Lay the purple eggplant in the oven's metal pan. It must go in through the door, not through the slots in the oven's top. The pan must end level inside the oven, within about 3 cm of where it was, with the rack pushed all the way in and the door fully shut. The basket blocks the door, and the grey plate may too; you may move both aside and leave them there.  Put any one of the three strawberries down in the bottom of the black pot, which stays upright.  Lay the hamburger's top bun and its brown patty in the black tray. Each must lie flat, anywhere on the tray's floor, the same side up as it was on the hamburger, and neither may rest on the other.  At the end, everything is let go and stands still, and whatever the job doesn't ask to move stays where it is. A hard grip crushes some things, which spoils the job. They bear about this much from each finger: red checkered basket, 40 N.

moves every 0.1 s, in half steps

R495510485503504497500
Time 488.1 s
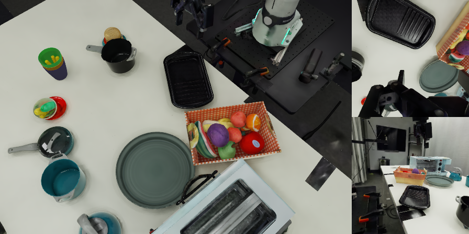C563 R509659396492595471562482424088e611565478

R488520470506506493500
R480534447510512489500
R471540427513514485500
R464546413514518483500
R459550407514518483500
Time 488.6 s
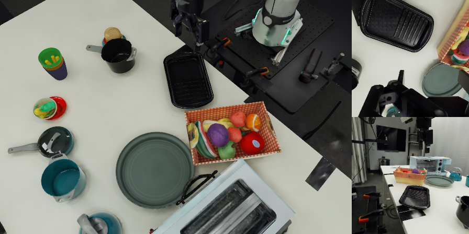C563 R508666388497597477555483419088e602563469

R456552406516518482500
R457550407515518480500
R459548407515520480500
R462548408514520478500
R464546408514518478500
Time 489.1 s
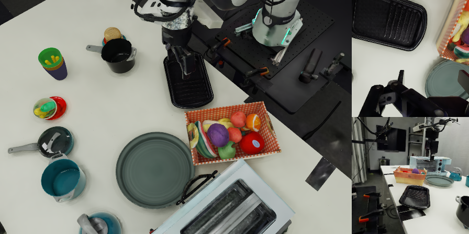C563 R502676374505599486545485412088e585564451

R464546408516518477500
R465546410517518479500
R464546408517520479500
R464548408517520479500
R464548408514520478500
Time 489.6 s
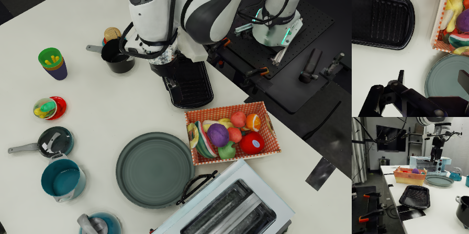C563 R497685360515599495533490406088e570571435

R464548407514520478500
R464548408515518480500
R466548408517518479500
R468548407517518479500
R478554409515518480500
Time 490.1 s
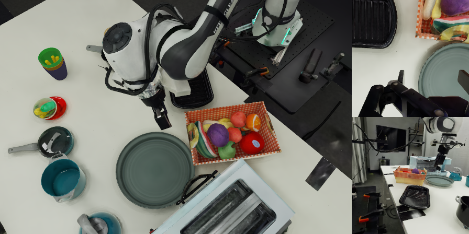C563 R492695346526597502522496403088e558584421

R486560412513518481500
R502566424510514484500
R515564438508512488500
R518548454507508492500
R523534468504506494500
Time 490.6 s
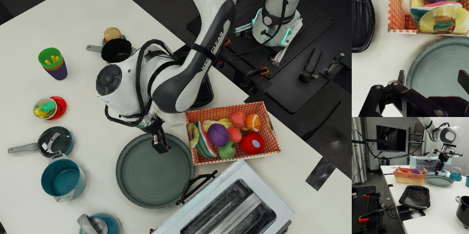C563 R494708336532594505516500401088e551597411

R524522476503504497500
R524516480
R521514484
R519514485
R516512488
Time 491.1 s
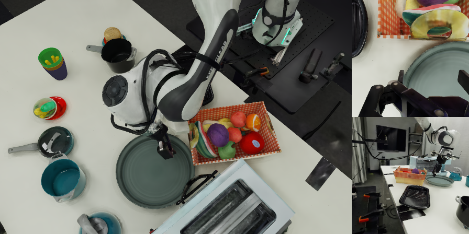C563 R497711334533594507516501401088e551599409

R516512491499506498500
R516512492499506498500
R518514492
R516510492
R515508493
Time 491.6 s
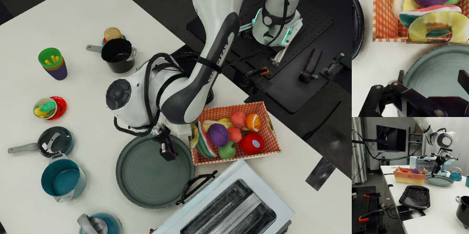C563 R499714334534594507516501401088e552599408

R512504492
R510502493
R510502493
R508500494
R508500494
R508500494
R508500494
R506500495
R505498497
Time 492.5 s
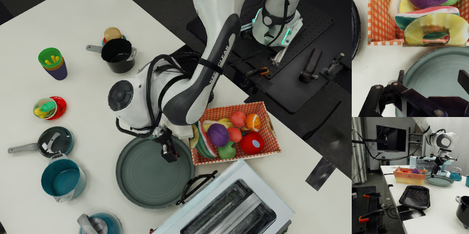C563 R500715333534594506514501401088e552599408

R502496499
R501496502
R501496502
R501496502
R501496502
R501496502
R501496502
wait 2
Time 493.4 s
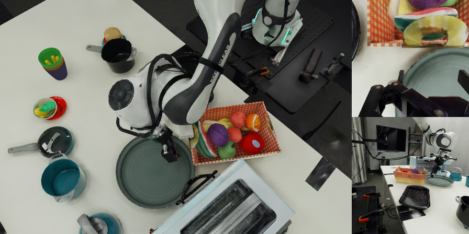C563 R500714333534594506514501401088e552599408

hold
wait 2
R514500502
R531500505
R550498508500498500500
R564496510
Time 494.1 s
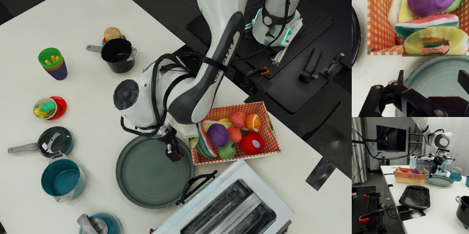C563 R505715334535594506514501401088e554596409

R573494510
R575494514
R576494516
R576494518
R576494518
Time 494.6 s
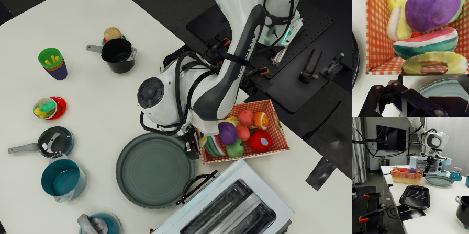C563 R518714335534594506515501401088e560590411

R576494518
R576496518
R576496518
R577494515
R577494513
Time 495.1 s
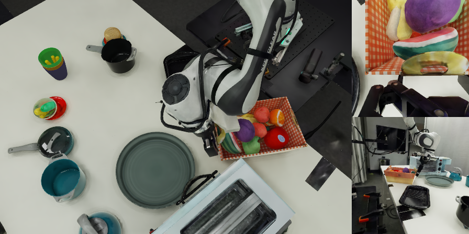C563 R531715338534594506515501401088e565584414

R562492511
R546494510
R529494506
R517496503
R497482497
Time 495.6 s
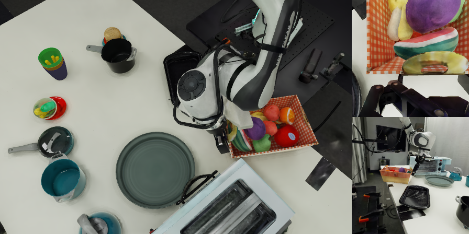C563 R538714339534594506515501401088e569580417

R479468492
R462436489
R446410488
R444390488
R447384491
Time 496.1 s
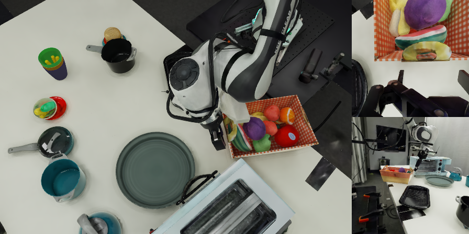C563 R533702338534594504514499401088e570578420

R461408496
R471434500
R480464500505496502500
R483482501505496502500
R483492501507496501500
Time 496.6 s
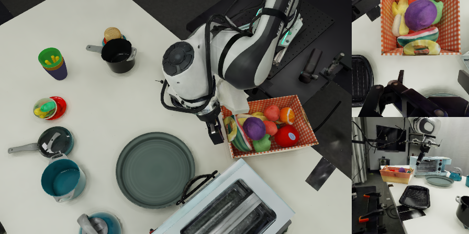C563 R531692337534594503514498401088e571575423

R486494502506496499500
R485494500506496499500
R482494499504496500500
R482494499
R483496497
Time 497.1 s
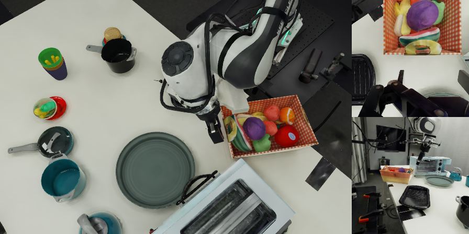C563 R530691338534594504515499401088e571576423

R488500497
R492504497
R497506497
R499504498
hold
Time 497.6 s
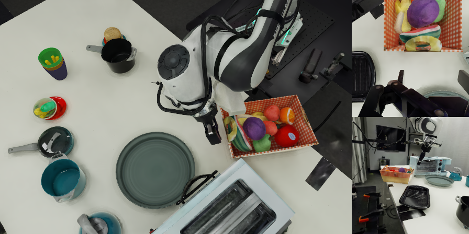C563 R529692337534594506516500401088e570577422

hold
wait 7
R482504499500496504493
R464510499497490508493
R438520494496484511484
R415530488492478512490
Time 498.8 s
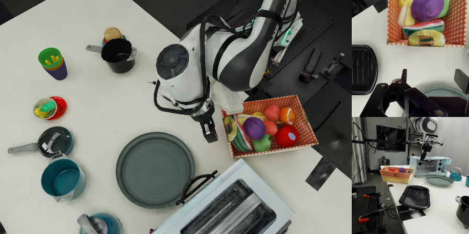C563 R524691338531595507520501402075e569577421

R402538483491474513481
R396546480491472513490
R394548476489472514481
R395548473490470516490
R395546473490470516481
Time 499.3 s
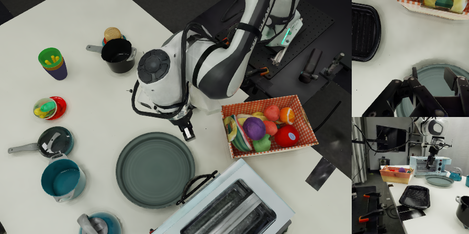C563 R507697337521597507535499406049e563583417

R396544475490470516489
R396542475490470516481
R394544476491470515489
R393544474491470515480
R393544474490470516489
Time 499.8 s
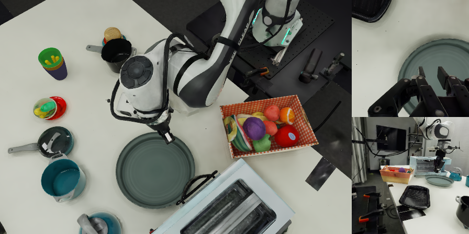C563 R490702336511599506550499413024e557589414

R395546473490470516480
R395548473490470516489
R405558476491472513483
R417564477492476512491
R437558478493482510493
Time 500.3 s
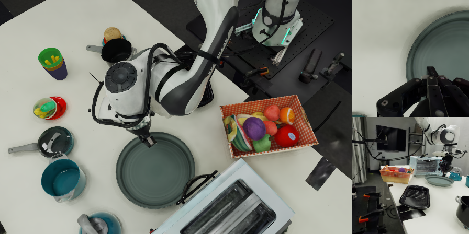C563 R474710334503600503562500421001e551597411

R455560479494486507500
R471556480495488504500
R478552481495490504500
R482546484495492504499
R483540486495494504499
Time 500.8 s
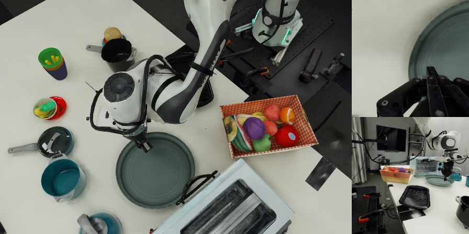C563 R471718333502600502564501423001e548602409

R483532488497494503499
R485528487497494503499
R486528489497494503499
R486530489495494504499
R488528488495494503499
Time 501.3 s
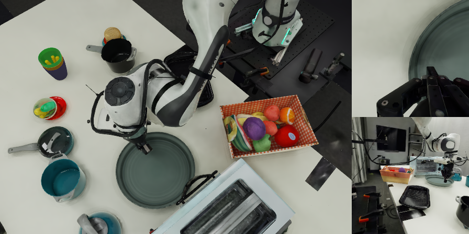C563 R471721333501600502564501424001e548604408

R489526490496494502499
R489522490496496502499
R489518490496496502499
R489516490495496503499
R489514490495496503499
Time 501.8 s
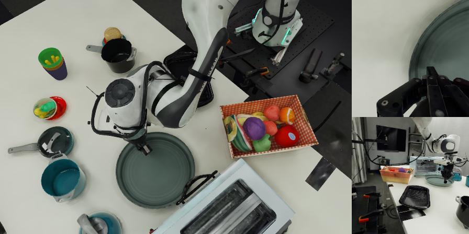C563 R470722333501600502565501424001e547605407

R491514489495496503499
R491514489496496502499
R494514492
R497510493
R497506493
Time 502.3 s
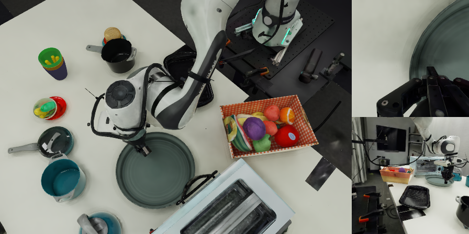C563 R469724332500600501566501425001e547607407

R499500494
R500498496
R502496499
R503498501
R504500500
R504500500
R504500500
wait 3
R491500515
R481500526
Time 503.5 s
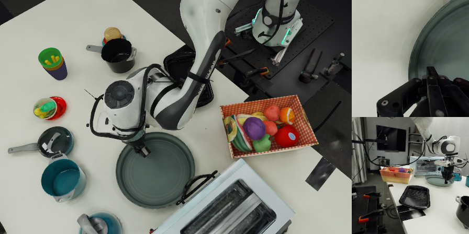C563 R468724332500600500566500425001e546607407

R469500543
R460500552
R458500557
R457500559
R458500561
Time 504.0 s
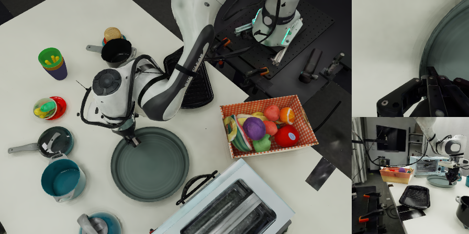C563 R460724340500600500566500425001e543607411

R458500561
R458500561
R458500561
R458500561
R458500561
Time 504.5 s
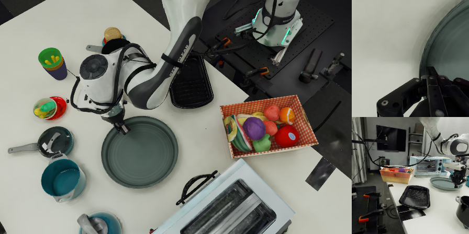C563 R452724351501600500566499425001e539607415

R455500560
R455500560
R454500559
R452500558
R460502547
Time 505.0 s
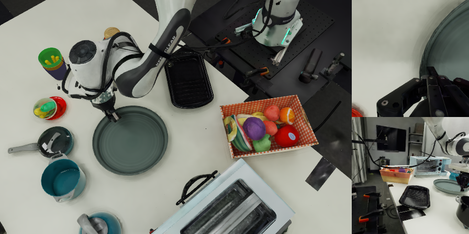C563 R444724361500600499566499425001e536607419

R468502535
R480504523
R486502513
R500488500
R508474490
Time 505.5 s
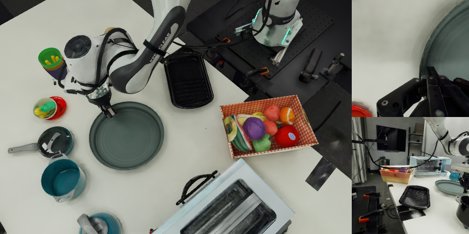C563 R441724364500600499566499425001e535608420

R512448488
R516424486
R516426491
R513436499
R511458506
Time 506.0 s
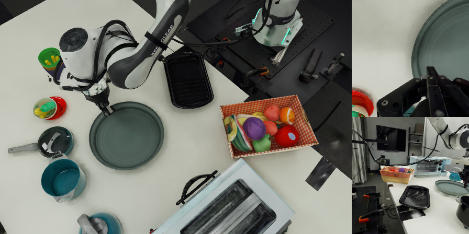C563 R442714361500600499567499426001e537604420

R510476508
R509488509
R509492509
R509492509
R509492509
R509492509
R508490507
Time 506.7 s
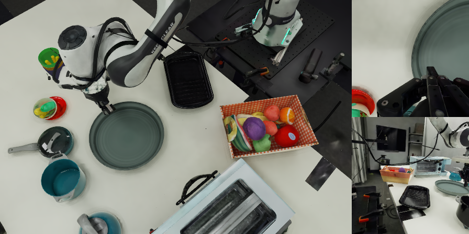C563 R442712361501600499567499426001e538603420

R507492506
R507494506
R505498506
R504500505
R502502504
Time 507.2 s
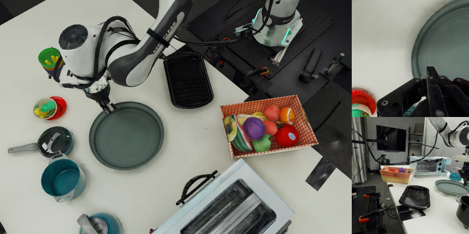C563 R443711362501600501566500425001e539602420

hold
hold
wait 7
R511492486494500496499
R528484470488500492499
R548474451480500485514
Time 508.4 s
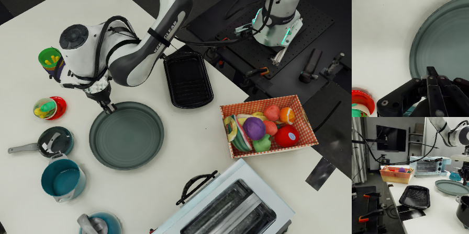C563 R445711360502600499566498425002e539602420

R565466439473502479505
R556472454478500481500
R560468457477500480500
R565466455476498476505
R556474463479498479505
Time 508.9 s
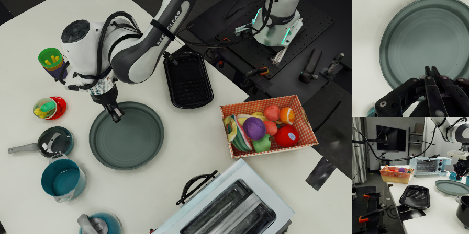C563 R454705350510599487563483424009e541598422

R559470460477498478507
R564466453474498477500
R555472461477498480500
R558468458477498480500
R564464453474498477500
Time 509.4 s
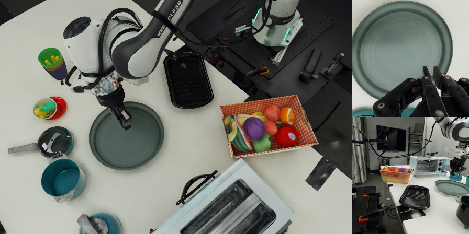C563 R463701341519595475560469426014e542596423

R553470462477498480500
R556466459476498480508
R561462454473498479508
R551466463476496482507
R556464459476496480500
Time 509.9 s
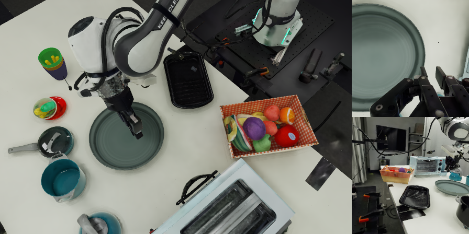C563 R473696332528589464556454431022e543594425

R561460454474498477500
R549466464477498480500
R552462460476498480508
R556458454473498479508
R547462463476498482506
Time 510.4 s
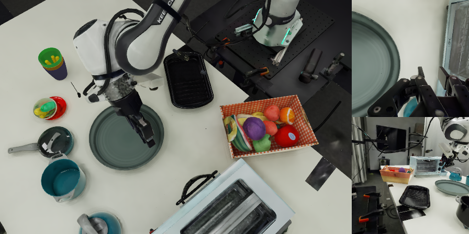C563 R482691323537581454550441437031e543592426

R551460459474498481500
R556456454473500479500
R545462464476500482500
R549460462474500481508
R552456456471500480508
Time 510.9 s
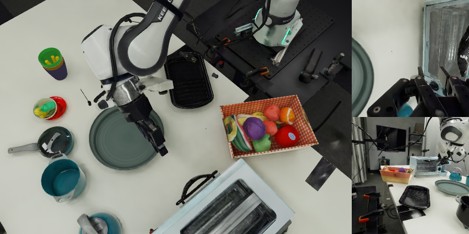C563 R492686315544571445543429444035e544592426

R543460465475500483506
R546458461475500483500
R550454455472500482500
R538460463475500485500
R541470459478500486506
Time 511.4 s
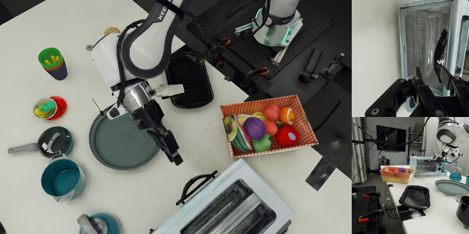C563 R502682307550559437535419452039e544591426

R539480456479500488506
R532484459482500489505
R523496459486502493500
R512504459488502497500
R508510459488504499500
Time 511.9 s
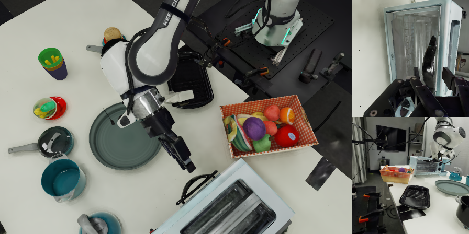C563 R509681302553554435532416456044e544592425

R507510462488504499500
R503510463490504498500
R499506470490502498500
R496504471490502498500
R493502470490504498500
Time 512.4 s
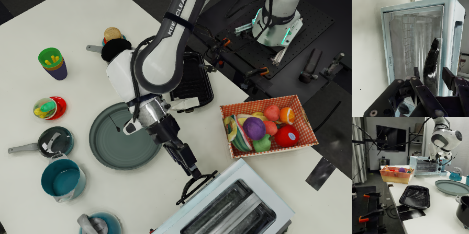C563 R512684298554553435531415457044e544593424

R492500468491504500500
R493500470491504500500
R491498471491504500500
R488496475490504498500
R486496475490504498500
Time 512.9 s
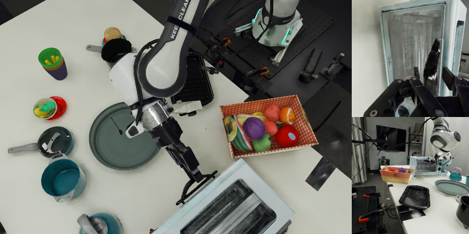C563 R514685296554554435531416457044e544594423

R484494479490504498500
R484494479490502498500
R484494479491502500500
R484492479491502500500
R485494481491502500500
R488496484493502499500
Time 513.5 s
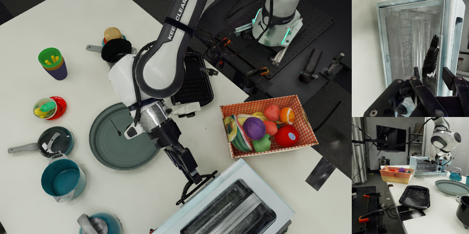C563 R512684295553551433531414459044e543595422

R493498490
R496500495
hold
hold
R501496502
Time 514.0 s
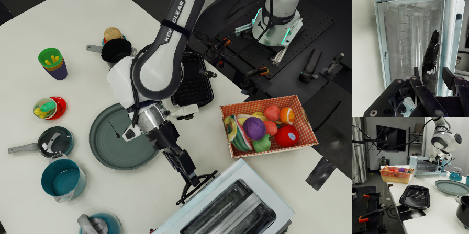C563 R512684293553550432530413460044e542596422

R502498504
R502498504
R502498504
R502498504
R502500504
R502500504
R502498504500500500460
R502498504500500500460
R502500504500500500460
R502498504500500500468
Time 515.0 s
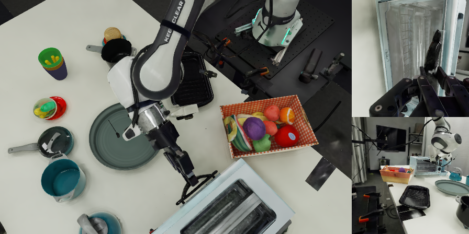C563 R511685294553550431530414460025e542596422

R504492500500498500475
R504492500500498500475
R504492500500498500475
R504494500
R504494500
R504494500
R504494500
R493502514497498497490
R481510526496496495490
R466526546492496493490
R451540565489496490490
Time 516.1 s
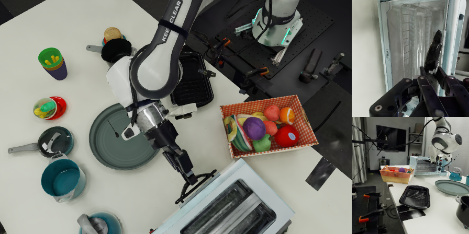C563 R510685295553549431531413462025e541597423

R443548572491498489490
R443556572492498488490
R456548558498500492514
R468536541500500496508
R486530531507500501532
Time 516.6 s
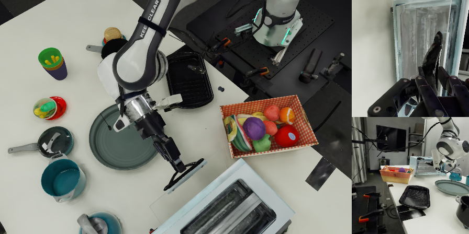C563 R503690304556543429527410466033e537600426

R498530525512500508526
R525544530520498515540
R545556541530498522531
R555572552539500528527
R559580561543502531518
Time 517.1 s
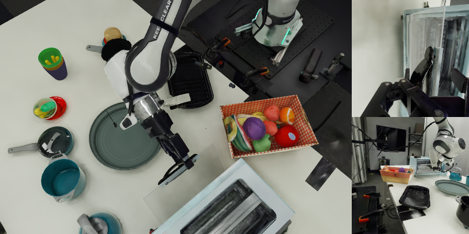C563 R508694307554552434533414461071e540596426

R545590565543504531509
R528600566543504531500
R503604565536504525500
R486604560530504522500
R479578545520506515500
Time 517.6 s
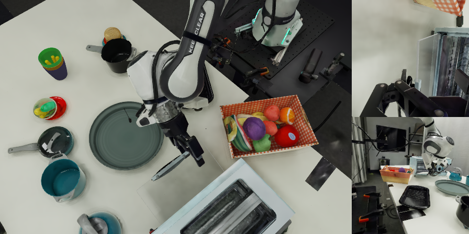C563 R514709316544573447547431444080e548590423

R473524541513506509500
R467476539510504507500
R471452533509504505500
R482442528508502503500
R492460526507502501500
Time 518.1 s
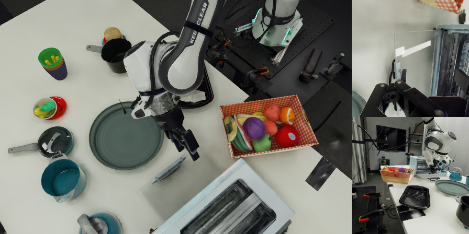C563 R510702318540575448548434442080e550587425

R496486526509502500500
R499510527509502500500
R496522526508502498500
R495526522508502498500
R494524520506502499500
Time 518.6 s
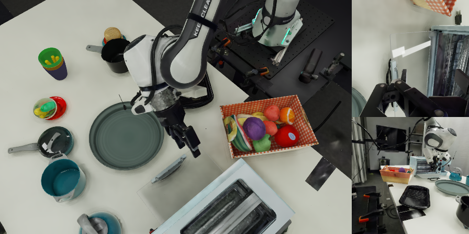C563 R511700319540575448548434442080e552584426

R493522519506502499500
R494518516
R495514509
R498508501
R499506498
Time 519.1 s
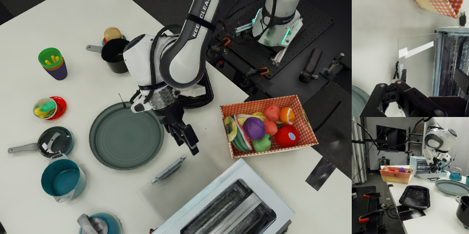C563 R510702322540577450547436440080e552584426

R500504496
R500504496
R500502496
R497500495
R497500495
R497500495
R497500495
R496500495
R496500495
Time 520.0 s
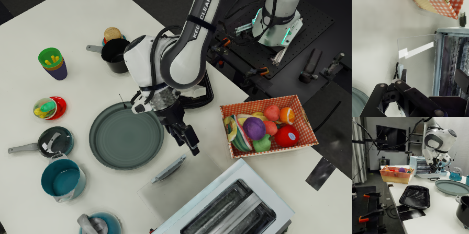C563 R511702322540577450547436440080e552585426

R496500495
R497500497
hold
hold
hold
hold
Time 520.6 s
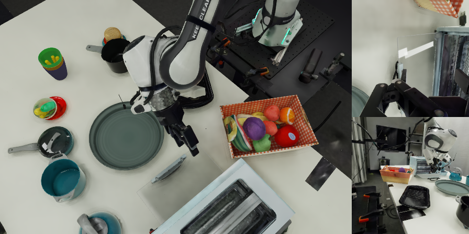C563 R510702322540577450547436440080e551585426

R510498484497500497488
R522498470492500493488
R537494447486500489474
R550492431479500483483
R554490420474500481467
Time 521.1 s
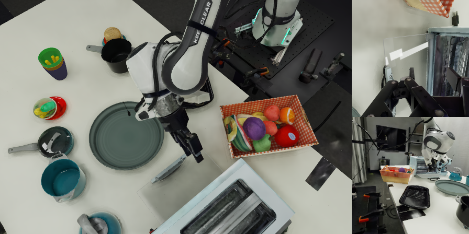C563 R515702315544572446544431443054e550587424

R555488418472500482477
R550494422475500483473
R544496429475500485482
R532498441480500490487
R524504452483500492491
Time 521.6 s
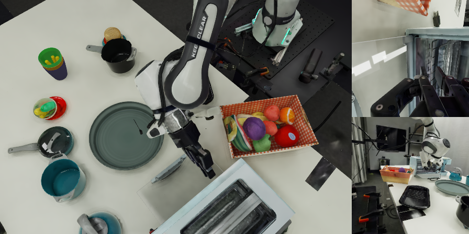C563 R525702303551561439537421451021e548592421

R518506459489502496500
R515508465490502498500
R514506467491502500500
R513504472491502500500
R510500478493502499500
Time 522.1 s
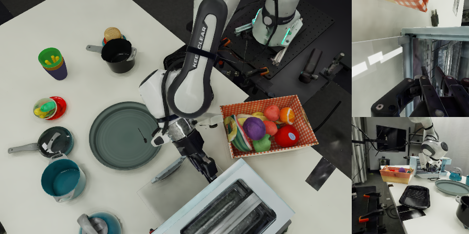C563 R528705298552560438536420453020e546595418

R508500479493502499500
R506500480494502501500
R508500479494502501500
R507500481494502501500
R505498482493502499500
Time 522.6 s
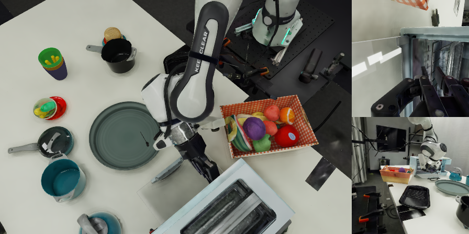C563 R529707297552560439536420453020e546596417

R502496486493502499500
R501494488493502499500
R499492489494502501500
R502492490494502501500
R501492493
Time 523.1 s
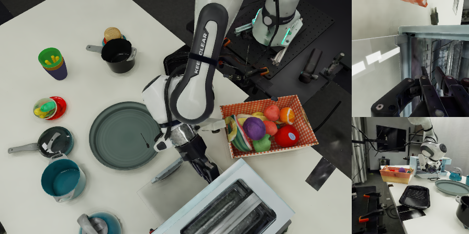C563 R530706295551559437536419454020e546597417

R501494497
hold
hold
hold
hold
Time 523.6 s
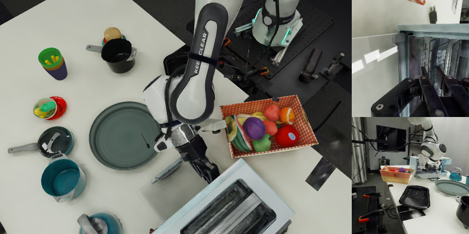C563 R529706295551558436536418455020e546597417

hold
hold
R503502503
R503502503
R503502503
R502502504
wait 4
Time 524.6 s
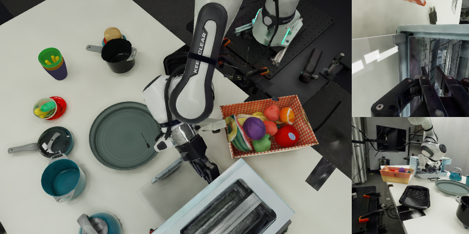C563 R530706295551558436536418455020e546597417

R501500502500500500480
R501500502500500500480
R500500500500500500483
R502496499500500500490
R502496499500500500490
R502496499500500500490
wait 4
R489496514503500501490
R475496531506500504490
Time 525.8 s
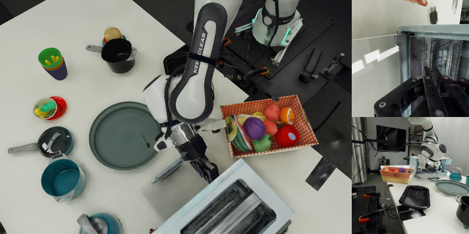C563 R529706295551558436536418455010e546596417

R456498553510500507490
R439498574513500509490
R428498588516500510490
R428498588517500512490
R441498573516500510490
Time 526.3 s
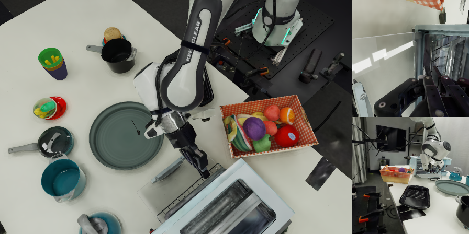C563 R521706306548563439539422451010e546593421

R449498561513500509490
R458498552512500508490
R462498546511500506490
R465498543511500506490
R467498539511500506490
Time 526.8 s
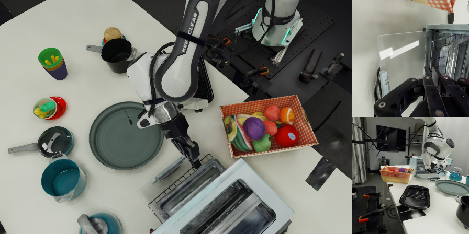C563 R515706312546567441542425449011e546591423

R471498533511500504490
R475498531511500504490
R474498530510500502490
R475498531510500502490
R476498529508500503490
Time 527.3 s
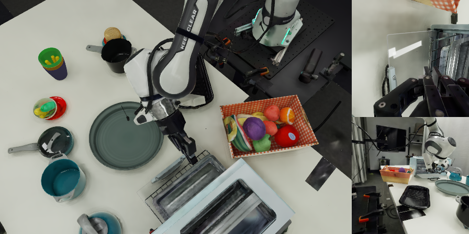C563 R513706315545568443543427447011e547590424

R477498526508500503490
R480498523508500503490
R483498521508500503490
R484498518508500503490
R484498518508500503490
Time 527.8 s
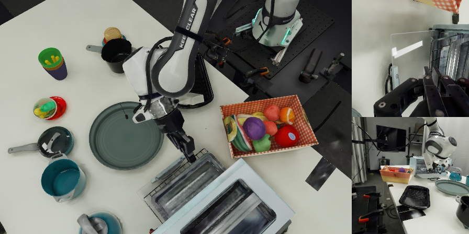C563 R512706316545569443544427447011e547590424

R486498517507500501490
R486498517507500501490
R489498514
R493498508
hold
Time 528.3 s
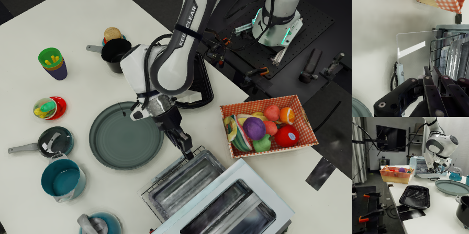C563 R510706319544571445544429445011e547589425

hold
hold
hold
hold
hold
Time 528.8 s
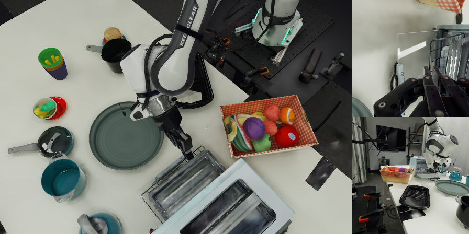C563 R510706319544571445544430444011e547589425

hold
R499498498500500500514
R499498498500500500510
R499498498500500500510
R503502497
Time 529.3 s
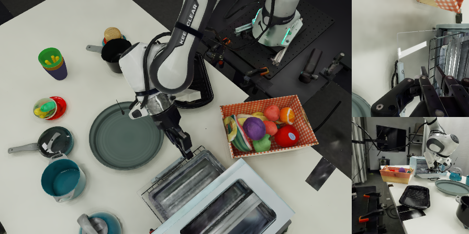C563 R509705319544571446544430444021e548589425

R506506495
R508510494
R506510495
R506510495
R503510497
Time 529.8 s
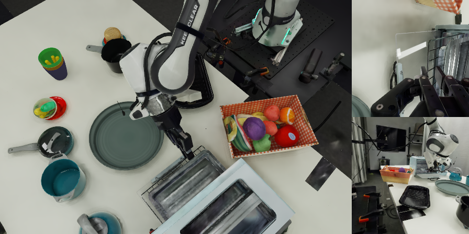C563 R510705319544571446544430444020e548589425

R501508497
R498504496
R493480510498496505507
R489456525499490507507
R503440530500476515523
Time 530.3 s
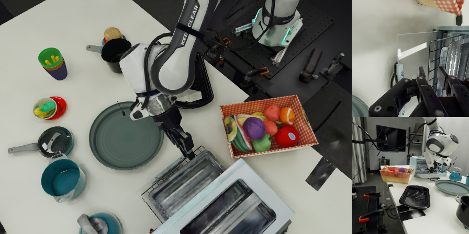C563 R510705319545572447547431445029e548588425

R519428535502464523517
R534426535502456528531
R547430536503452530522
R557440538505450531525
R562450540505450531516
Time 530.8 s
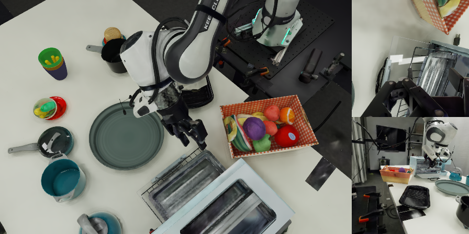C563 R516693323545580460570441460068e555582427

R566460542505450531515
R567466546505450531506
R569474550505450531506
R570480551505450531500
R572484551505450531500
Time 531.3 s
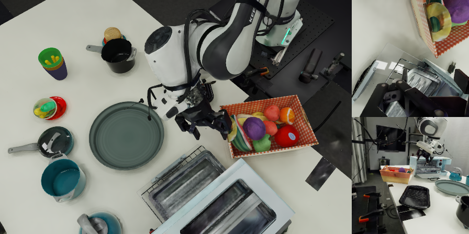C563 R528689327539589476588457483079e565575429

R570486551506450532500
R569488550504450533500
R567488546502450534500
R566488547502450534500
R564488548502450534500
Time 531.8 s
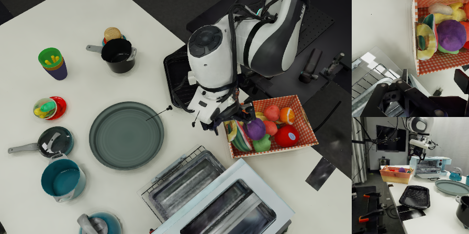C563 R540688332529595489596472508079e574571432

R563488546502450534500
R561488547502450534500
R563490546501450535500
R560492545500452533500
R542492538500464524500
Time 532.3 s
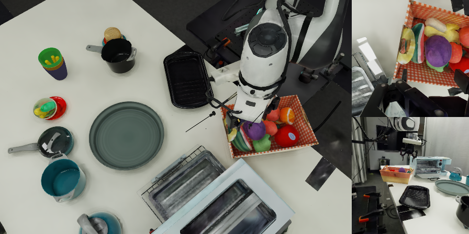C563 R554688338511599499591490539079e585566437

R531500534500472520500
R520508528499478516500
R516514526498480514500
R517516523499482512500
R515510519499484512500
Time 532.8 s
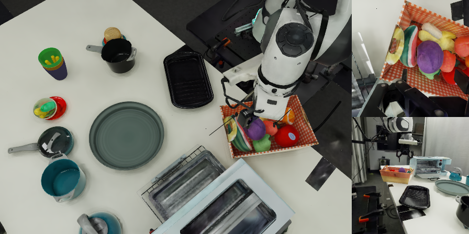C563 R560690341504600501587496550079e589565439

R509504516498488510500
R506504513497490508500
R503504512496494506500
R502508510498494505500
R502506510498496505500
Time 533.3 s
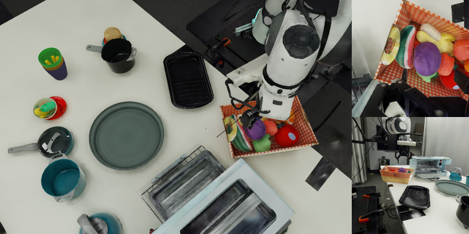C563 R561693342502600501585498553079e590565439

R502504508498496505500
R501502506
R500500504
R499500503
R499498503
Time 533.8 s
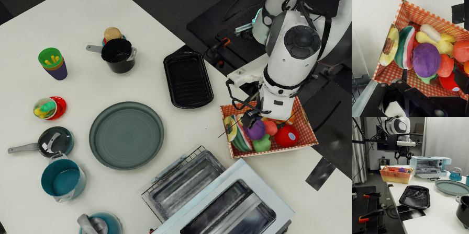C563 R562694343501600501584498554079e590565439

R499498503
R500498504
R500496504
R500496504
R499496503
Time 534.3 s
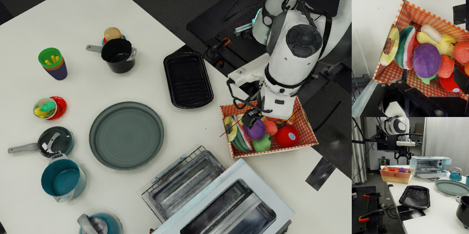C563 R562694343500600500584500555079e590565440

R499496503
hold
hold
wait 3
R500516500
R502530499499504498500
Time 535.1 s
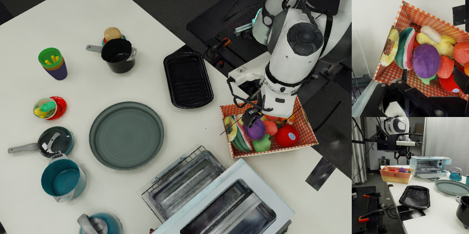C563 R562693344499600500584501554079e590565440

R502548499499506498500
R503560497499506498500
R502558495501506497500
R502554495501506497500
R501546493
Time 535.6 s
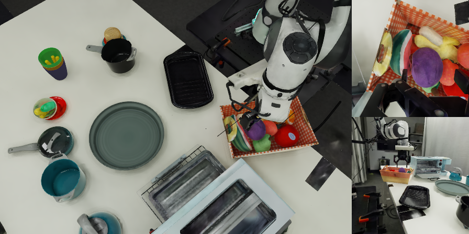C563 R562702345499600500586501551079e587566437

R498540492
R498534492500504500500
R497530495
R497526495
R497524495
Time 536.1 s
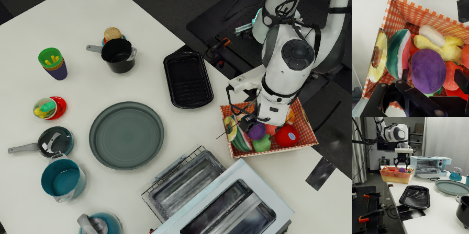C563 R563706344499600500587501549079e585567434

R496524495501502497500
R496522495
R496520495
R496516495
R497512493
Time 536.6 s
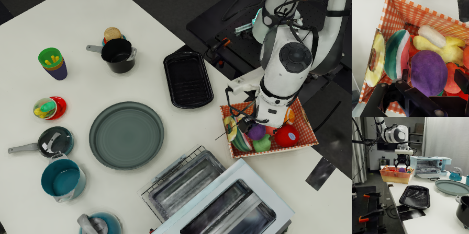C563 R563708344499600500587500549079e584568433

R495510494
R495510494
R495510494
R497508493
R497506495
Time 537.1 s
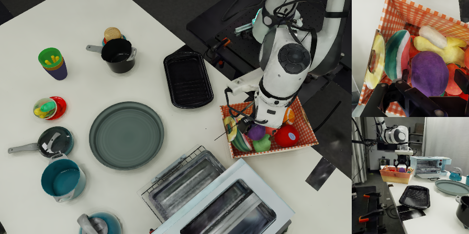C563 R562709344499600500587500549079e583568432

R499502494
R499500494
R499500494
hold
hold
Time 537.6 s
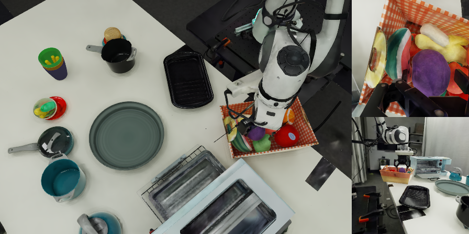C563 R562710343500600500587500549079e583569431

hold
hold
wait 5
R500498504500502500460
R500498504500502500460
R500498504500502500460
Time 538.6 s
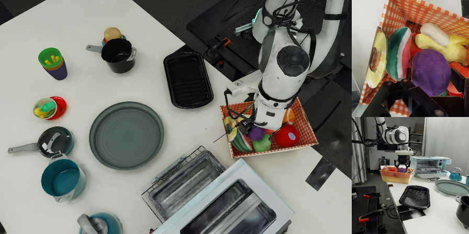C563 R562710343500600500588500548062e582569431

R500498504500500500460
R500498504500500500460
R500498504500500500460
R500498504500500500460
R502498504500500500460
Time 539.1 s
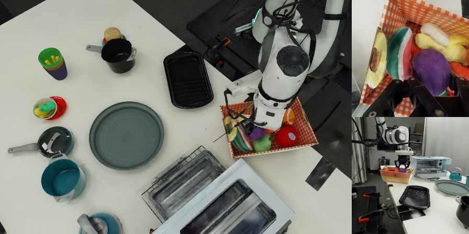C563 R562710343500600500588500548049e583568432

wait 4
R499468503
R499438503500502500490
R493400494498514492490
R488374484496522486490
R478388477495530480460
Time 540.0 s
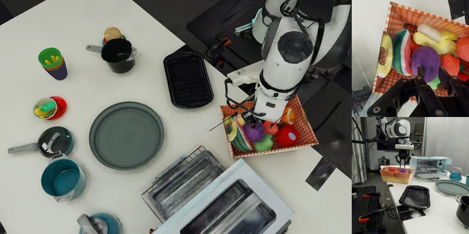C563 R561696343503600500592497539029e588566437

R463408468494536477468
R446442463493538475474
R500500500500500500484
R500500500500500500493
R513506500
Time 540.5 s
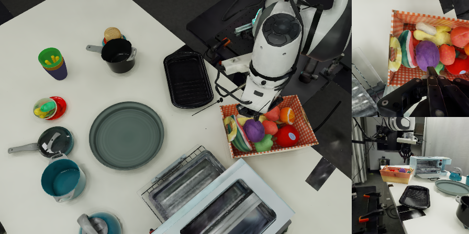C563 R558688342509600497596492528000e590564441

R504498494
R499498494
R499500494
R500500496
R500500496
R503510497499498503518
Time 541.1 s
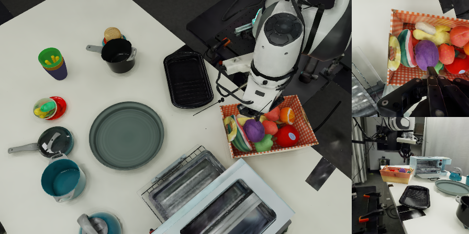C563 R558687342509600497596492528001e590564441

R507518497500496504518
R510528498502494508538
R510534498501492511529
R507532497502492510521
R507532497502492508534
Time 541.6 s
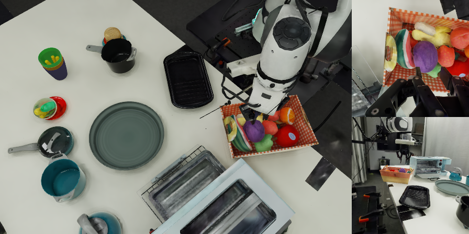C563 R560690342506600498595495531040e590565441

R505530496502494508525
R505530496502494508522
R504526494501494506516
R506526493501494506519
R506526493499494507512
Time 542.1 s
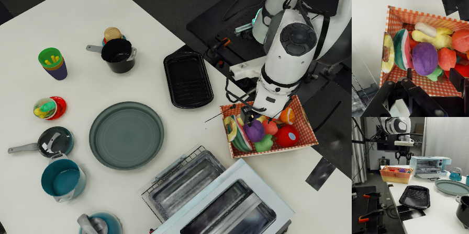C563 R562693342503600499594498533070e590565440

R504524494499494507514
R505522496501494506505
R503518497500496504500
R502514495
R499512494
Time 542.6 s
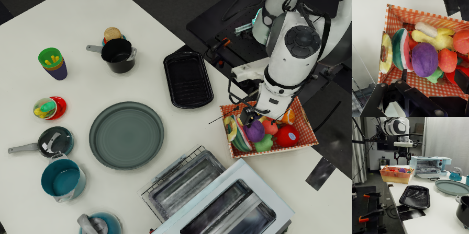C563 R562695342501600499594500535079e590565439

R499512494
R499512494
R500510496
R501508497
R499504498
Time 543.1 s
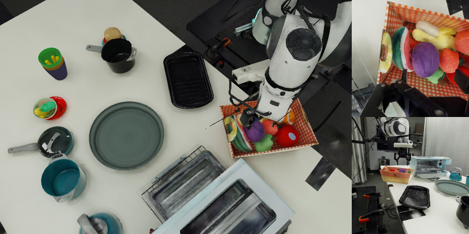C563 R562696342500600499593501536079e589565438

hold
hold
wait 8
R500518500
R500538500
R501536502
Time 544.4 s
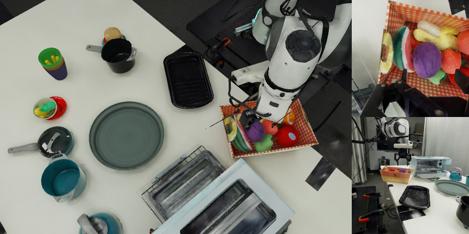C563 R562698342499600499593501536079e588566437

R502548504504502498500
R502548504
R502546504
R503542501
R503538501
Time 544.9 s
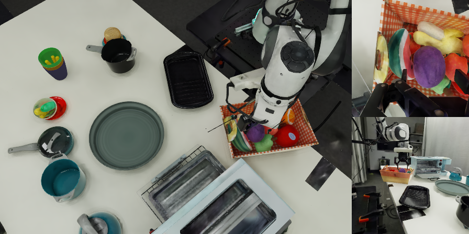C563 R562705342499600500594500535079e584568433

R503528501
R503526501
R502524504
R502524504
R502522504
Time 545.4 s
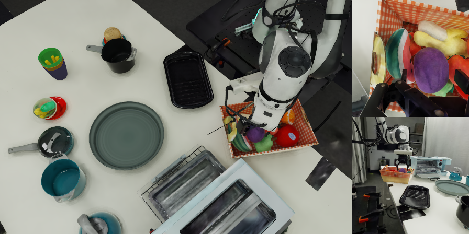C563 R562709342499600500594500535079e583569431

R502518504
R503518503
R504514505
R504514505
R504512505
R504512505
R504512505
R504512505
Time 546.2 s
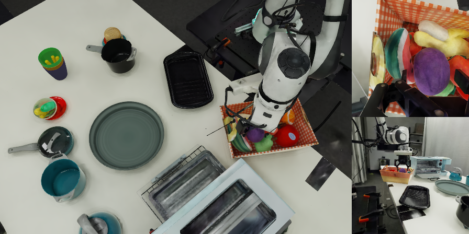C563 R562710342499600500594501535079e582569430

R503510505
R503508505
R502506504
R502506504
R502504504
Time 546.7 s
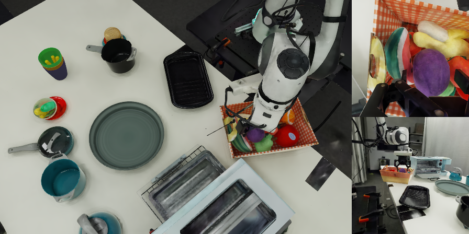C563 R562711342500600500594500535079e582569430

R501504502
R501504502
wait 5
R498502501500502500460
R498502501500502500460
R498502501500502500460
R498498501500500500460
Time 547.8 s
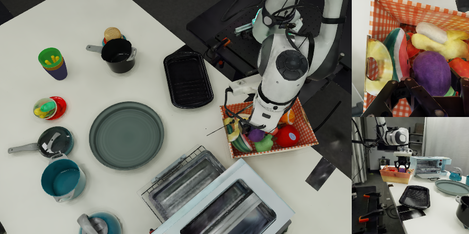C563 R563712343500600501594499534053e581570429

R498494496500500500460
R498490496499500503460
R497488495499500503460
R497488495499500503460
R500488496
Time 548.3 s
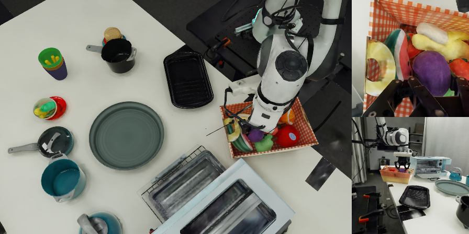C563 R562713343500600501594500534049e581570429

R500488496
R500490496
R500492496
R499460498
R499428498
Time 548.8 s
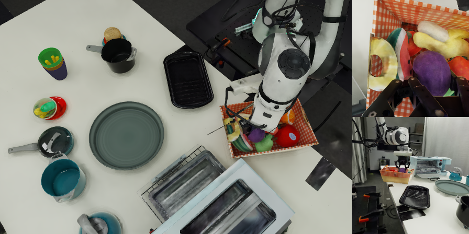C563 R562710342499600500594501534049e582569431

R493390494500510491490
R491362491497520484490
R477374484495530476490
R463398482494536472490
R443440476494538468490
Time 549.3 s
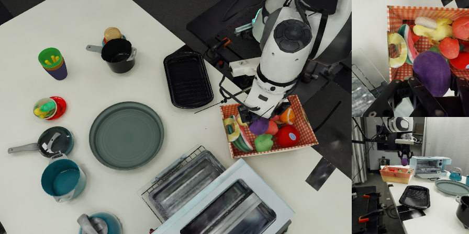C563 R558688338506600496599494516049e588565439

R428472469493540466490
R421496462492540464490
R417508454492540464490
R417514448491538462490
R417514444491538462490
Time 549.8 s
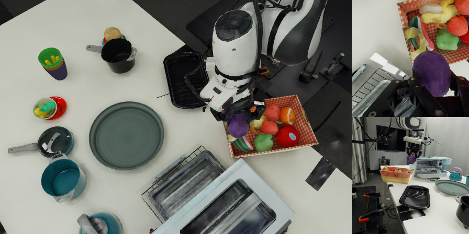C563 R542684333521597486597478489049e581567436

R419512438491540462490
R419512434492542464490
R426512426492542464490
R430514420492544464490
R434516414490544463490
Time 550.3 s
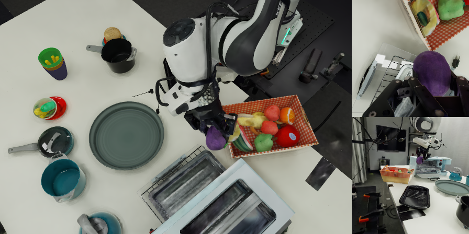C563 R528684323532591474585460466049e569573429

R435516411490542463490
R434518409490542463490
R434518409490542465490
R435520411490542465490
R439522416491538467490
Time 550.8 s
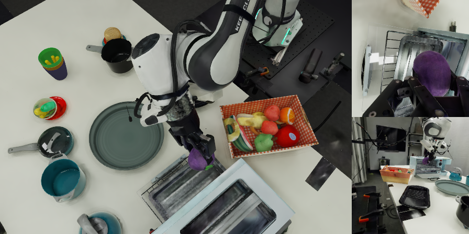C563 R517685309538583459565445448049e559582423

R451522432492530473490
R461530443493522479490
R471534452494518483490
R476534458493514485490
R480534461494512487490
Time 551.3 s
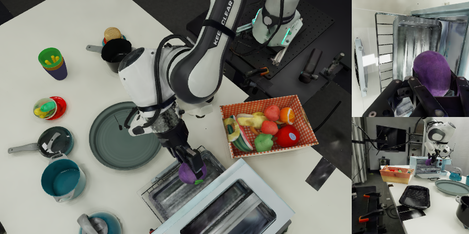C563 R512688301540579454553439442049e553588418

R481532465495512489490
R485526467494510492490
R488526470495508494490
R492526473495506494490
R495530474496506495490
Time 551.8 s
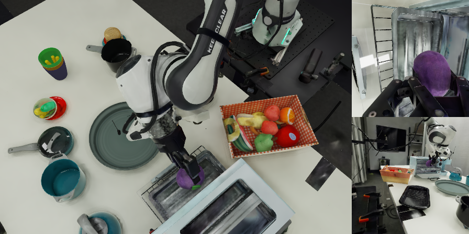C563 R511692298541578452550437441049e551592416

R494528477496506495490
R494526478496506495490
R493522479496504495490
R492518482496504495490
R492516484496504495490
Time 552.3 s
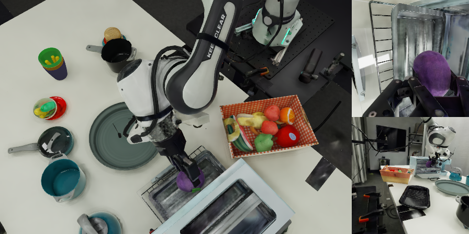C563 R511693297541577452549437440049e551593415

R493516485496504495490
R493514485496504495490
R494514487497504497490
R496510491
R497504495
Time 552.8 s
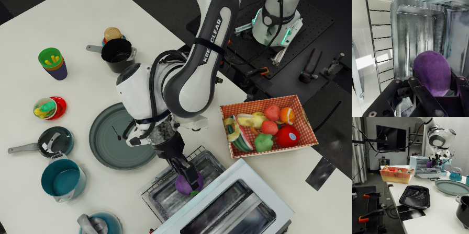C563 R510696296541576450547435440049e549595414

hold
hold
R499496503
R500498504
R502500504
R502500504
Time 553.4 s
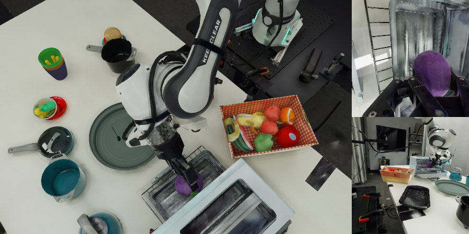C563 R510695295541576449547435440049e549595414

R502500504
R502500504
R502500504
R502500504
R502500504500500500515
R502500504500500500515
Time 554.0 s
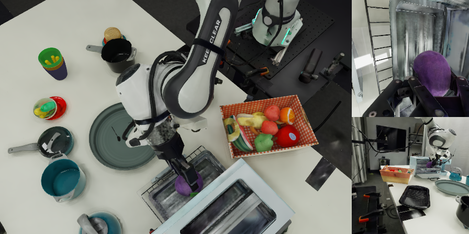C563 R510695295541576449547435441051e549595414

R502500504500500500515
R500500504500500500510
R500500504
R500500504
R502500504
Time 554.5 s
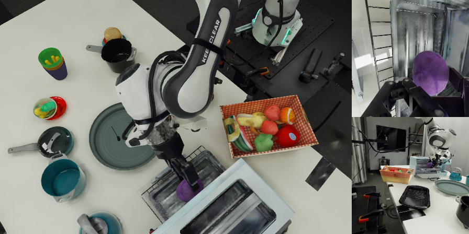C563 R510696295541576449547435441063e549595415

R502500504
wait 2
R501496502
R491476515
R480456529
R465450549499500498491
R458450566501498497491
R455478574500498496476
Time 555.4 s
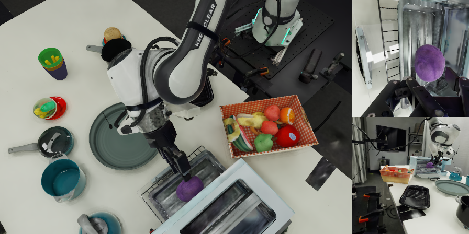C563 R505690300540576448547435441054e549592418

R457504573500496496484
R461532569500496496469
R465548562500496496479
R474562545500498496472
R482568528500498496478
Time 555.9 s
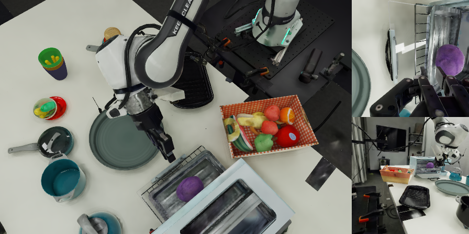C563 R496694314540575447547434441018e546591423

R489560514501498497487
R490556502501498497490
R490550498502498499493
R489544494500498500494
R488540492
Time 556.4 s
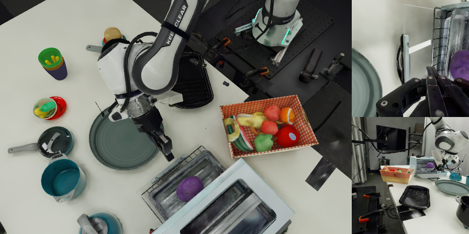C563 R496703316542574448546433442003e543594423

R487534491
R487528491
R486528489500500500490
R484528490
R484526490
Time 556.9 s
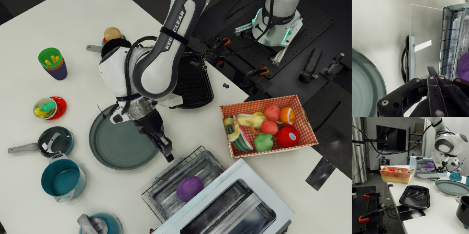C563 R496706317542575449546433442000e542596422

R483524488
R483520488
R485516487
R484514485
R484512485
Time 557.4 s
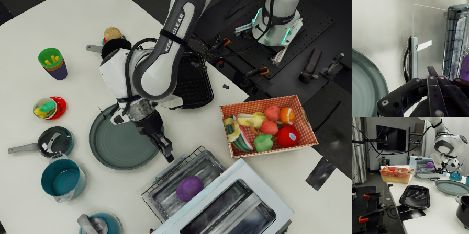C563 R496708317542575449546433442000e542597422

R484512485
R484512485
R485510487
R489508490
R495506494
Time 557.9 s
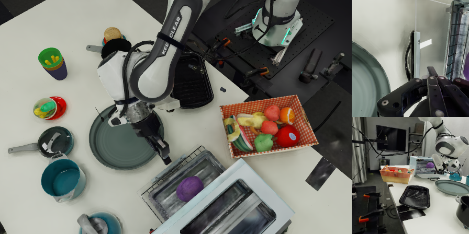C563 R494709315542574448546433442000e541599421

hold
R504498500
R505494502
R504494505
R503496505
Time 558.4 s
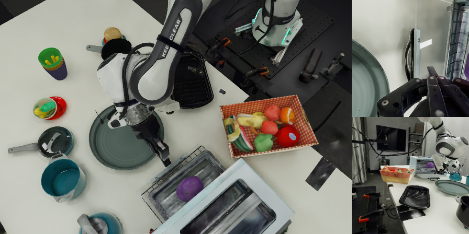C563 R494710314542575448547433442000e541600420

R503496505
R503496505
R503496503
R503496503
R502496504
R511496491
R519496480
R535498462
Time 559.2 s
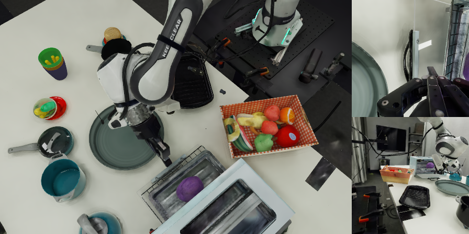C563 R495709314543574449547433442000e541600419

R547500445
R552500432499504498500
R550502426
R551502424497506499500
R547506421497506499500
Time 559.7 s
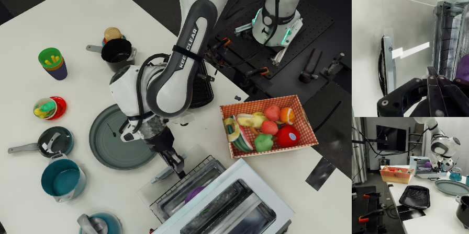C563 R506708304544574449547433443000e544600415

R545508422497506499500
R538510425497506499500
R528512436497506499500
R522512443495506498500
R517512450497506497500
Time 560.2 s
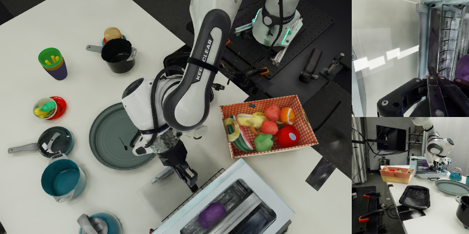C563 R513708295544573448547432443000e547601411

R512512455497506499500
R509512458497506499500
R508510461498506501500
R506510464498506501500
R504510465498506501500
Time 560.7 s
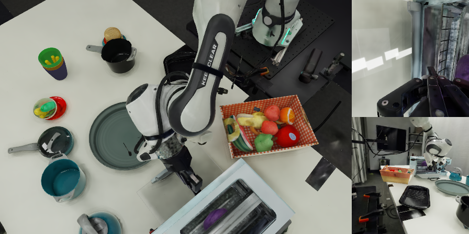C563 R517708291545573448546431444000e547602410

R504510465497506499500
R503510468497506499500
R502510471498506501500
R500510471498506501500
R501510473
R501510473
R501510473
R501510473
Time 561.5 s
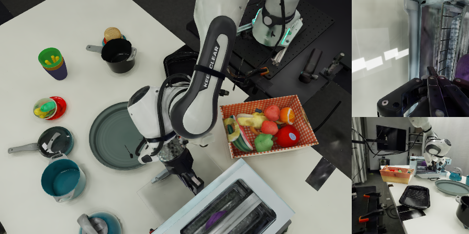C563 R518708289545573448546431444000e548603409

R501510473
R502508475
R505506478
R509502481
R510500482
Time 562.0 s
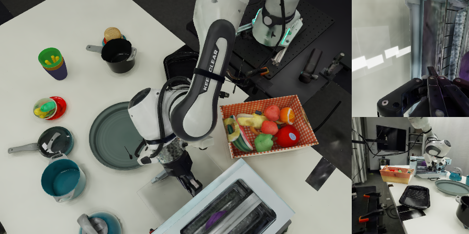C563 R516710288543573447545431443000e547604408

R510498484
R509494487
R510492489
R510492489
R510490489
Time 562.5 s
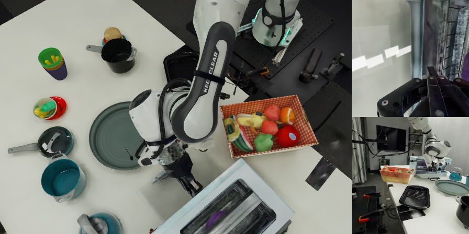C563 R516711287543573447545431443000e547605408

R509488491
R507486492
R507484492
R506484493
R506484495
R495482509
R484478523
R475476547
R465474571
R473476598
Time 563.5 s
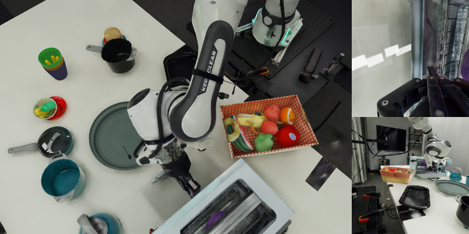C563 R514710288542572445544431443000e547604409

R488484622
R506490638
R520494643499494498500
R528494646
R528494648
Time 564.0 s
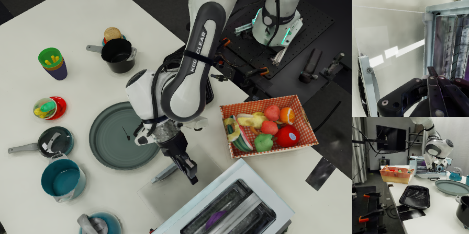C563 R514709302544571444543429444000e546597417

R527494648
R524494648
R517496646
R510498645
R495502641
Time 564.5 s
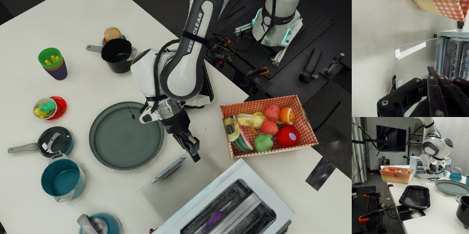C563 R516710320544571445544430444000e548589424

R481506636
R473520623
R471534610
R486556584
R501574559
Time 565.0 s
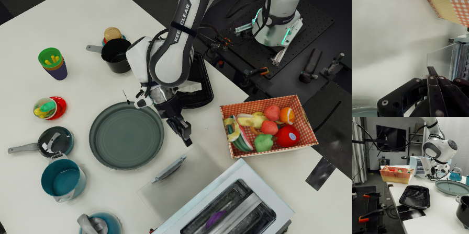C563 R511716333543572445544430444000e546588428

R521570526
R529562502
R527540492
R519520489
R517480490496500502500
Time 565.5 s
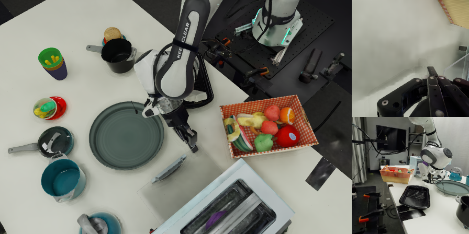C563 R516725330544572446544430443000e543592425

R520444486
R521398484492500497500
R525362486490500493500
R543344474491500491500
R500500500500500500500
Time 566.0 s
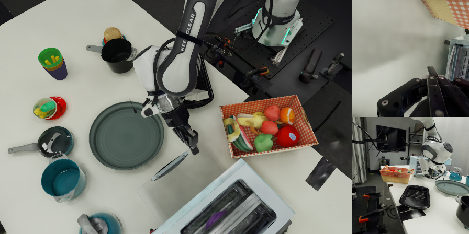C563 R516716326544570444544429445000e546589426

R500500500
R498526510
R501524511
R502516508
R503510507
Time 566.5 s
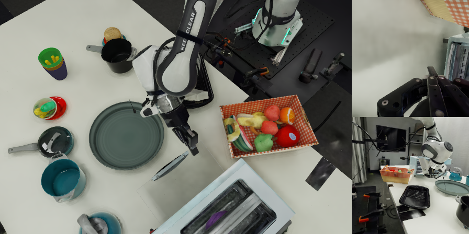C563 R516715325543570444543429445000e546589426

R505508506
R505508506
R505508506
R506496508499496498500
R507484510
R509470509497496495500
R512456512497496493500
R519444509497496493500
R525436506497496495500
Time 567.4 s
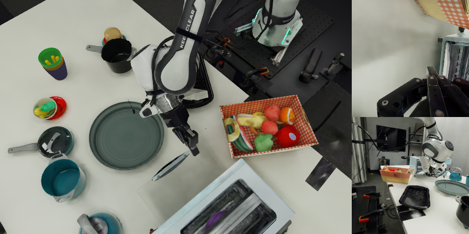C563 R516712323545569443543427446000e547588426

R529428500
R533426496
R539428489
R544432486
R543446489
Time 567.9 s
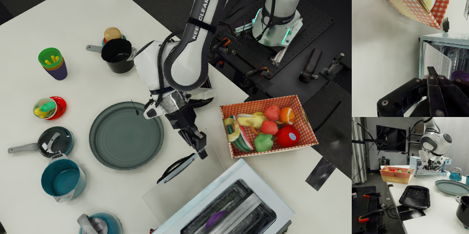C563 R522700316546567442543426448000e552584427

R537458494
R527470501
R517478508
R510482513
R506486517
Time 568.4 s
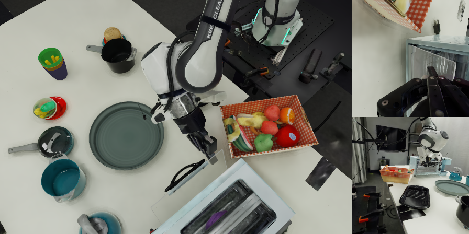C563 R527695311547567443542426448000e555582426

R505486515
R505486515
R506486513
R503488516
R499490518
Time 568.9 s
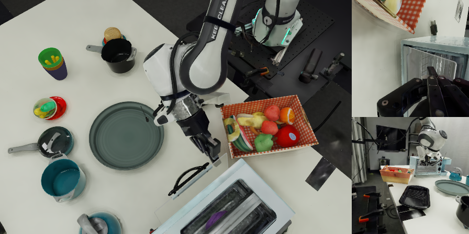C563 R529694309548567443542426448000e556582425

R497492521
R494494525
R492494526
R492496526
R493496528
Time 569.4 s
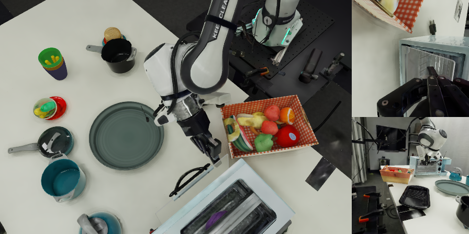C563 R529693309548567443542426448000e556582425

R495500527
R498502525
R499504518
R501504511
R499502503
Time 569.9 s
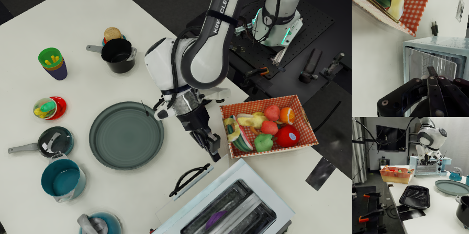C563 R529693312547568443542427446000e557580427

hold
hold
hold
hold
hold
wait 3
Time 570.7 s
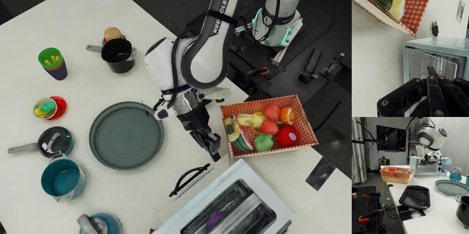C563 R529693312547568443542427447000e558580427

hold
R508492483497502499500
R517484470
R526480457497502497500
R533480447
R529488453
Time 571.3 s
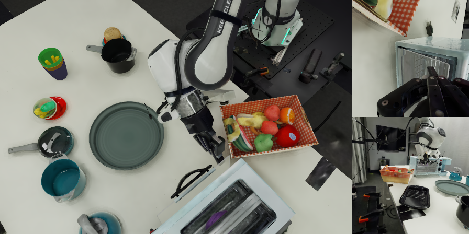C563 R532690308547566442542425449000e558580426

R525492460
R518496467
R512498474
R502490495
R494482511
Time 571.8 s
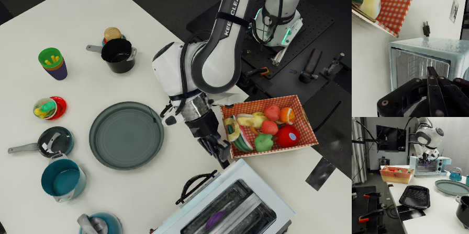C563 R534689306547566442543425449000e559580426

R486468533
R481456555
R487460559
R495466555
R506480541
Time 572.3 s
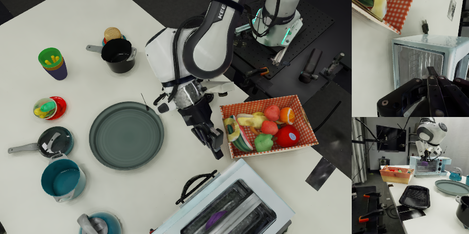C563 R529683311546566440542425449000e561577429

R512488530
R514494520
R512498516
R511498515
R511498515
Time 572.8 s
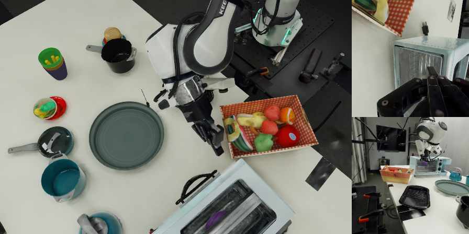C563 R530683313546566441542425449000e562576430

R510496513
R506496508
R504496505
hold
hold
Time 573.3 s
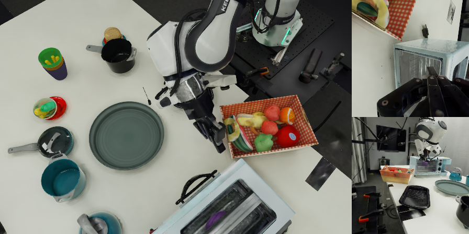C563 R531682315547566442541425448000e563575431

hold
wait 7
R500510487
R503520479
R508534461
R512544444
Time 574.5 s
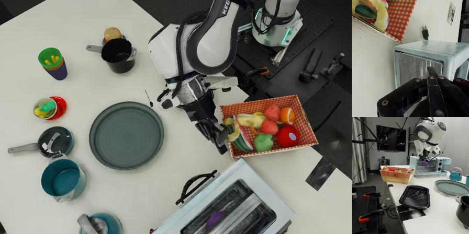C563 R532683314548566442541425448000e563575431

R511542433
R511536429
R505524440
R502514451
R496506462
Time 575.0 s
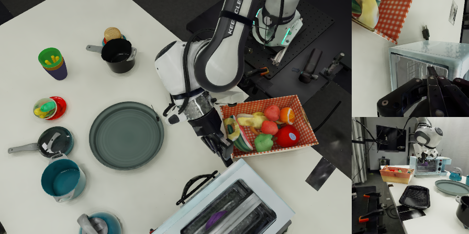C563 R536689307548567443541425447000e561579426

R492502468
R489492485
R483482501
R478476515
R476470524
R479470532
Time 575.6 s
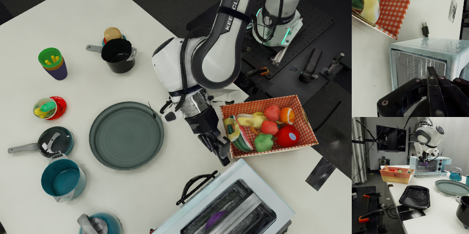C563 R533687308547566442541425448000e561578427

R486476533
R493482532
R497486528
R498488525
R496488526
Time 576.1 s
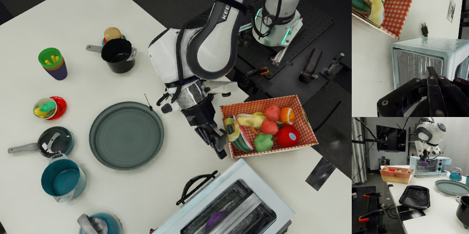C563 R532684311547566442540425447000e562576429

R496488526
R497490523
R498490519
R499494516
R500496513
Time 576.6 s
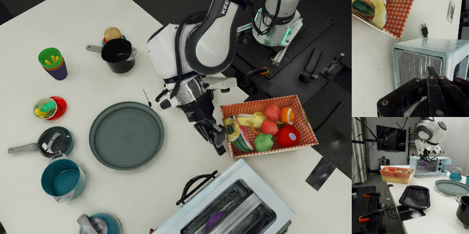C563 R531683313547566442540425447000e563575430

R501496511
R501496511
R500496509
R500498509
R501498506
hold
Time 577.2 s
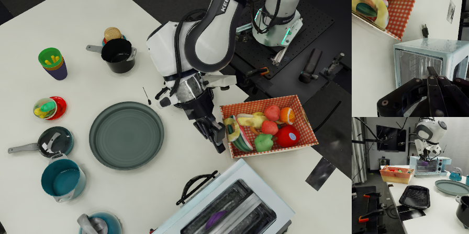C563 R531682315547566442540425447000e564575431

hold
hold
hold
hold
hold
hold
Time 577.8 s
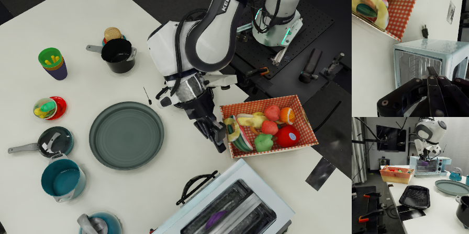C563 R531682315547566442541425448000e564575431

hold
hold
R510504507502490508514
R522508514505482515505
R539512526508472523509
R551512534512464530500
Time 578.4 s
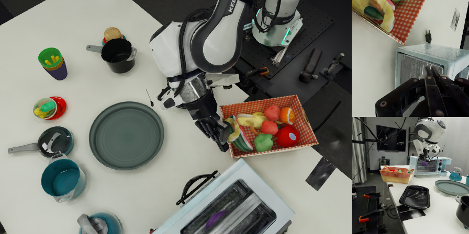C563 R534684317548570447550429451009e565574432

R558510539513460534512
R560510540514458535506
R560510540513458538512
R559510541513458538507
R554510541511458539513
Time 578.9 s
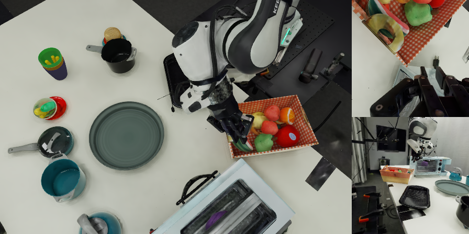C563 R546686324545583467575445463024e572571433

R551512538509460540509
R549512539509460540513
R550512536509460540507
R550510536508458541513
R549508535508458541507
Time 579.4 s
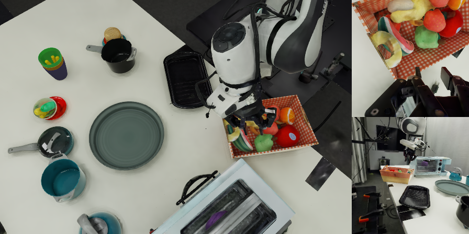C563 R557689332532593484592465484043e581568435

R549508535508458541512
R549506535508460541506
R553510533508460541512
R552512531507464539507
R539508522504474529506
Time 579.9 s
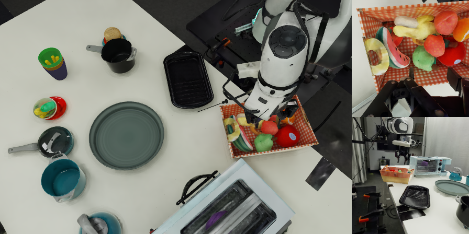C563 R568692340513599498599487510059e589565438

R532510516501482522505
R523510511499488518505
R520512506499490516500
R521510502498492514500
R519508498497494512500
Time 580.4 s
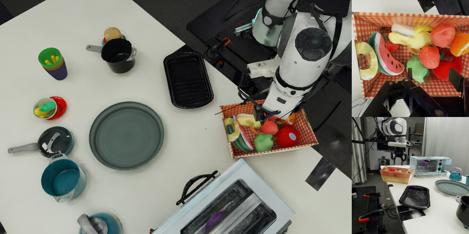C563 R572696344505600502598494519064e592565440

R515502495496496511500
R512502492495498509500
R512502492494498507500
R511504491494500507500
R510502489494500505500
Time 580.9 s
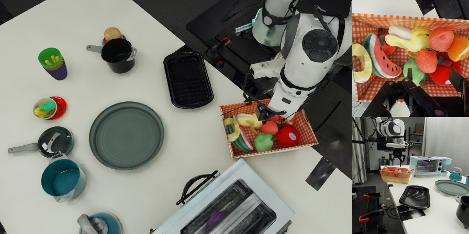C563 R574698346503600503598496521064e592565440

R509500487494502505500
R509498485494502505500
R509496485494502505500
R506494484495500504500
R506494484495500504500
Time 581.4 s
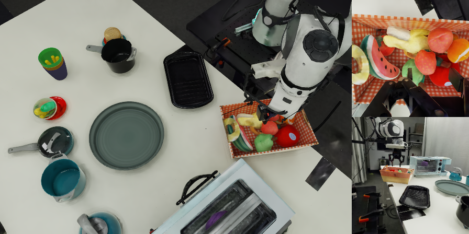C563 R575699346503600503598497521064e593565440

R503492483495502504500
R505492482495502504500
R504492485495502504500
R501494488
R497496495
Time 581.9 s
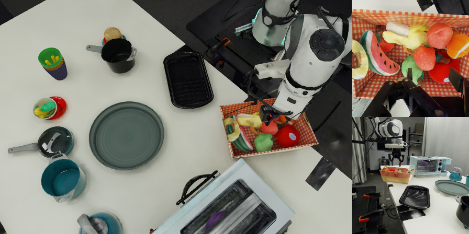C563 R576698345501600500598499521064e593565440

R495498498
R496500500
hold
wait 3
R503516503
R503530505
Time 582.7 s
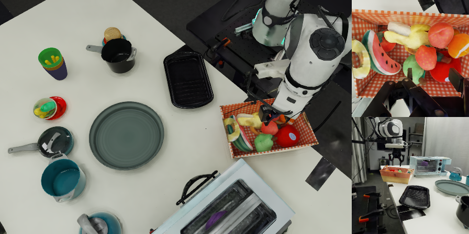C563 R576698344500600500598500521064e593565440

R505552506
R506566508
R507564506
R505558502
R504550498
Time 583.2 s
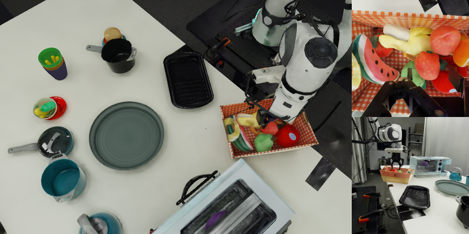C563 R576707346500600500598500521064e589566435

R504542498
R504536498
R504532498
R504526498
R504524498
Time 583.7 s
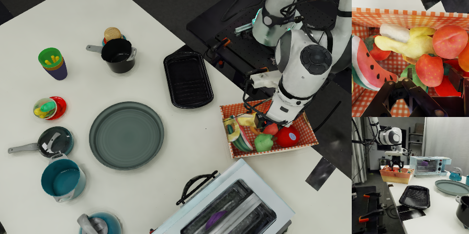C563 R576712346500600500598500521064e586568432

R504526498
R502520499
R502518499
R502516499
R504512498
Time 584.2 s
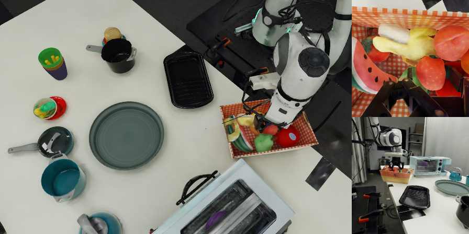C563 R576714346500600500598500521064e585569430

R504510498
R504510498
R504508498
R502508499
R502508499
R502506499
R501504497
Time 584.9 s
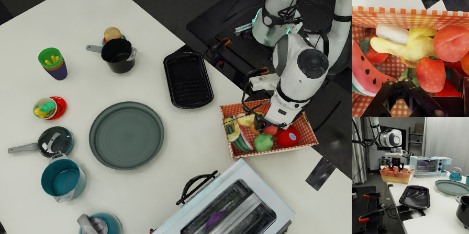C563 R576715346501600500598499521064e584569430

hold
hold
hold
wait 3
R499498498500500500460
R500498500500500500460
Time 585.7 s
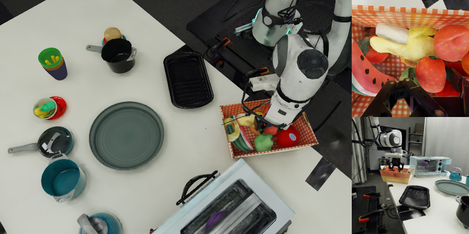C563 R576715346501600500598499521056e584569429

R500500500500500500460
R500500500500500500460
R500500500500500500460
R501500502500500500462
R501500502500500500462
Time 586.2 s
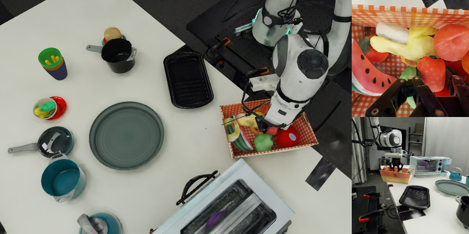C563 R576715345501600500598499521039e584569430

R501500502500500500462
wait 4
R501466502
R499434503500502500490
R495388504502514499490
R493354510502526499490
R481356520501536502490
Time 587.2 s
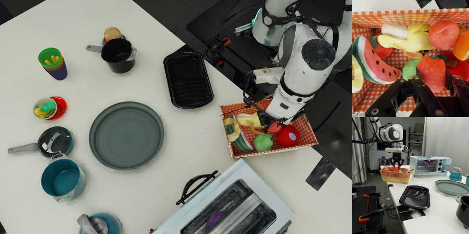C563 R575703344501600500599499511039e590566436

R473372532501544502490
R454410548503550501490
R438442557502554499490
R424470564501554497490
R421488567503552497490
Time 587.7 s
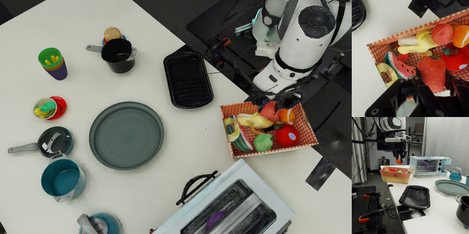C563 R565688349500600499598500480038e598563448

R423496571503550497490
R424498570503550497490
R426498569501548497490
R427496567501548497490
R427496567499548498490
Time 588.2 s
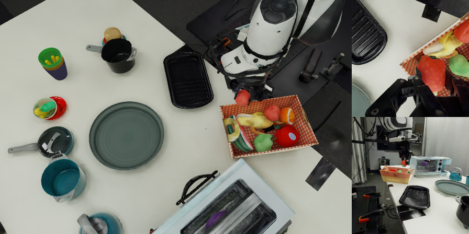C563 R549689359500600500587500451038e597563450

R428494564499550498490
R428496564499550498490
R427496562499550498490
R426496563499548498490
R426498563500548500490
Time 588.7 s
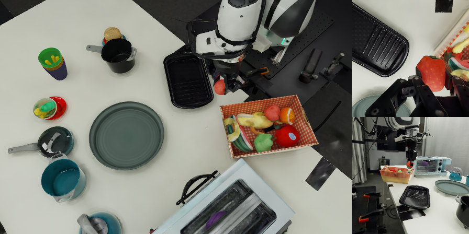C563 R533688369500600499568499426038e596562451

R425498561500548500490
R424498559502548499490
R421500558502548499490
R418500556502546499490
R416500552502546499490
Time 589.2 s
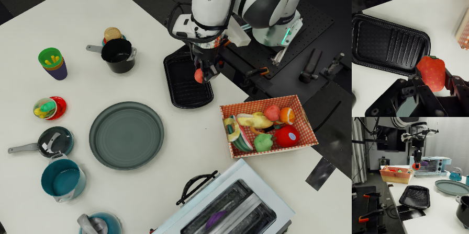C563 R519688380500600499542499409038e594562452

R414502548502546499490
R414504548502546499490
R412504547502546499490
R412504547501548497490
R412504547501548497490
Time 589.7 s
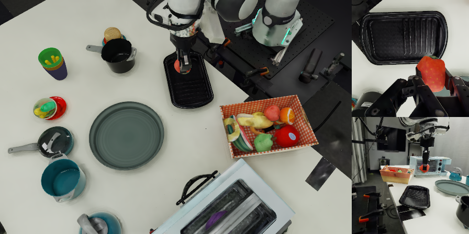C563 R503688389499600499512499401038e588563451

R412504547501546497490
R413504549501546497490
R413504549501546497490
R413504549501546497490
R413504549501546497490
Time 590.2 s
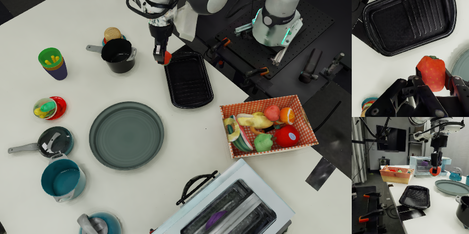C563 R487688398498600498482498402038e580564450

R413504549503548497490
R413504549502548495490
R415504550502546495490
R415504550502546495490
R415502550502546495490
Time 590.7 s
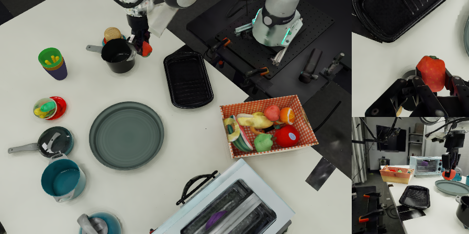C563 R471688408497600498452497412038e571567449

R415502550502546495490
R415504550502546495490
R417508549501544493490
R424514546501538493490
R439514535501528493490
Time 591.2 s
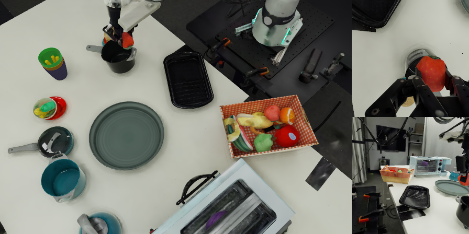C563 R456689417497600500430498428038e562571449

R451518527499520494490
R461520520499514494490
R468520517499512494490
R473518517499510494490
R478514515497508495490
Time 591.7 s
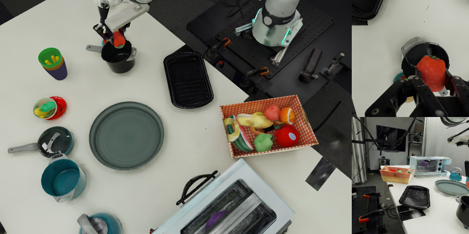C563 R449692421497600501424498435038e556574448

R484510512497506495490
R486510509497504495490
R488510508497504495490
R488512508497502495490
R492512506497502495490
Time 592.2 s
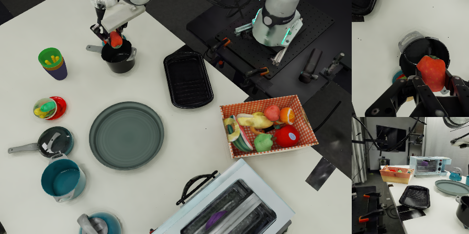C563 R447694422498600501423499436038e553576447

R494510505497502495490
R495506504
R495504504
R497502503
hold
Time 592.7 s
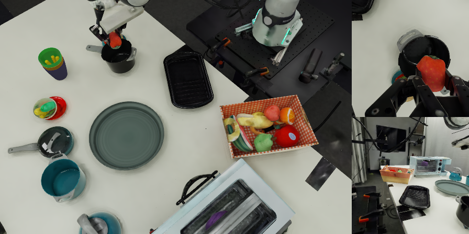C563 R446695422498600501423499436038e552577447

hold
hold
hold
hold
R502500495
R502500495
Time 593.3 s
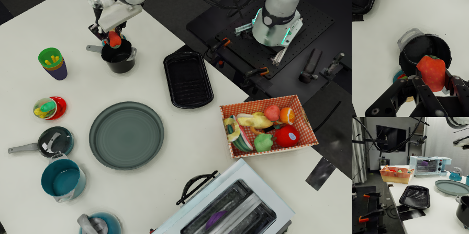C563 R446695423500600500422500438038e551577448

R503500497
hold
hold
hold
hold
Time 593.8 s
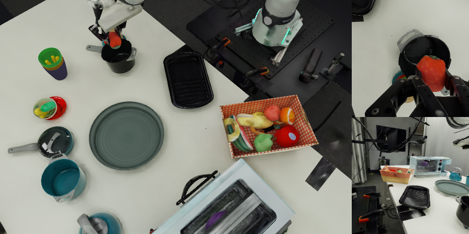C563 R446696423500600500423500437038e551577448

R500520500
R498540501
R496566500
R493578499
R490570498
R490562498
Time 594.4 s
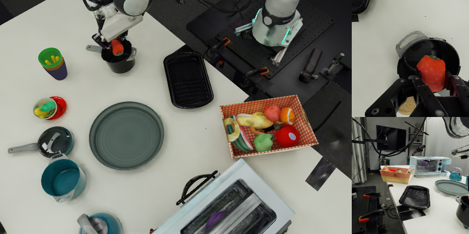C563 R446706423502600500423502437038e546581446

R490550498
R490540498
R490534498
R490528498
R490520498
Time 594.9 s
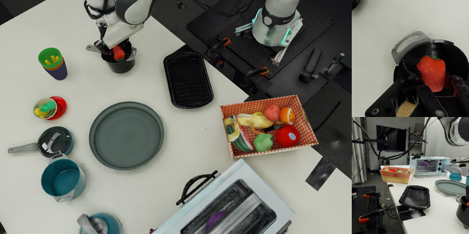C563 R446714423502600500423502437038e543584445

R490518498
R490518498
R490520498
R490516498
R490514498
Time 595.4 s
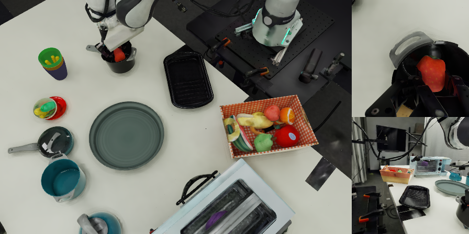C563 R446717423502600500423502437038e542585445

R490510498
R488506499
R488504499
R488502499
R490502498
R490502498
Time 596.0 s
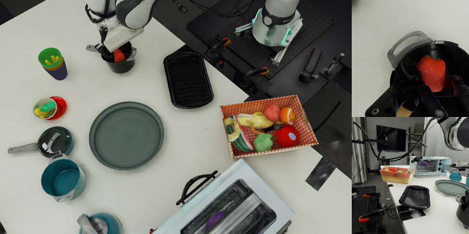C563 R445717423501600500423501437037e541586445

R493502499
R496502500
hold
hold
hold
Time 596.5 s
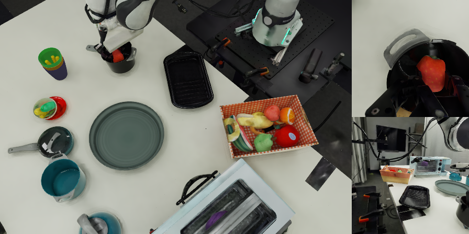C563 R444718423500600499423500437037e541586445

hold
R503500501500500500514
R503500501500500500514
R503500501500500500514
R503500501500500500509
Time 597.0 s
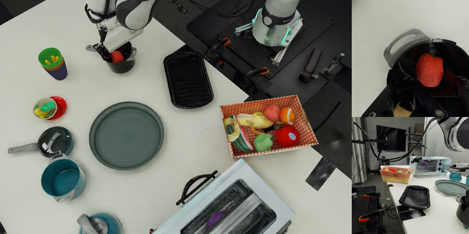C563 R444718423500600499423500437051e541586445

hold
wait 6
R503466501
R501432502
R501398506500508500522
R505374511501514497522
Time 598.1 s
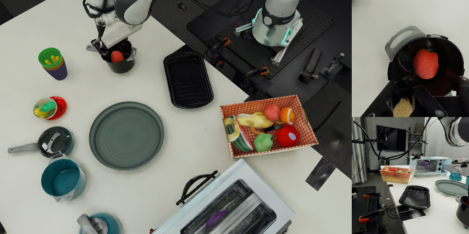C563 R443711423498600499422498437058e544583446

R502386537501526497534
R498408558501536497524
R492446579500540496516
R490478588502538495507
R488508585502534495500
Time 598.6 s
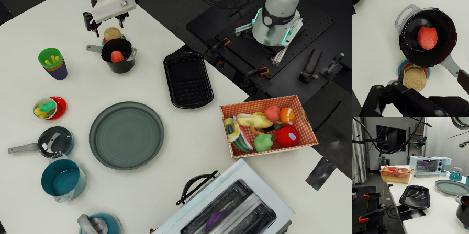C563 R441697435497600499412497453088e549578449

R489524576500528496500
R491528553500520496500
R490534540500514496500
R488534527501510497500
R486534522499508498500
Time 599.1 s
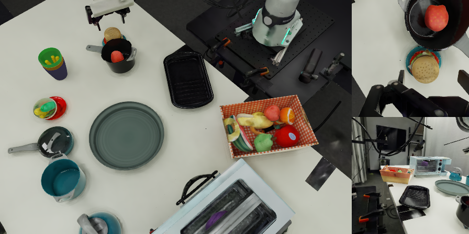C563 R441703445499600500408499461088e547580450

R484530518500506500500
R483526516
R484518514
R484516514
R486514513
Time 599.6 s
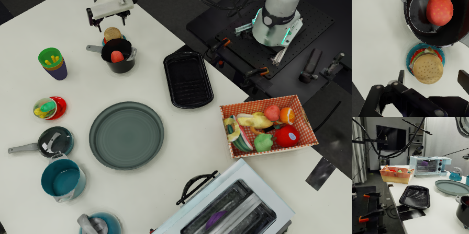C563 R440707448499600500407499463088e544582450

R484516514
R485512511
R486510509
R485508507
R485506507
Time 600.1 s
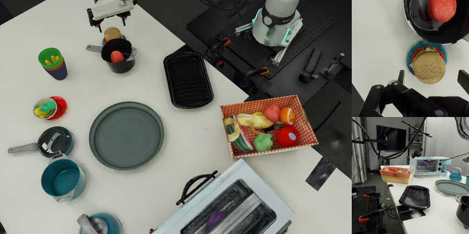C563 R440709449499600500407499463088e543582451

R486504504
R486502504
R486502504
R486502504
R488502503
R491502500
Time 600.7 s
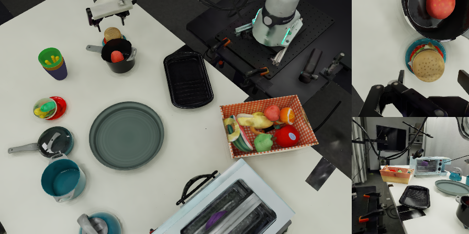C563 R439709450499600500407499463088e543583451

R496500495
R500500496
R503498497
R504498498
R504498500
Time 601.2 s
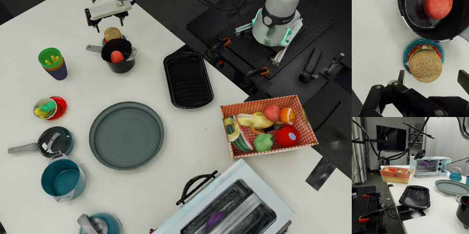C563 R438709449499600500407499463088e542584451

R504498500
R504498500
hold
hold
R501510502
R500520500
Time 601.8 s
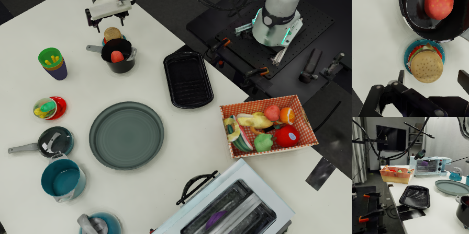C563 R438710449500600500407499463088e542584451

R498530501
R497534499
R494532501
R489530501
R487526500
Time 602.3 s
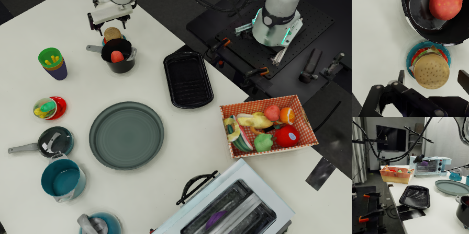C563 R440714449502600500407501463088e540585451

R487522500
R487520500
R487518500
R487514500
R488512499
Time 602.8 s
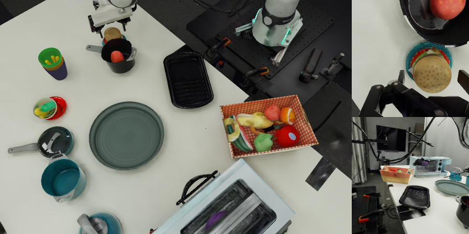C563 R439717449502600500407502463088e539587451

R488508499
R488506499
R488506499
R489506501
R491506500
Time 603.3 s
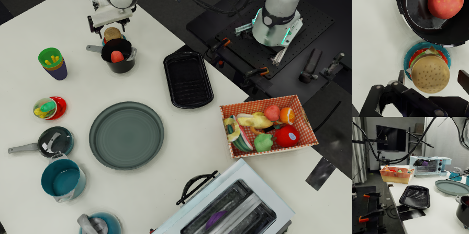C563 R438717449500600500407500463088e538587451

R496504500
hold
hold
hold
hold
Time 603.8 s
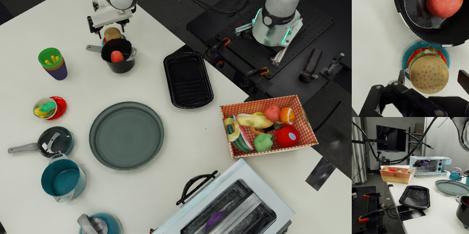C563 R438718449499600500407499463088e538587450

R502498499500502500460
R502498499500502500460
R502498499500500500460
R501498502500500500460
R501498502500500500460
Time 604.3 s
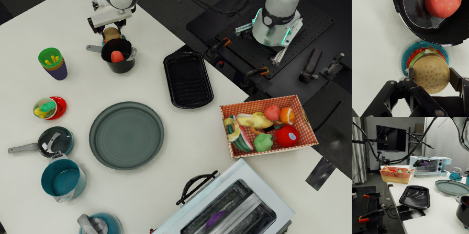C563 R437718449499600500407499463060e538587450

R503502501500500500460
R503502501499500498460
R503502501499500498460
R503502501
R503502501
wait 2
R504472500
R505444497502498499490
R516400491502492499490
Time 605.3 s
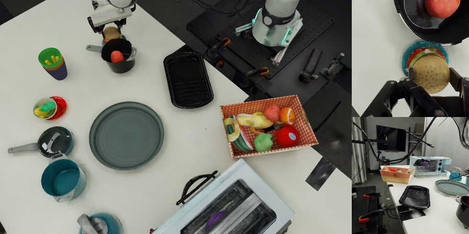C563 R438715449499600499407499463060e540586451

R524362485502488499490
R544368471502484499490
R564392462504482500490
R566432467504486500490
R580468463506488499490
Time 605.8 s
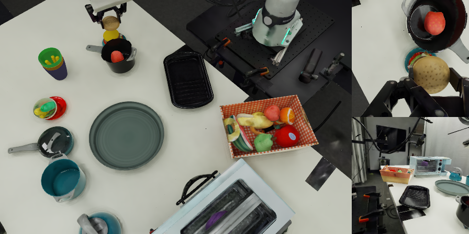C563 R442697442499600497411498455060e550577451

R587486460506488499490
R591492454504488500490
R593490448505488502490
R592488447504488505490
R591486449505490506490
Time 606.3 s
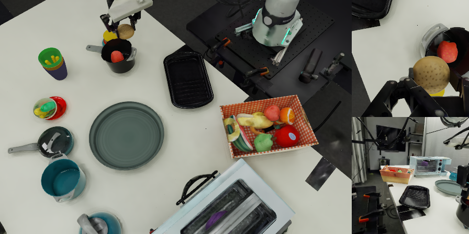C563 R457697432502600498415501447060e558572450

R591486449505490506490
R591486449505492506490
R591488449503492507490
R589488450503492507490
R589488450503492507490
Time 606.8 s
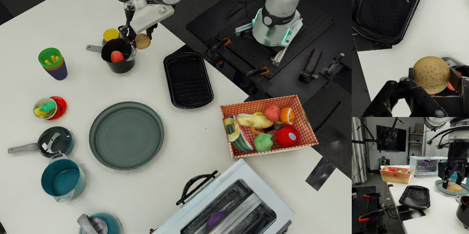C563 R472697420502600498420501441060e568568450

R587488451503492507490
R587488449503492507490
R587488449503490507490
R587490449503490507490
R585490450503492507490
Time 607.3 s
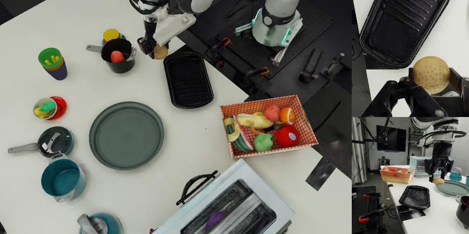C563 R487697409503600499425501434060e576565450

R583498451502494508490
R581504452502494508490
R576520454501496506490
R572532456501498506490
R566546461501500506490
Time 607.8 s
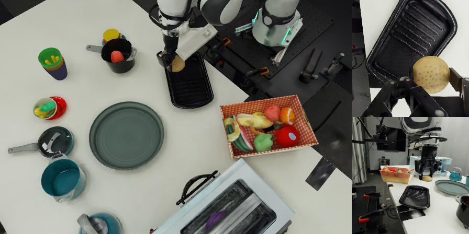C563 R502700399502600499428501430060e581564450

R557552465501502506490
R541544474501502506490
R529540478503504505490
R522536481502504504490
R519532480
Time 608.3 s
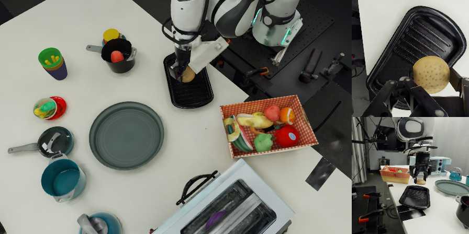C563 R509708395502600499429501430060e579565447

R518528483
R515524484501502506490
R512516488501502506490
R510514489501502506490
R510512489501502506490
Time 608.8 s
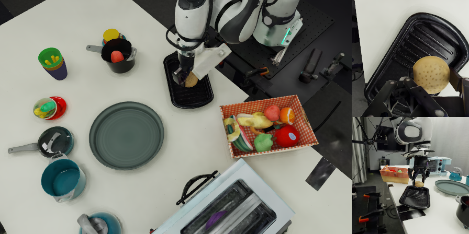C563 R512712392502600499429501430060e577566445

R510514489501502506490
R509512491
R507510492
R506508493
R504504494
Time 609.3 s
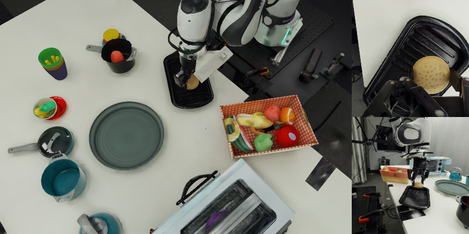C563 R513714391502600499429501430060e576566444

R505502496
R505500496
R503500497
R503500497
R503500497
hold
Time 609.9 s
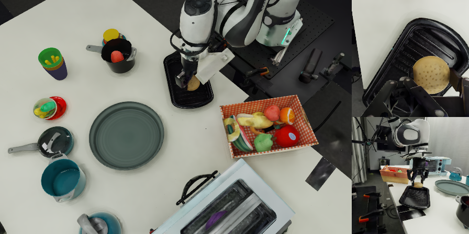C563 R513715390500600500428500430060e576566443

hold
R497498503
R498498505
R499498503
hold
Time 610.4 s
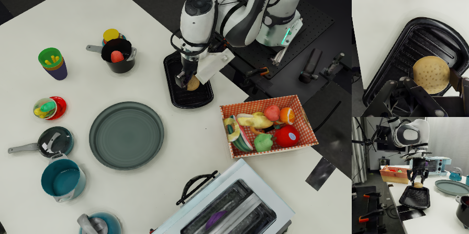C563 R513715391499600500428499431060e576566443

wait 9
R500518500
R498534501
R497548499
R496556495
R495556494
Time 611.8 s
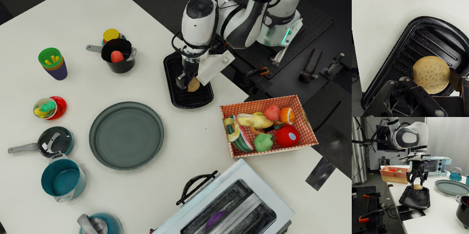C563 R514719391499600499428499430060e574567442

R494550492
R492542493
R491532491
R491530489
R489530490
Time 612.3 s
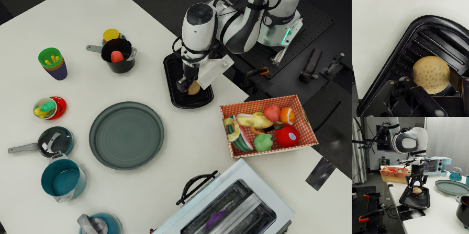C563 R514724392499600500428499430060e570569439

R488528488
R488526488
R488524488
R488520488
R488516488
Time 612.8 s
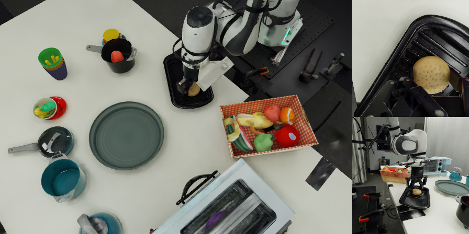C563 R514726392499600500428499430060e568570438

R488514488
R488512488
R489512490
R493510494
R497506497
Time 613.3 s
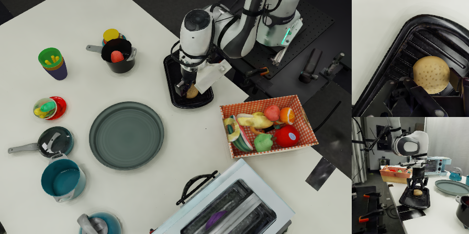C563 R513728390499600500428499431060e566572436

hold
hold
hold
hold
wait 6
R501496502500500500515
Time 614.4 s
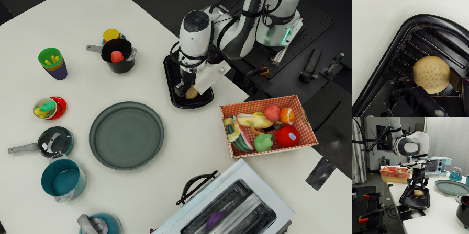C563 R513728390499600500428499431060e566572436

R503498501500500500515
R503498503500500500515
R503500503499500498509
R503500503
R503500503
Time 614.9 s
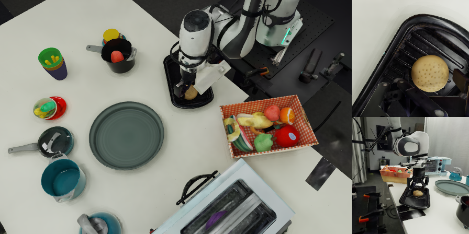C563 R512728390499600500428499431075e566572436

R503500503
hold
hold
hold
hold
R498468501
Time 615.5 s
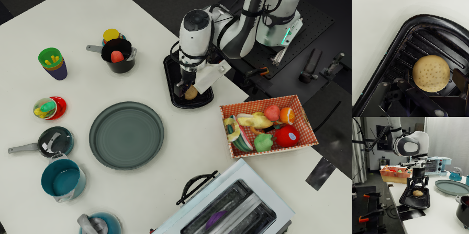C563 R513728390500600499428499431075e567571437

R499434503500502500500
R494390507502506499507
R492358510500508500507
R476350524500512500511
R461356535501514502505
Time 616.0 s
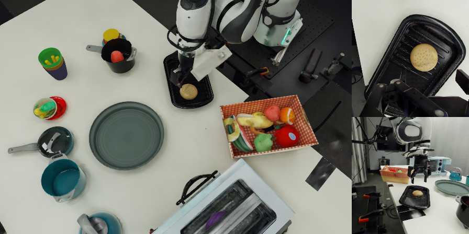C563 R510708392500600499424499434085e579565446

R446398549500514500505
R431438556500514500500
R423476558501512497500
R418496556503510497500
R416506552503510497500
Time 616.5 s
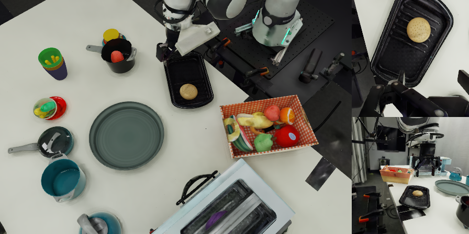C563 R500696403498600498419498441088e585563453

R413508549503510497500
R409510551503510497500
R407512552503508497500
R407512552503508497500
R407512552503508497500
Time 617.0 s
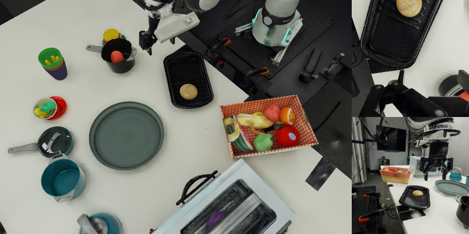C563 R486696414498600498416497446088e579564452

R407512552503510497500
R405512552503510497500
R405512552503510497500
R405512552503510497500
R405514552503510497500
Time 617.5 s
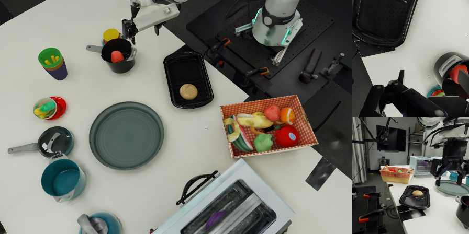C563 R472696425498600498412497452088e571567452

R404514555503508497500
R404516555503508497500
R402516556503510497500
R402516556503510497500
R403516558503510497500
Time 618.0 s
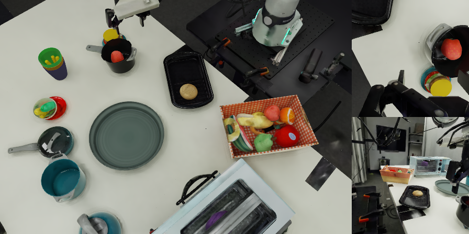C563 R458696435498600498410497457088e562570451

R403518558505508496500
R403520558505508496500
R408536553503508497500
R416546547503506497500
R433548535503504497500
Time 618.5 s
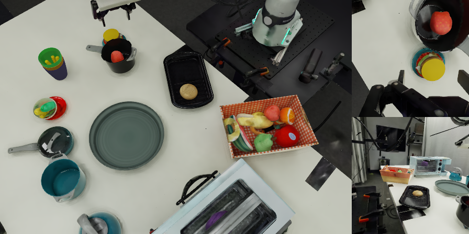C563 R445698445498600498407497462088e553576451

R446554525505502496500
R457554516
R464552512
R467548511
R470542512
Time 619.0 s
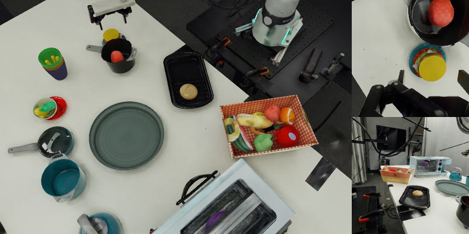C563 R442705448500600498407499463088e546580450

R470534512
R471532509
R471532509
R471534509
R473532508
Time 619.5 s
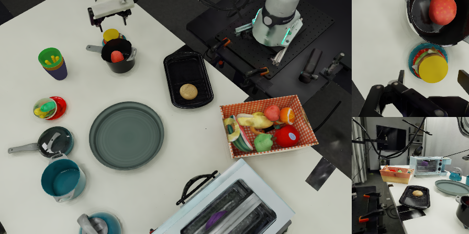C563 R441708448501600498407500463088e544582450

R473528508
R474526505
R474522505
R474520505
R476518505
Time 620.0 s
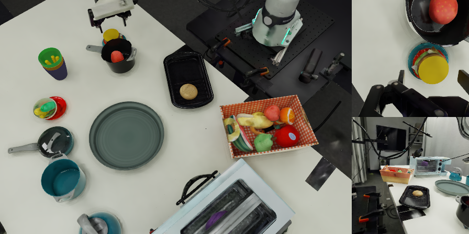C563 R441709448501600499407500463088e543583450

R477518506
R480518505
R485514505
R491508504
R496500502
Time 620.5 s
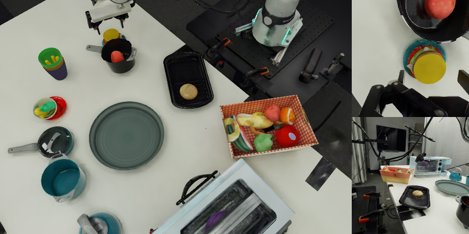C563 R438712449500600500407500463088e541585449

R500496500
R504494498
R505496497
R505496497
R505496497
R506496499
R506496499
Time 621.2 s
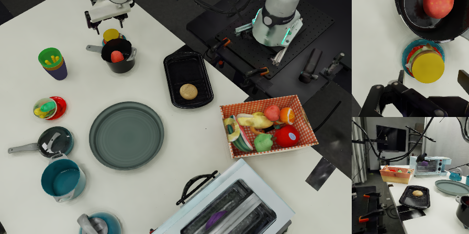C563 R437712449499600500407499463088e540585449

R506496499
R506496499
R504502500500512500500
R504506500500524500500
R503514501500538500500
R502522499500548500500
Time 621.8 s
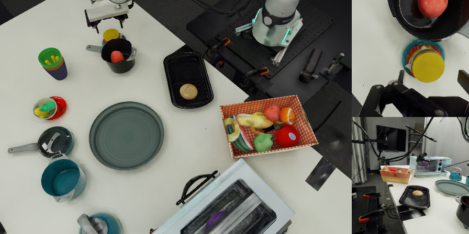C563 R437712449499600500404499473088e541585448

R500530500500546500500
R498538501500540500500
R494540501500532500500
R492538502501528502500
R490534502503520501500
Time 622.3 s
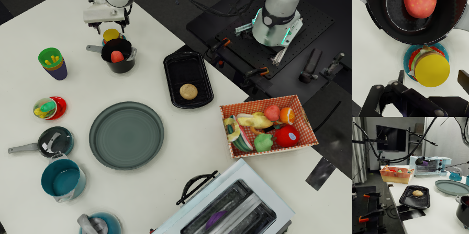C563 R438716450500600499400500493088e539587447

R491532500503512501500
R491530500501508502500
R488528499501506502500
R489524501501506502500
R488520499
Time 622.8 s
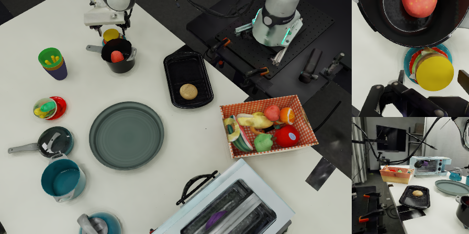C563 R438719450500600500400500496088e538588446

R488516499
R488514499
R488512499
R488512499
R488512499
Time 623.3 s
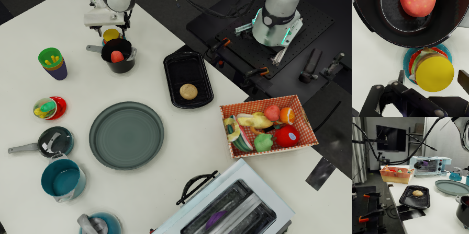C563 R438720450500600500400500497088e538589446

R490508498
R492506497
R495502498
hold
hold
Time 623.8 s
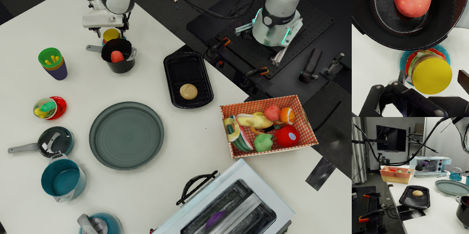C563 R437721450499600500400499498088e537590446

hold
hold
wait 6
R502498499500500500460
R502498499500500500460
R503498501500500500460
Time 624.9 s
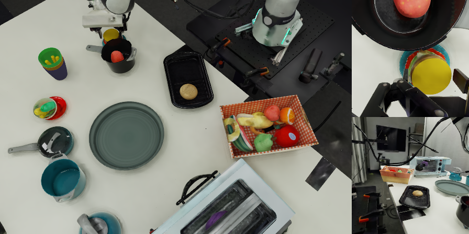C563 R437721450499600500400499498071e537590445

R503498501500500500460
R503498501500500500460
R503500501500500500460
R503500501500500500460
R503500501500500500460
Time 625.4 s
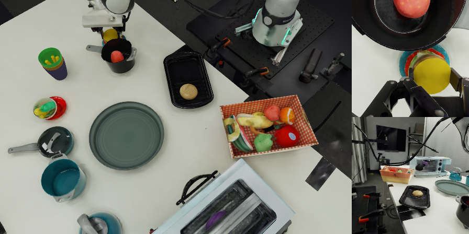C563 R436720450499600500400499498060e537589446

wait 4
R504474500500496500490
R506448499
R512406497500484500490
R520374495501474497490
R545366488501464497490
R568374480501458497490
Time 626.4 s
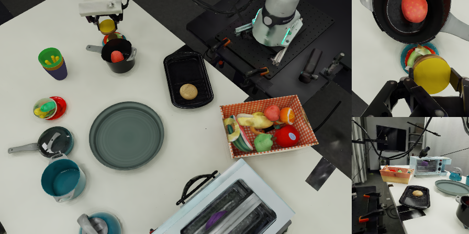C563 R436707448498600499401498490060e542584447

R588414471503460497490
R600450465504462498490
R604478463504466498490
R601494462504468498490
R596496465503468501490
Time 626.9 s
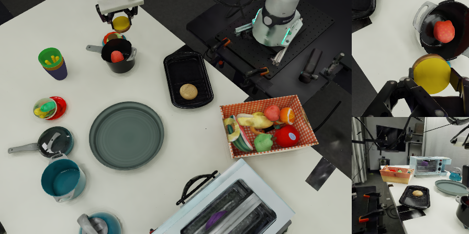C563 R453696440501600499405500468060e557573449

R592496464502470504490
R590494465502470504490
R590492465502470504490
R590490465502470504490
R587490464500470504490
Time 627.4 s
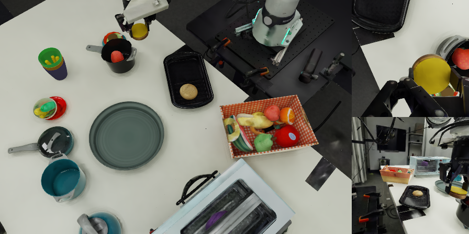C563 R469697432501600500412501453060e568568451

R587490464500470504490
R585490465500470504490
R585492465500470504490
R585494465500470504490
R581502465500474504490
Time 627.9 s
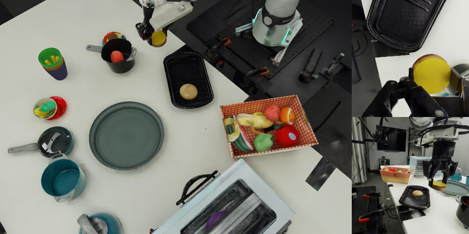C563 R486697424502600499420501440060e578564454

R579510466500476504490
R573526468500480504490
R568538471500484504490
R560548472500490504490
R550550475502494504490
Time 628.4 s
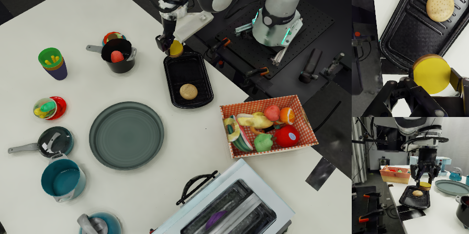C563 R500703418501600499426500432060e583563455

R535540480
R525536482
R517532484
R513532485
R510528484
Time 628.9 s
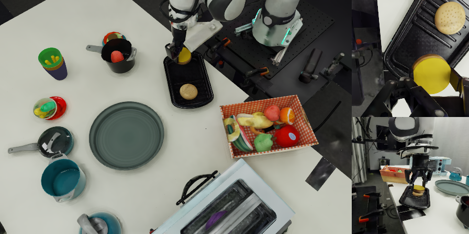C563 R506710415501600500427500432060e582564453

R507524486
R503518488
R501518488
R500516487
R502518486
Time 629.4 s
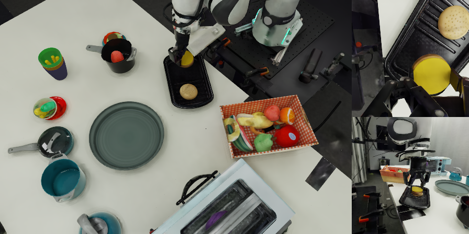C563 R508712415501600500427500432060e581564452

R502516486
R501514488
R498510490
R494506492
R491504491
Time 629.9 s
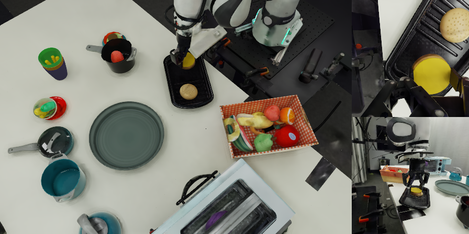C563 R510714414500600500427500432060e580564451

R491502491
R492504493
R493502494
R493502499
R492500502
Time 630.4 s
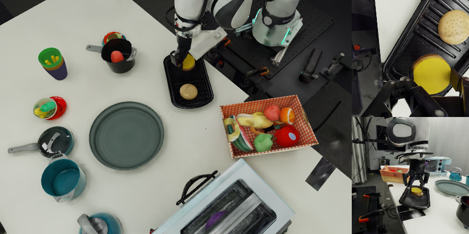C563 R510715413500600500427500432060e579564450

R492498502
R494498501
hold
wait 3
R503516501
R503534501
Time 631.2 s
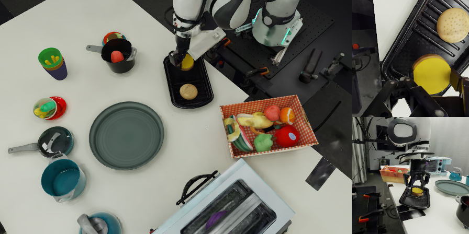C563 R509715413500600500427500432060e578565450

R503532501
R500538500
R499538498
R497536497
R496532495
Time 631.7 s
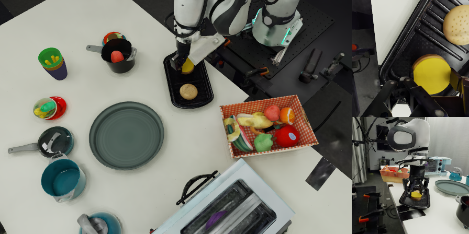C563 R509722413500600501427501432060e573567446

R497528495
R497522495
R497520495
R497518495
R499516494
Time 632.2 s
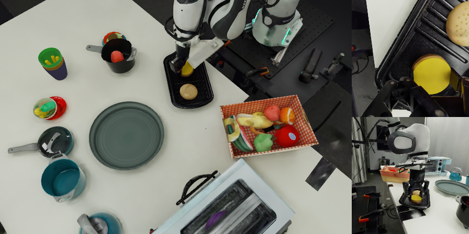C563 R509726414500600501427501432060e570568444

R499514494
R499510494
R499506494
R499504494
R501502493
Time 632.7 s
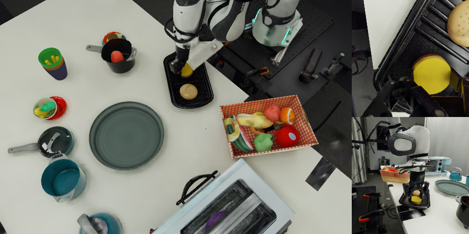C563 R509727414500600501426501432060e568569443

R501500493
R502500495
R503500497
hold
hold
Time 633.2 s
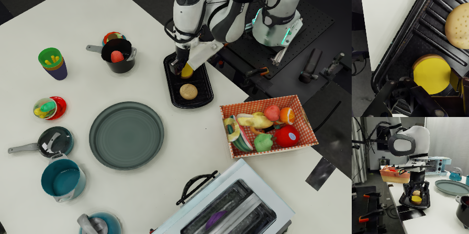C563 R509727412500600500427500432060e568569442

hold
hold
hold
hold
hold
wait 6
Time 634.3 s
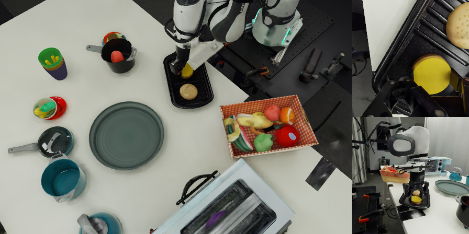C563 R509727413500600500427500432060e568569442

R500498500500500500515
R500498500500500500515
R500498500500500500515
R500498500500500500510
hold
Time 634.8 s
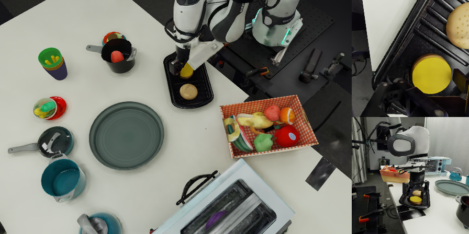C563 R509727413500600500427500432075e568569443

hold
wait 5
R500466500
R500432500
R501388502
R504356505
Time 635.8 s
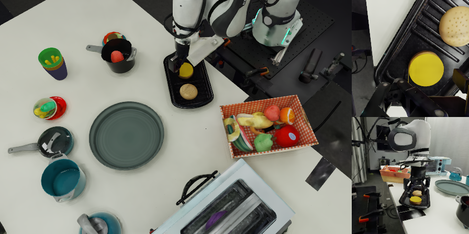C563 R508719412500600499428499431075e574567447

R505366506
R506388508
R508432512
R509468514
R508492512
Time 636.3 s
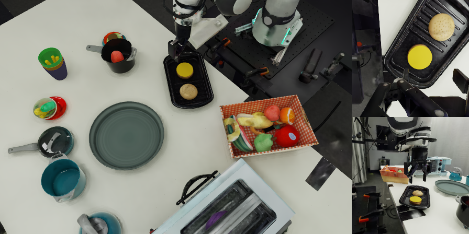C563 R508702411499600498428497431075e589562457

R506502513
R505504511
R502504510
R502502510
R501502506
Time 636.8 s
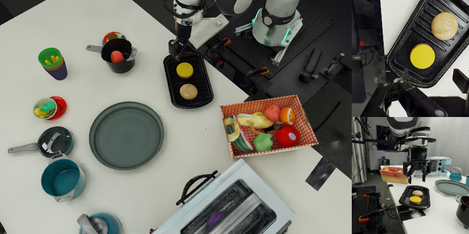C563 R509702413499600499427499431075e589562457

hold
hold
R500500496
R499498494
R499498494
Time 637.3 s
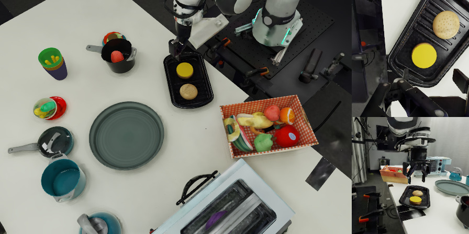C563 R509702413500600500427500432075e589562458

R497498495
R497498497
hold
hold
hold
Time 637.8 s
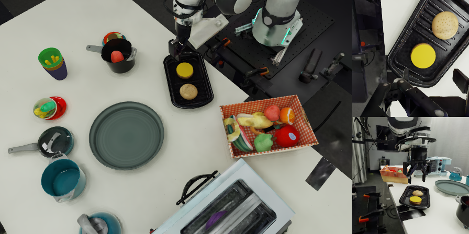C563 R509702413500600500427500432075e589562458

hold
hold
hold
hold
hold
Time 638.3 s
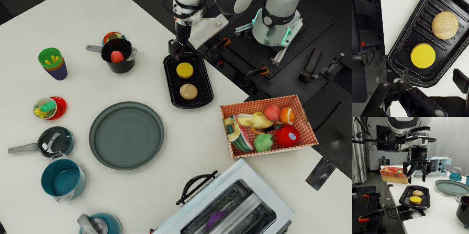C563 R509702413500600500427500432075e589562458

hold
hold
hold
hold
hold
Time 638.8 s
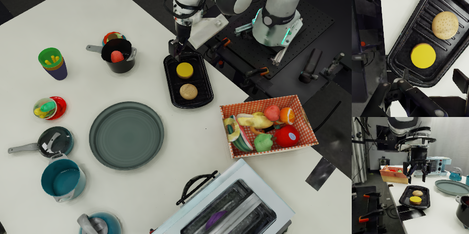C563 R509702413500600500427500432075e589562458

done
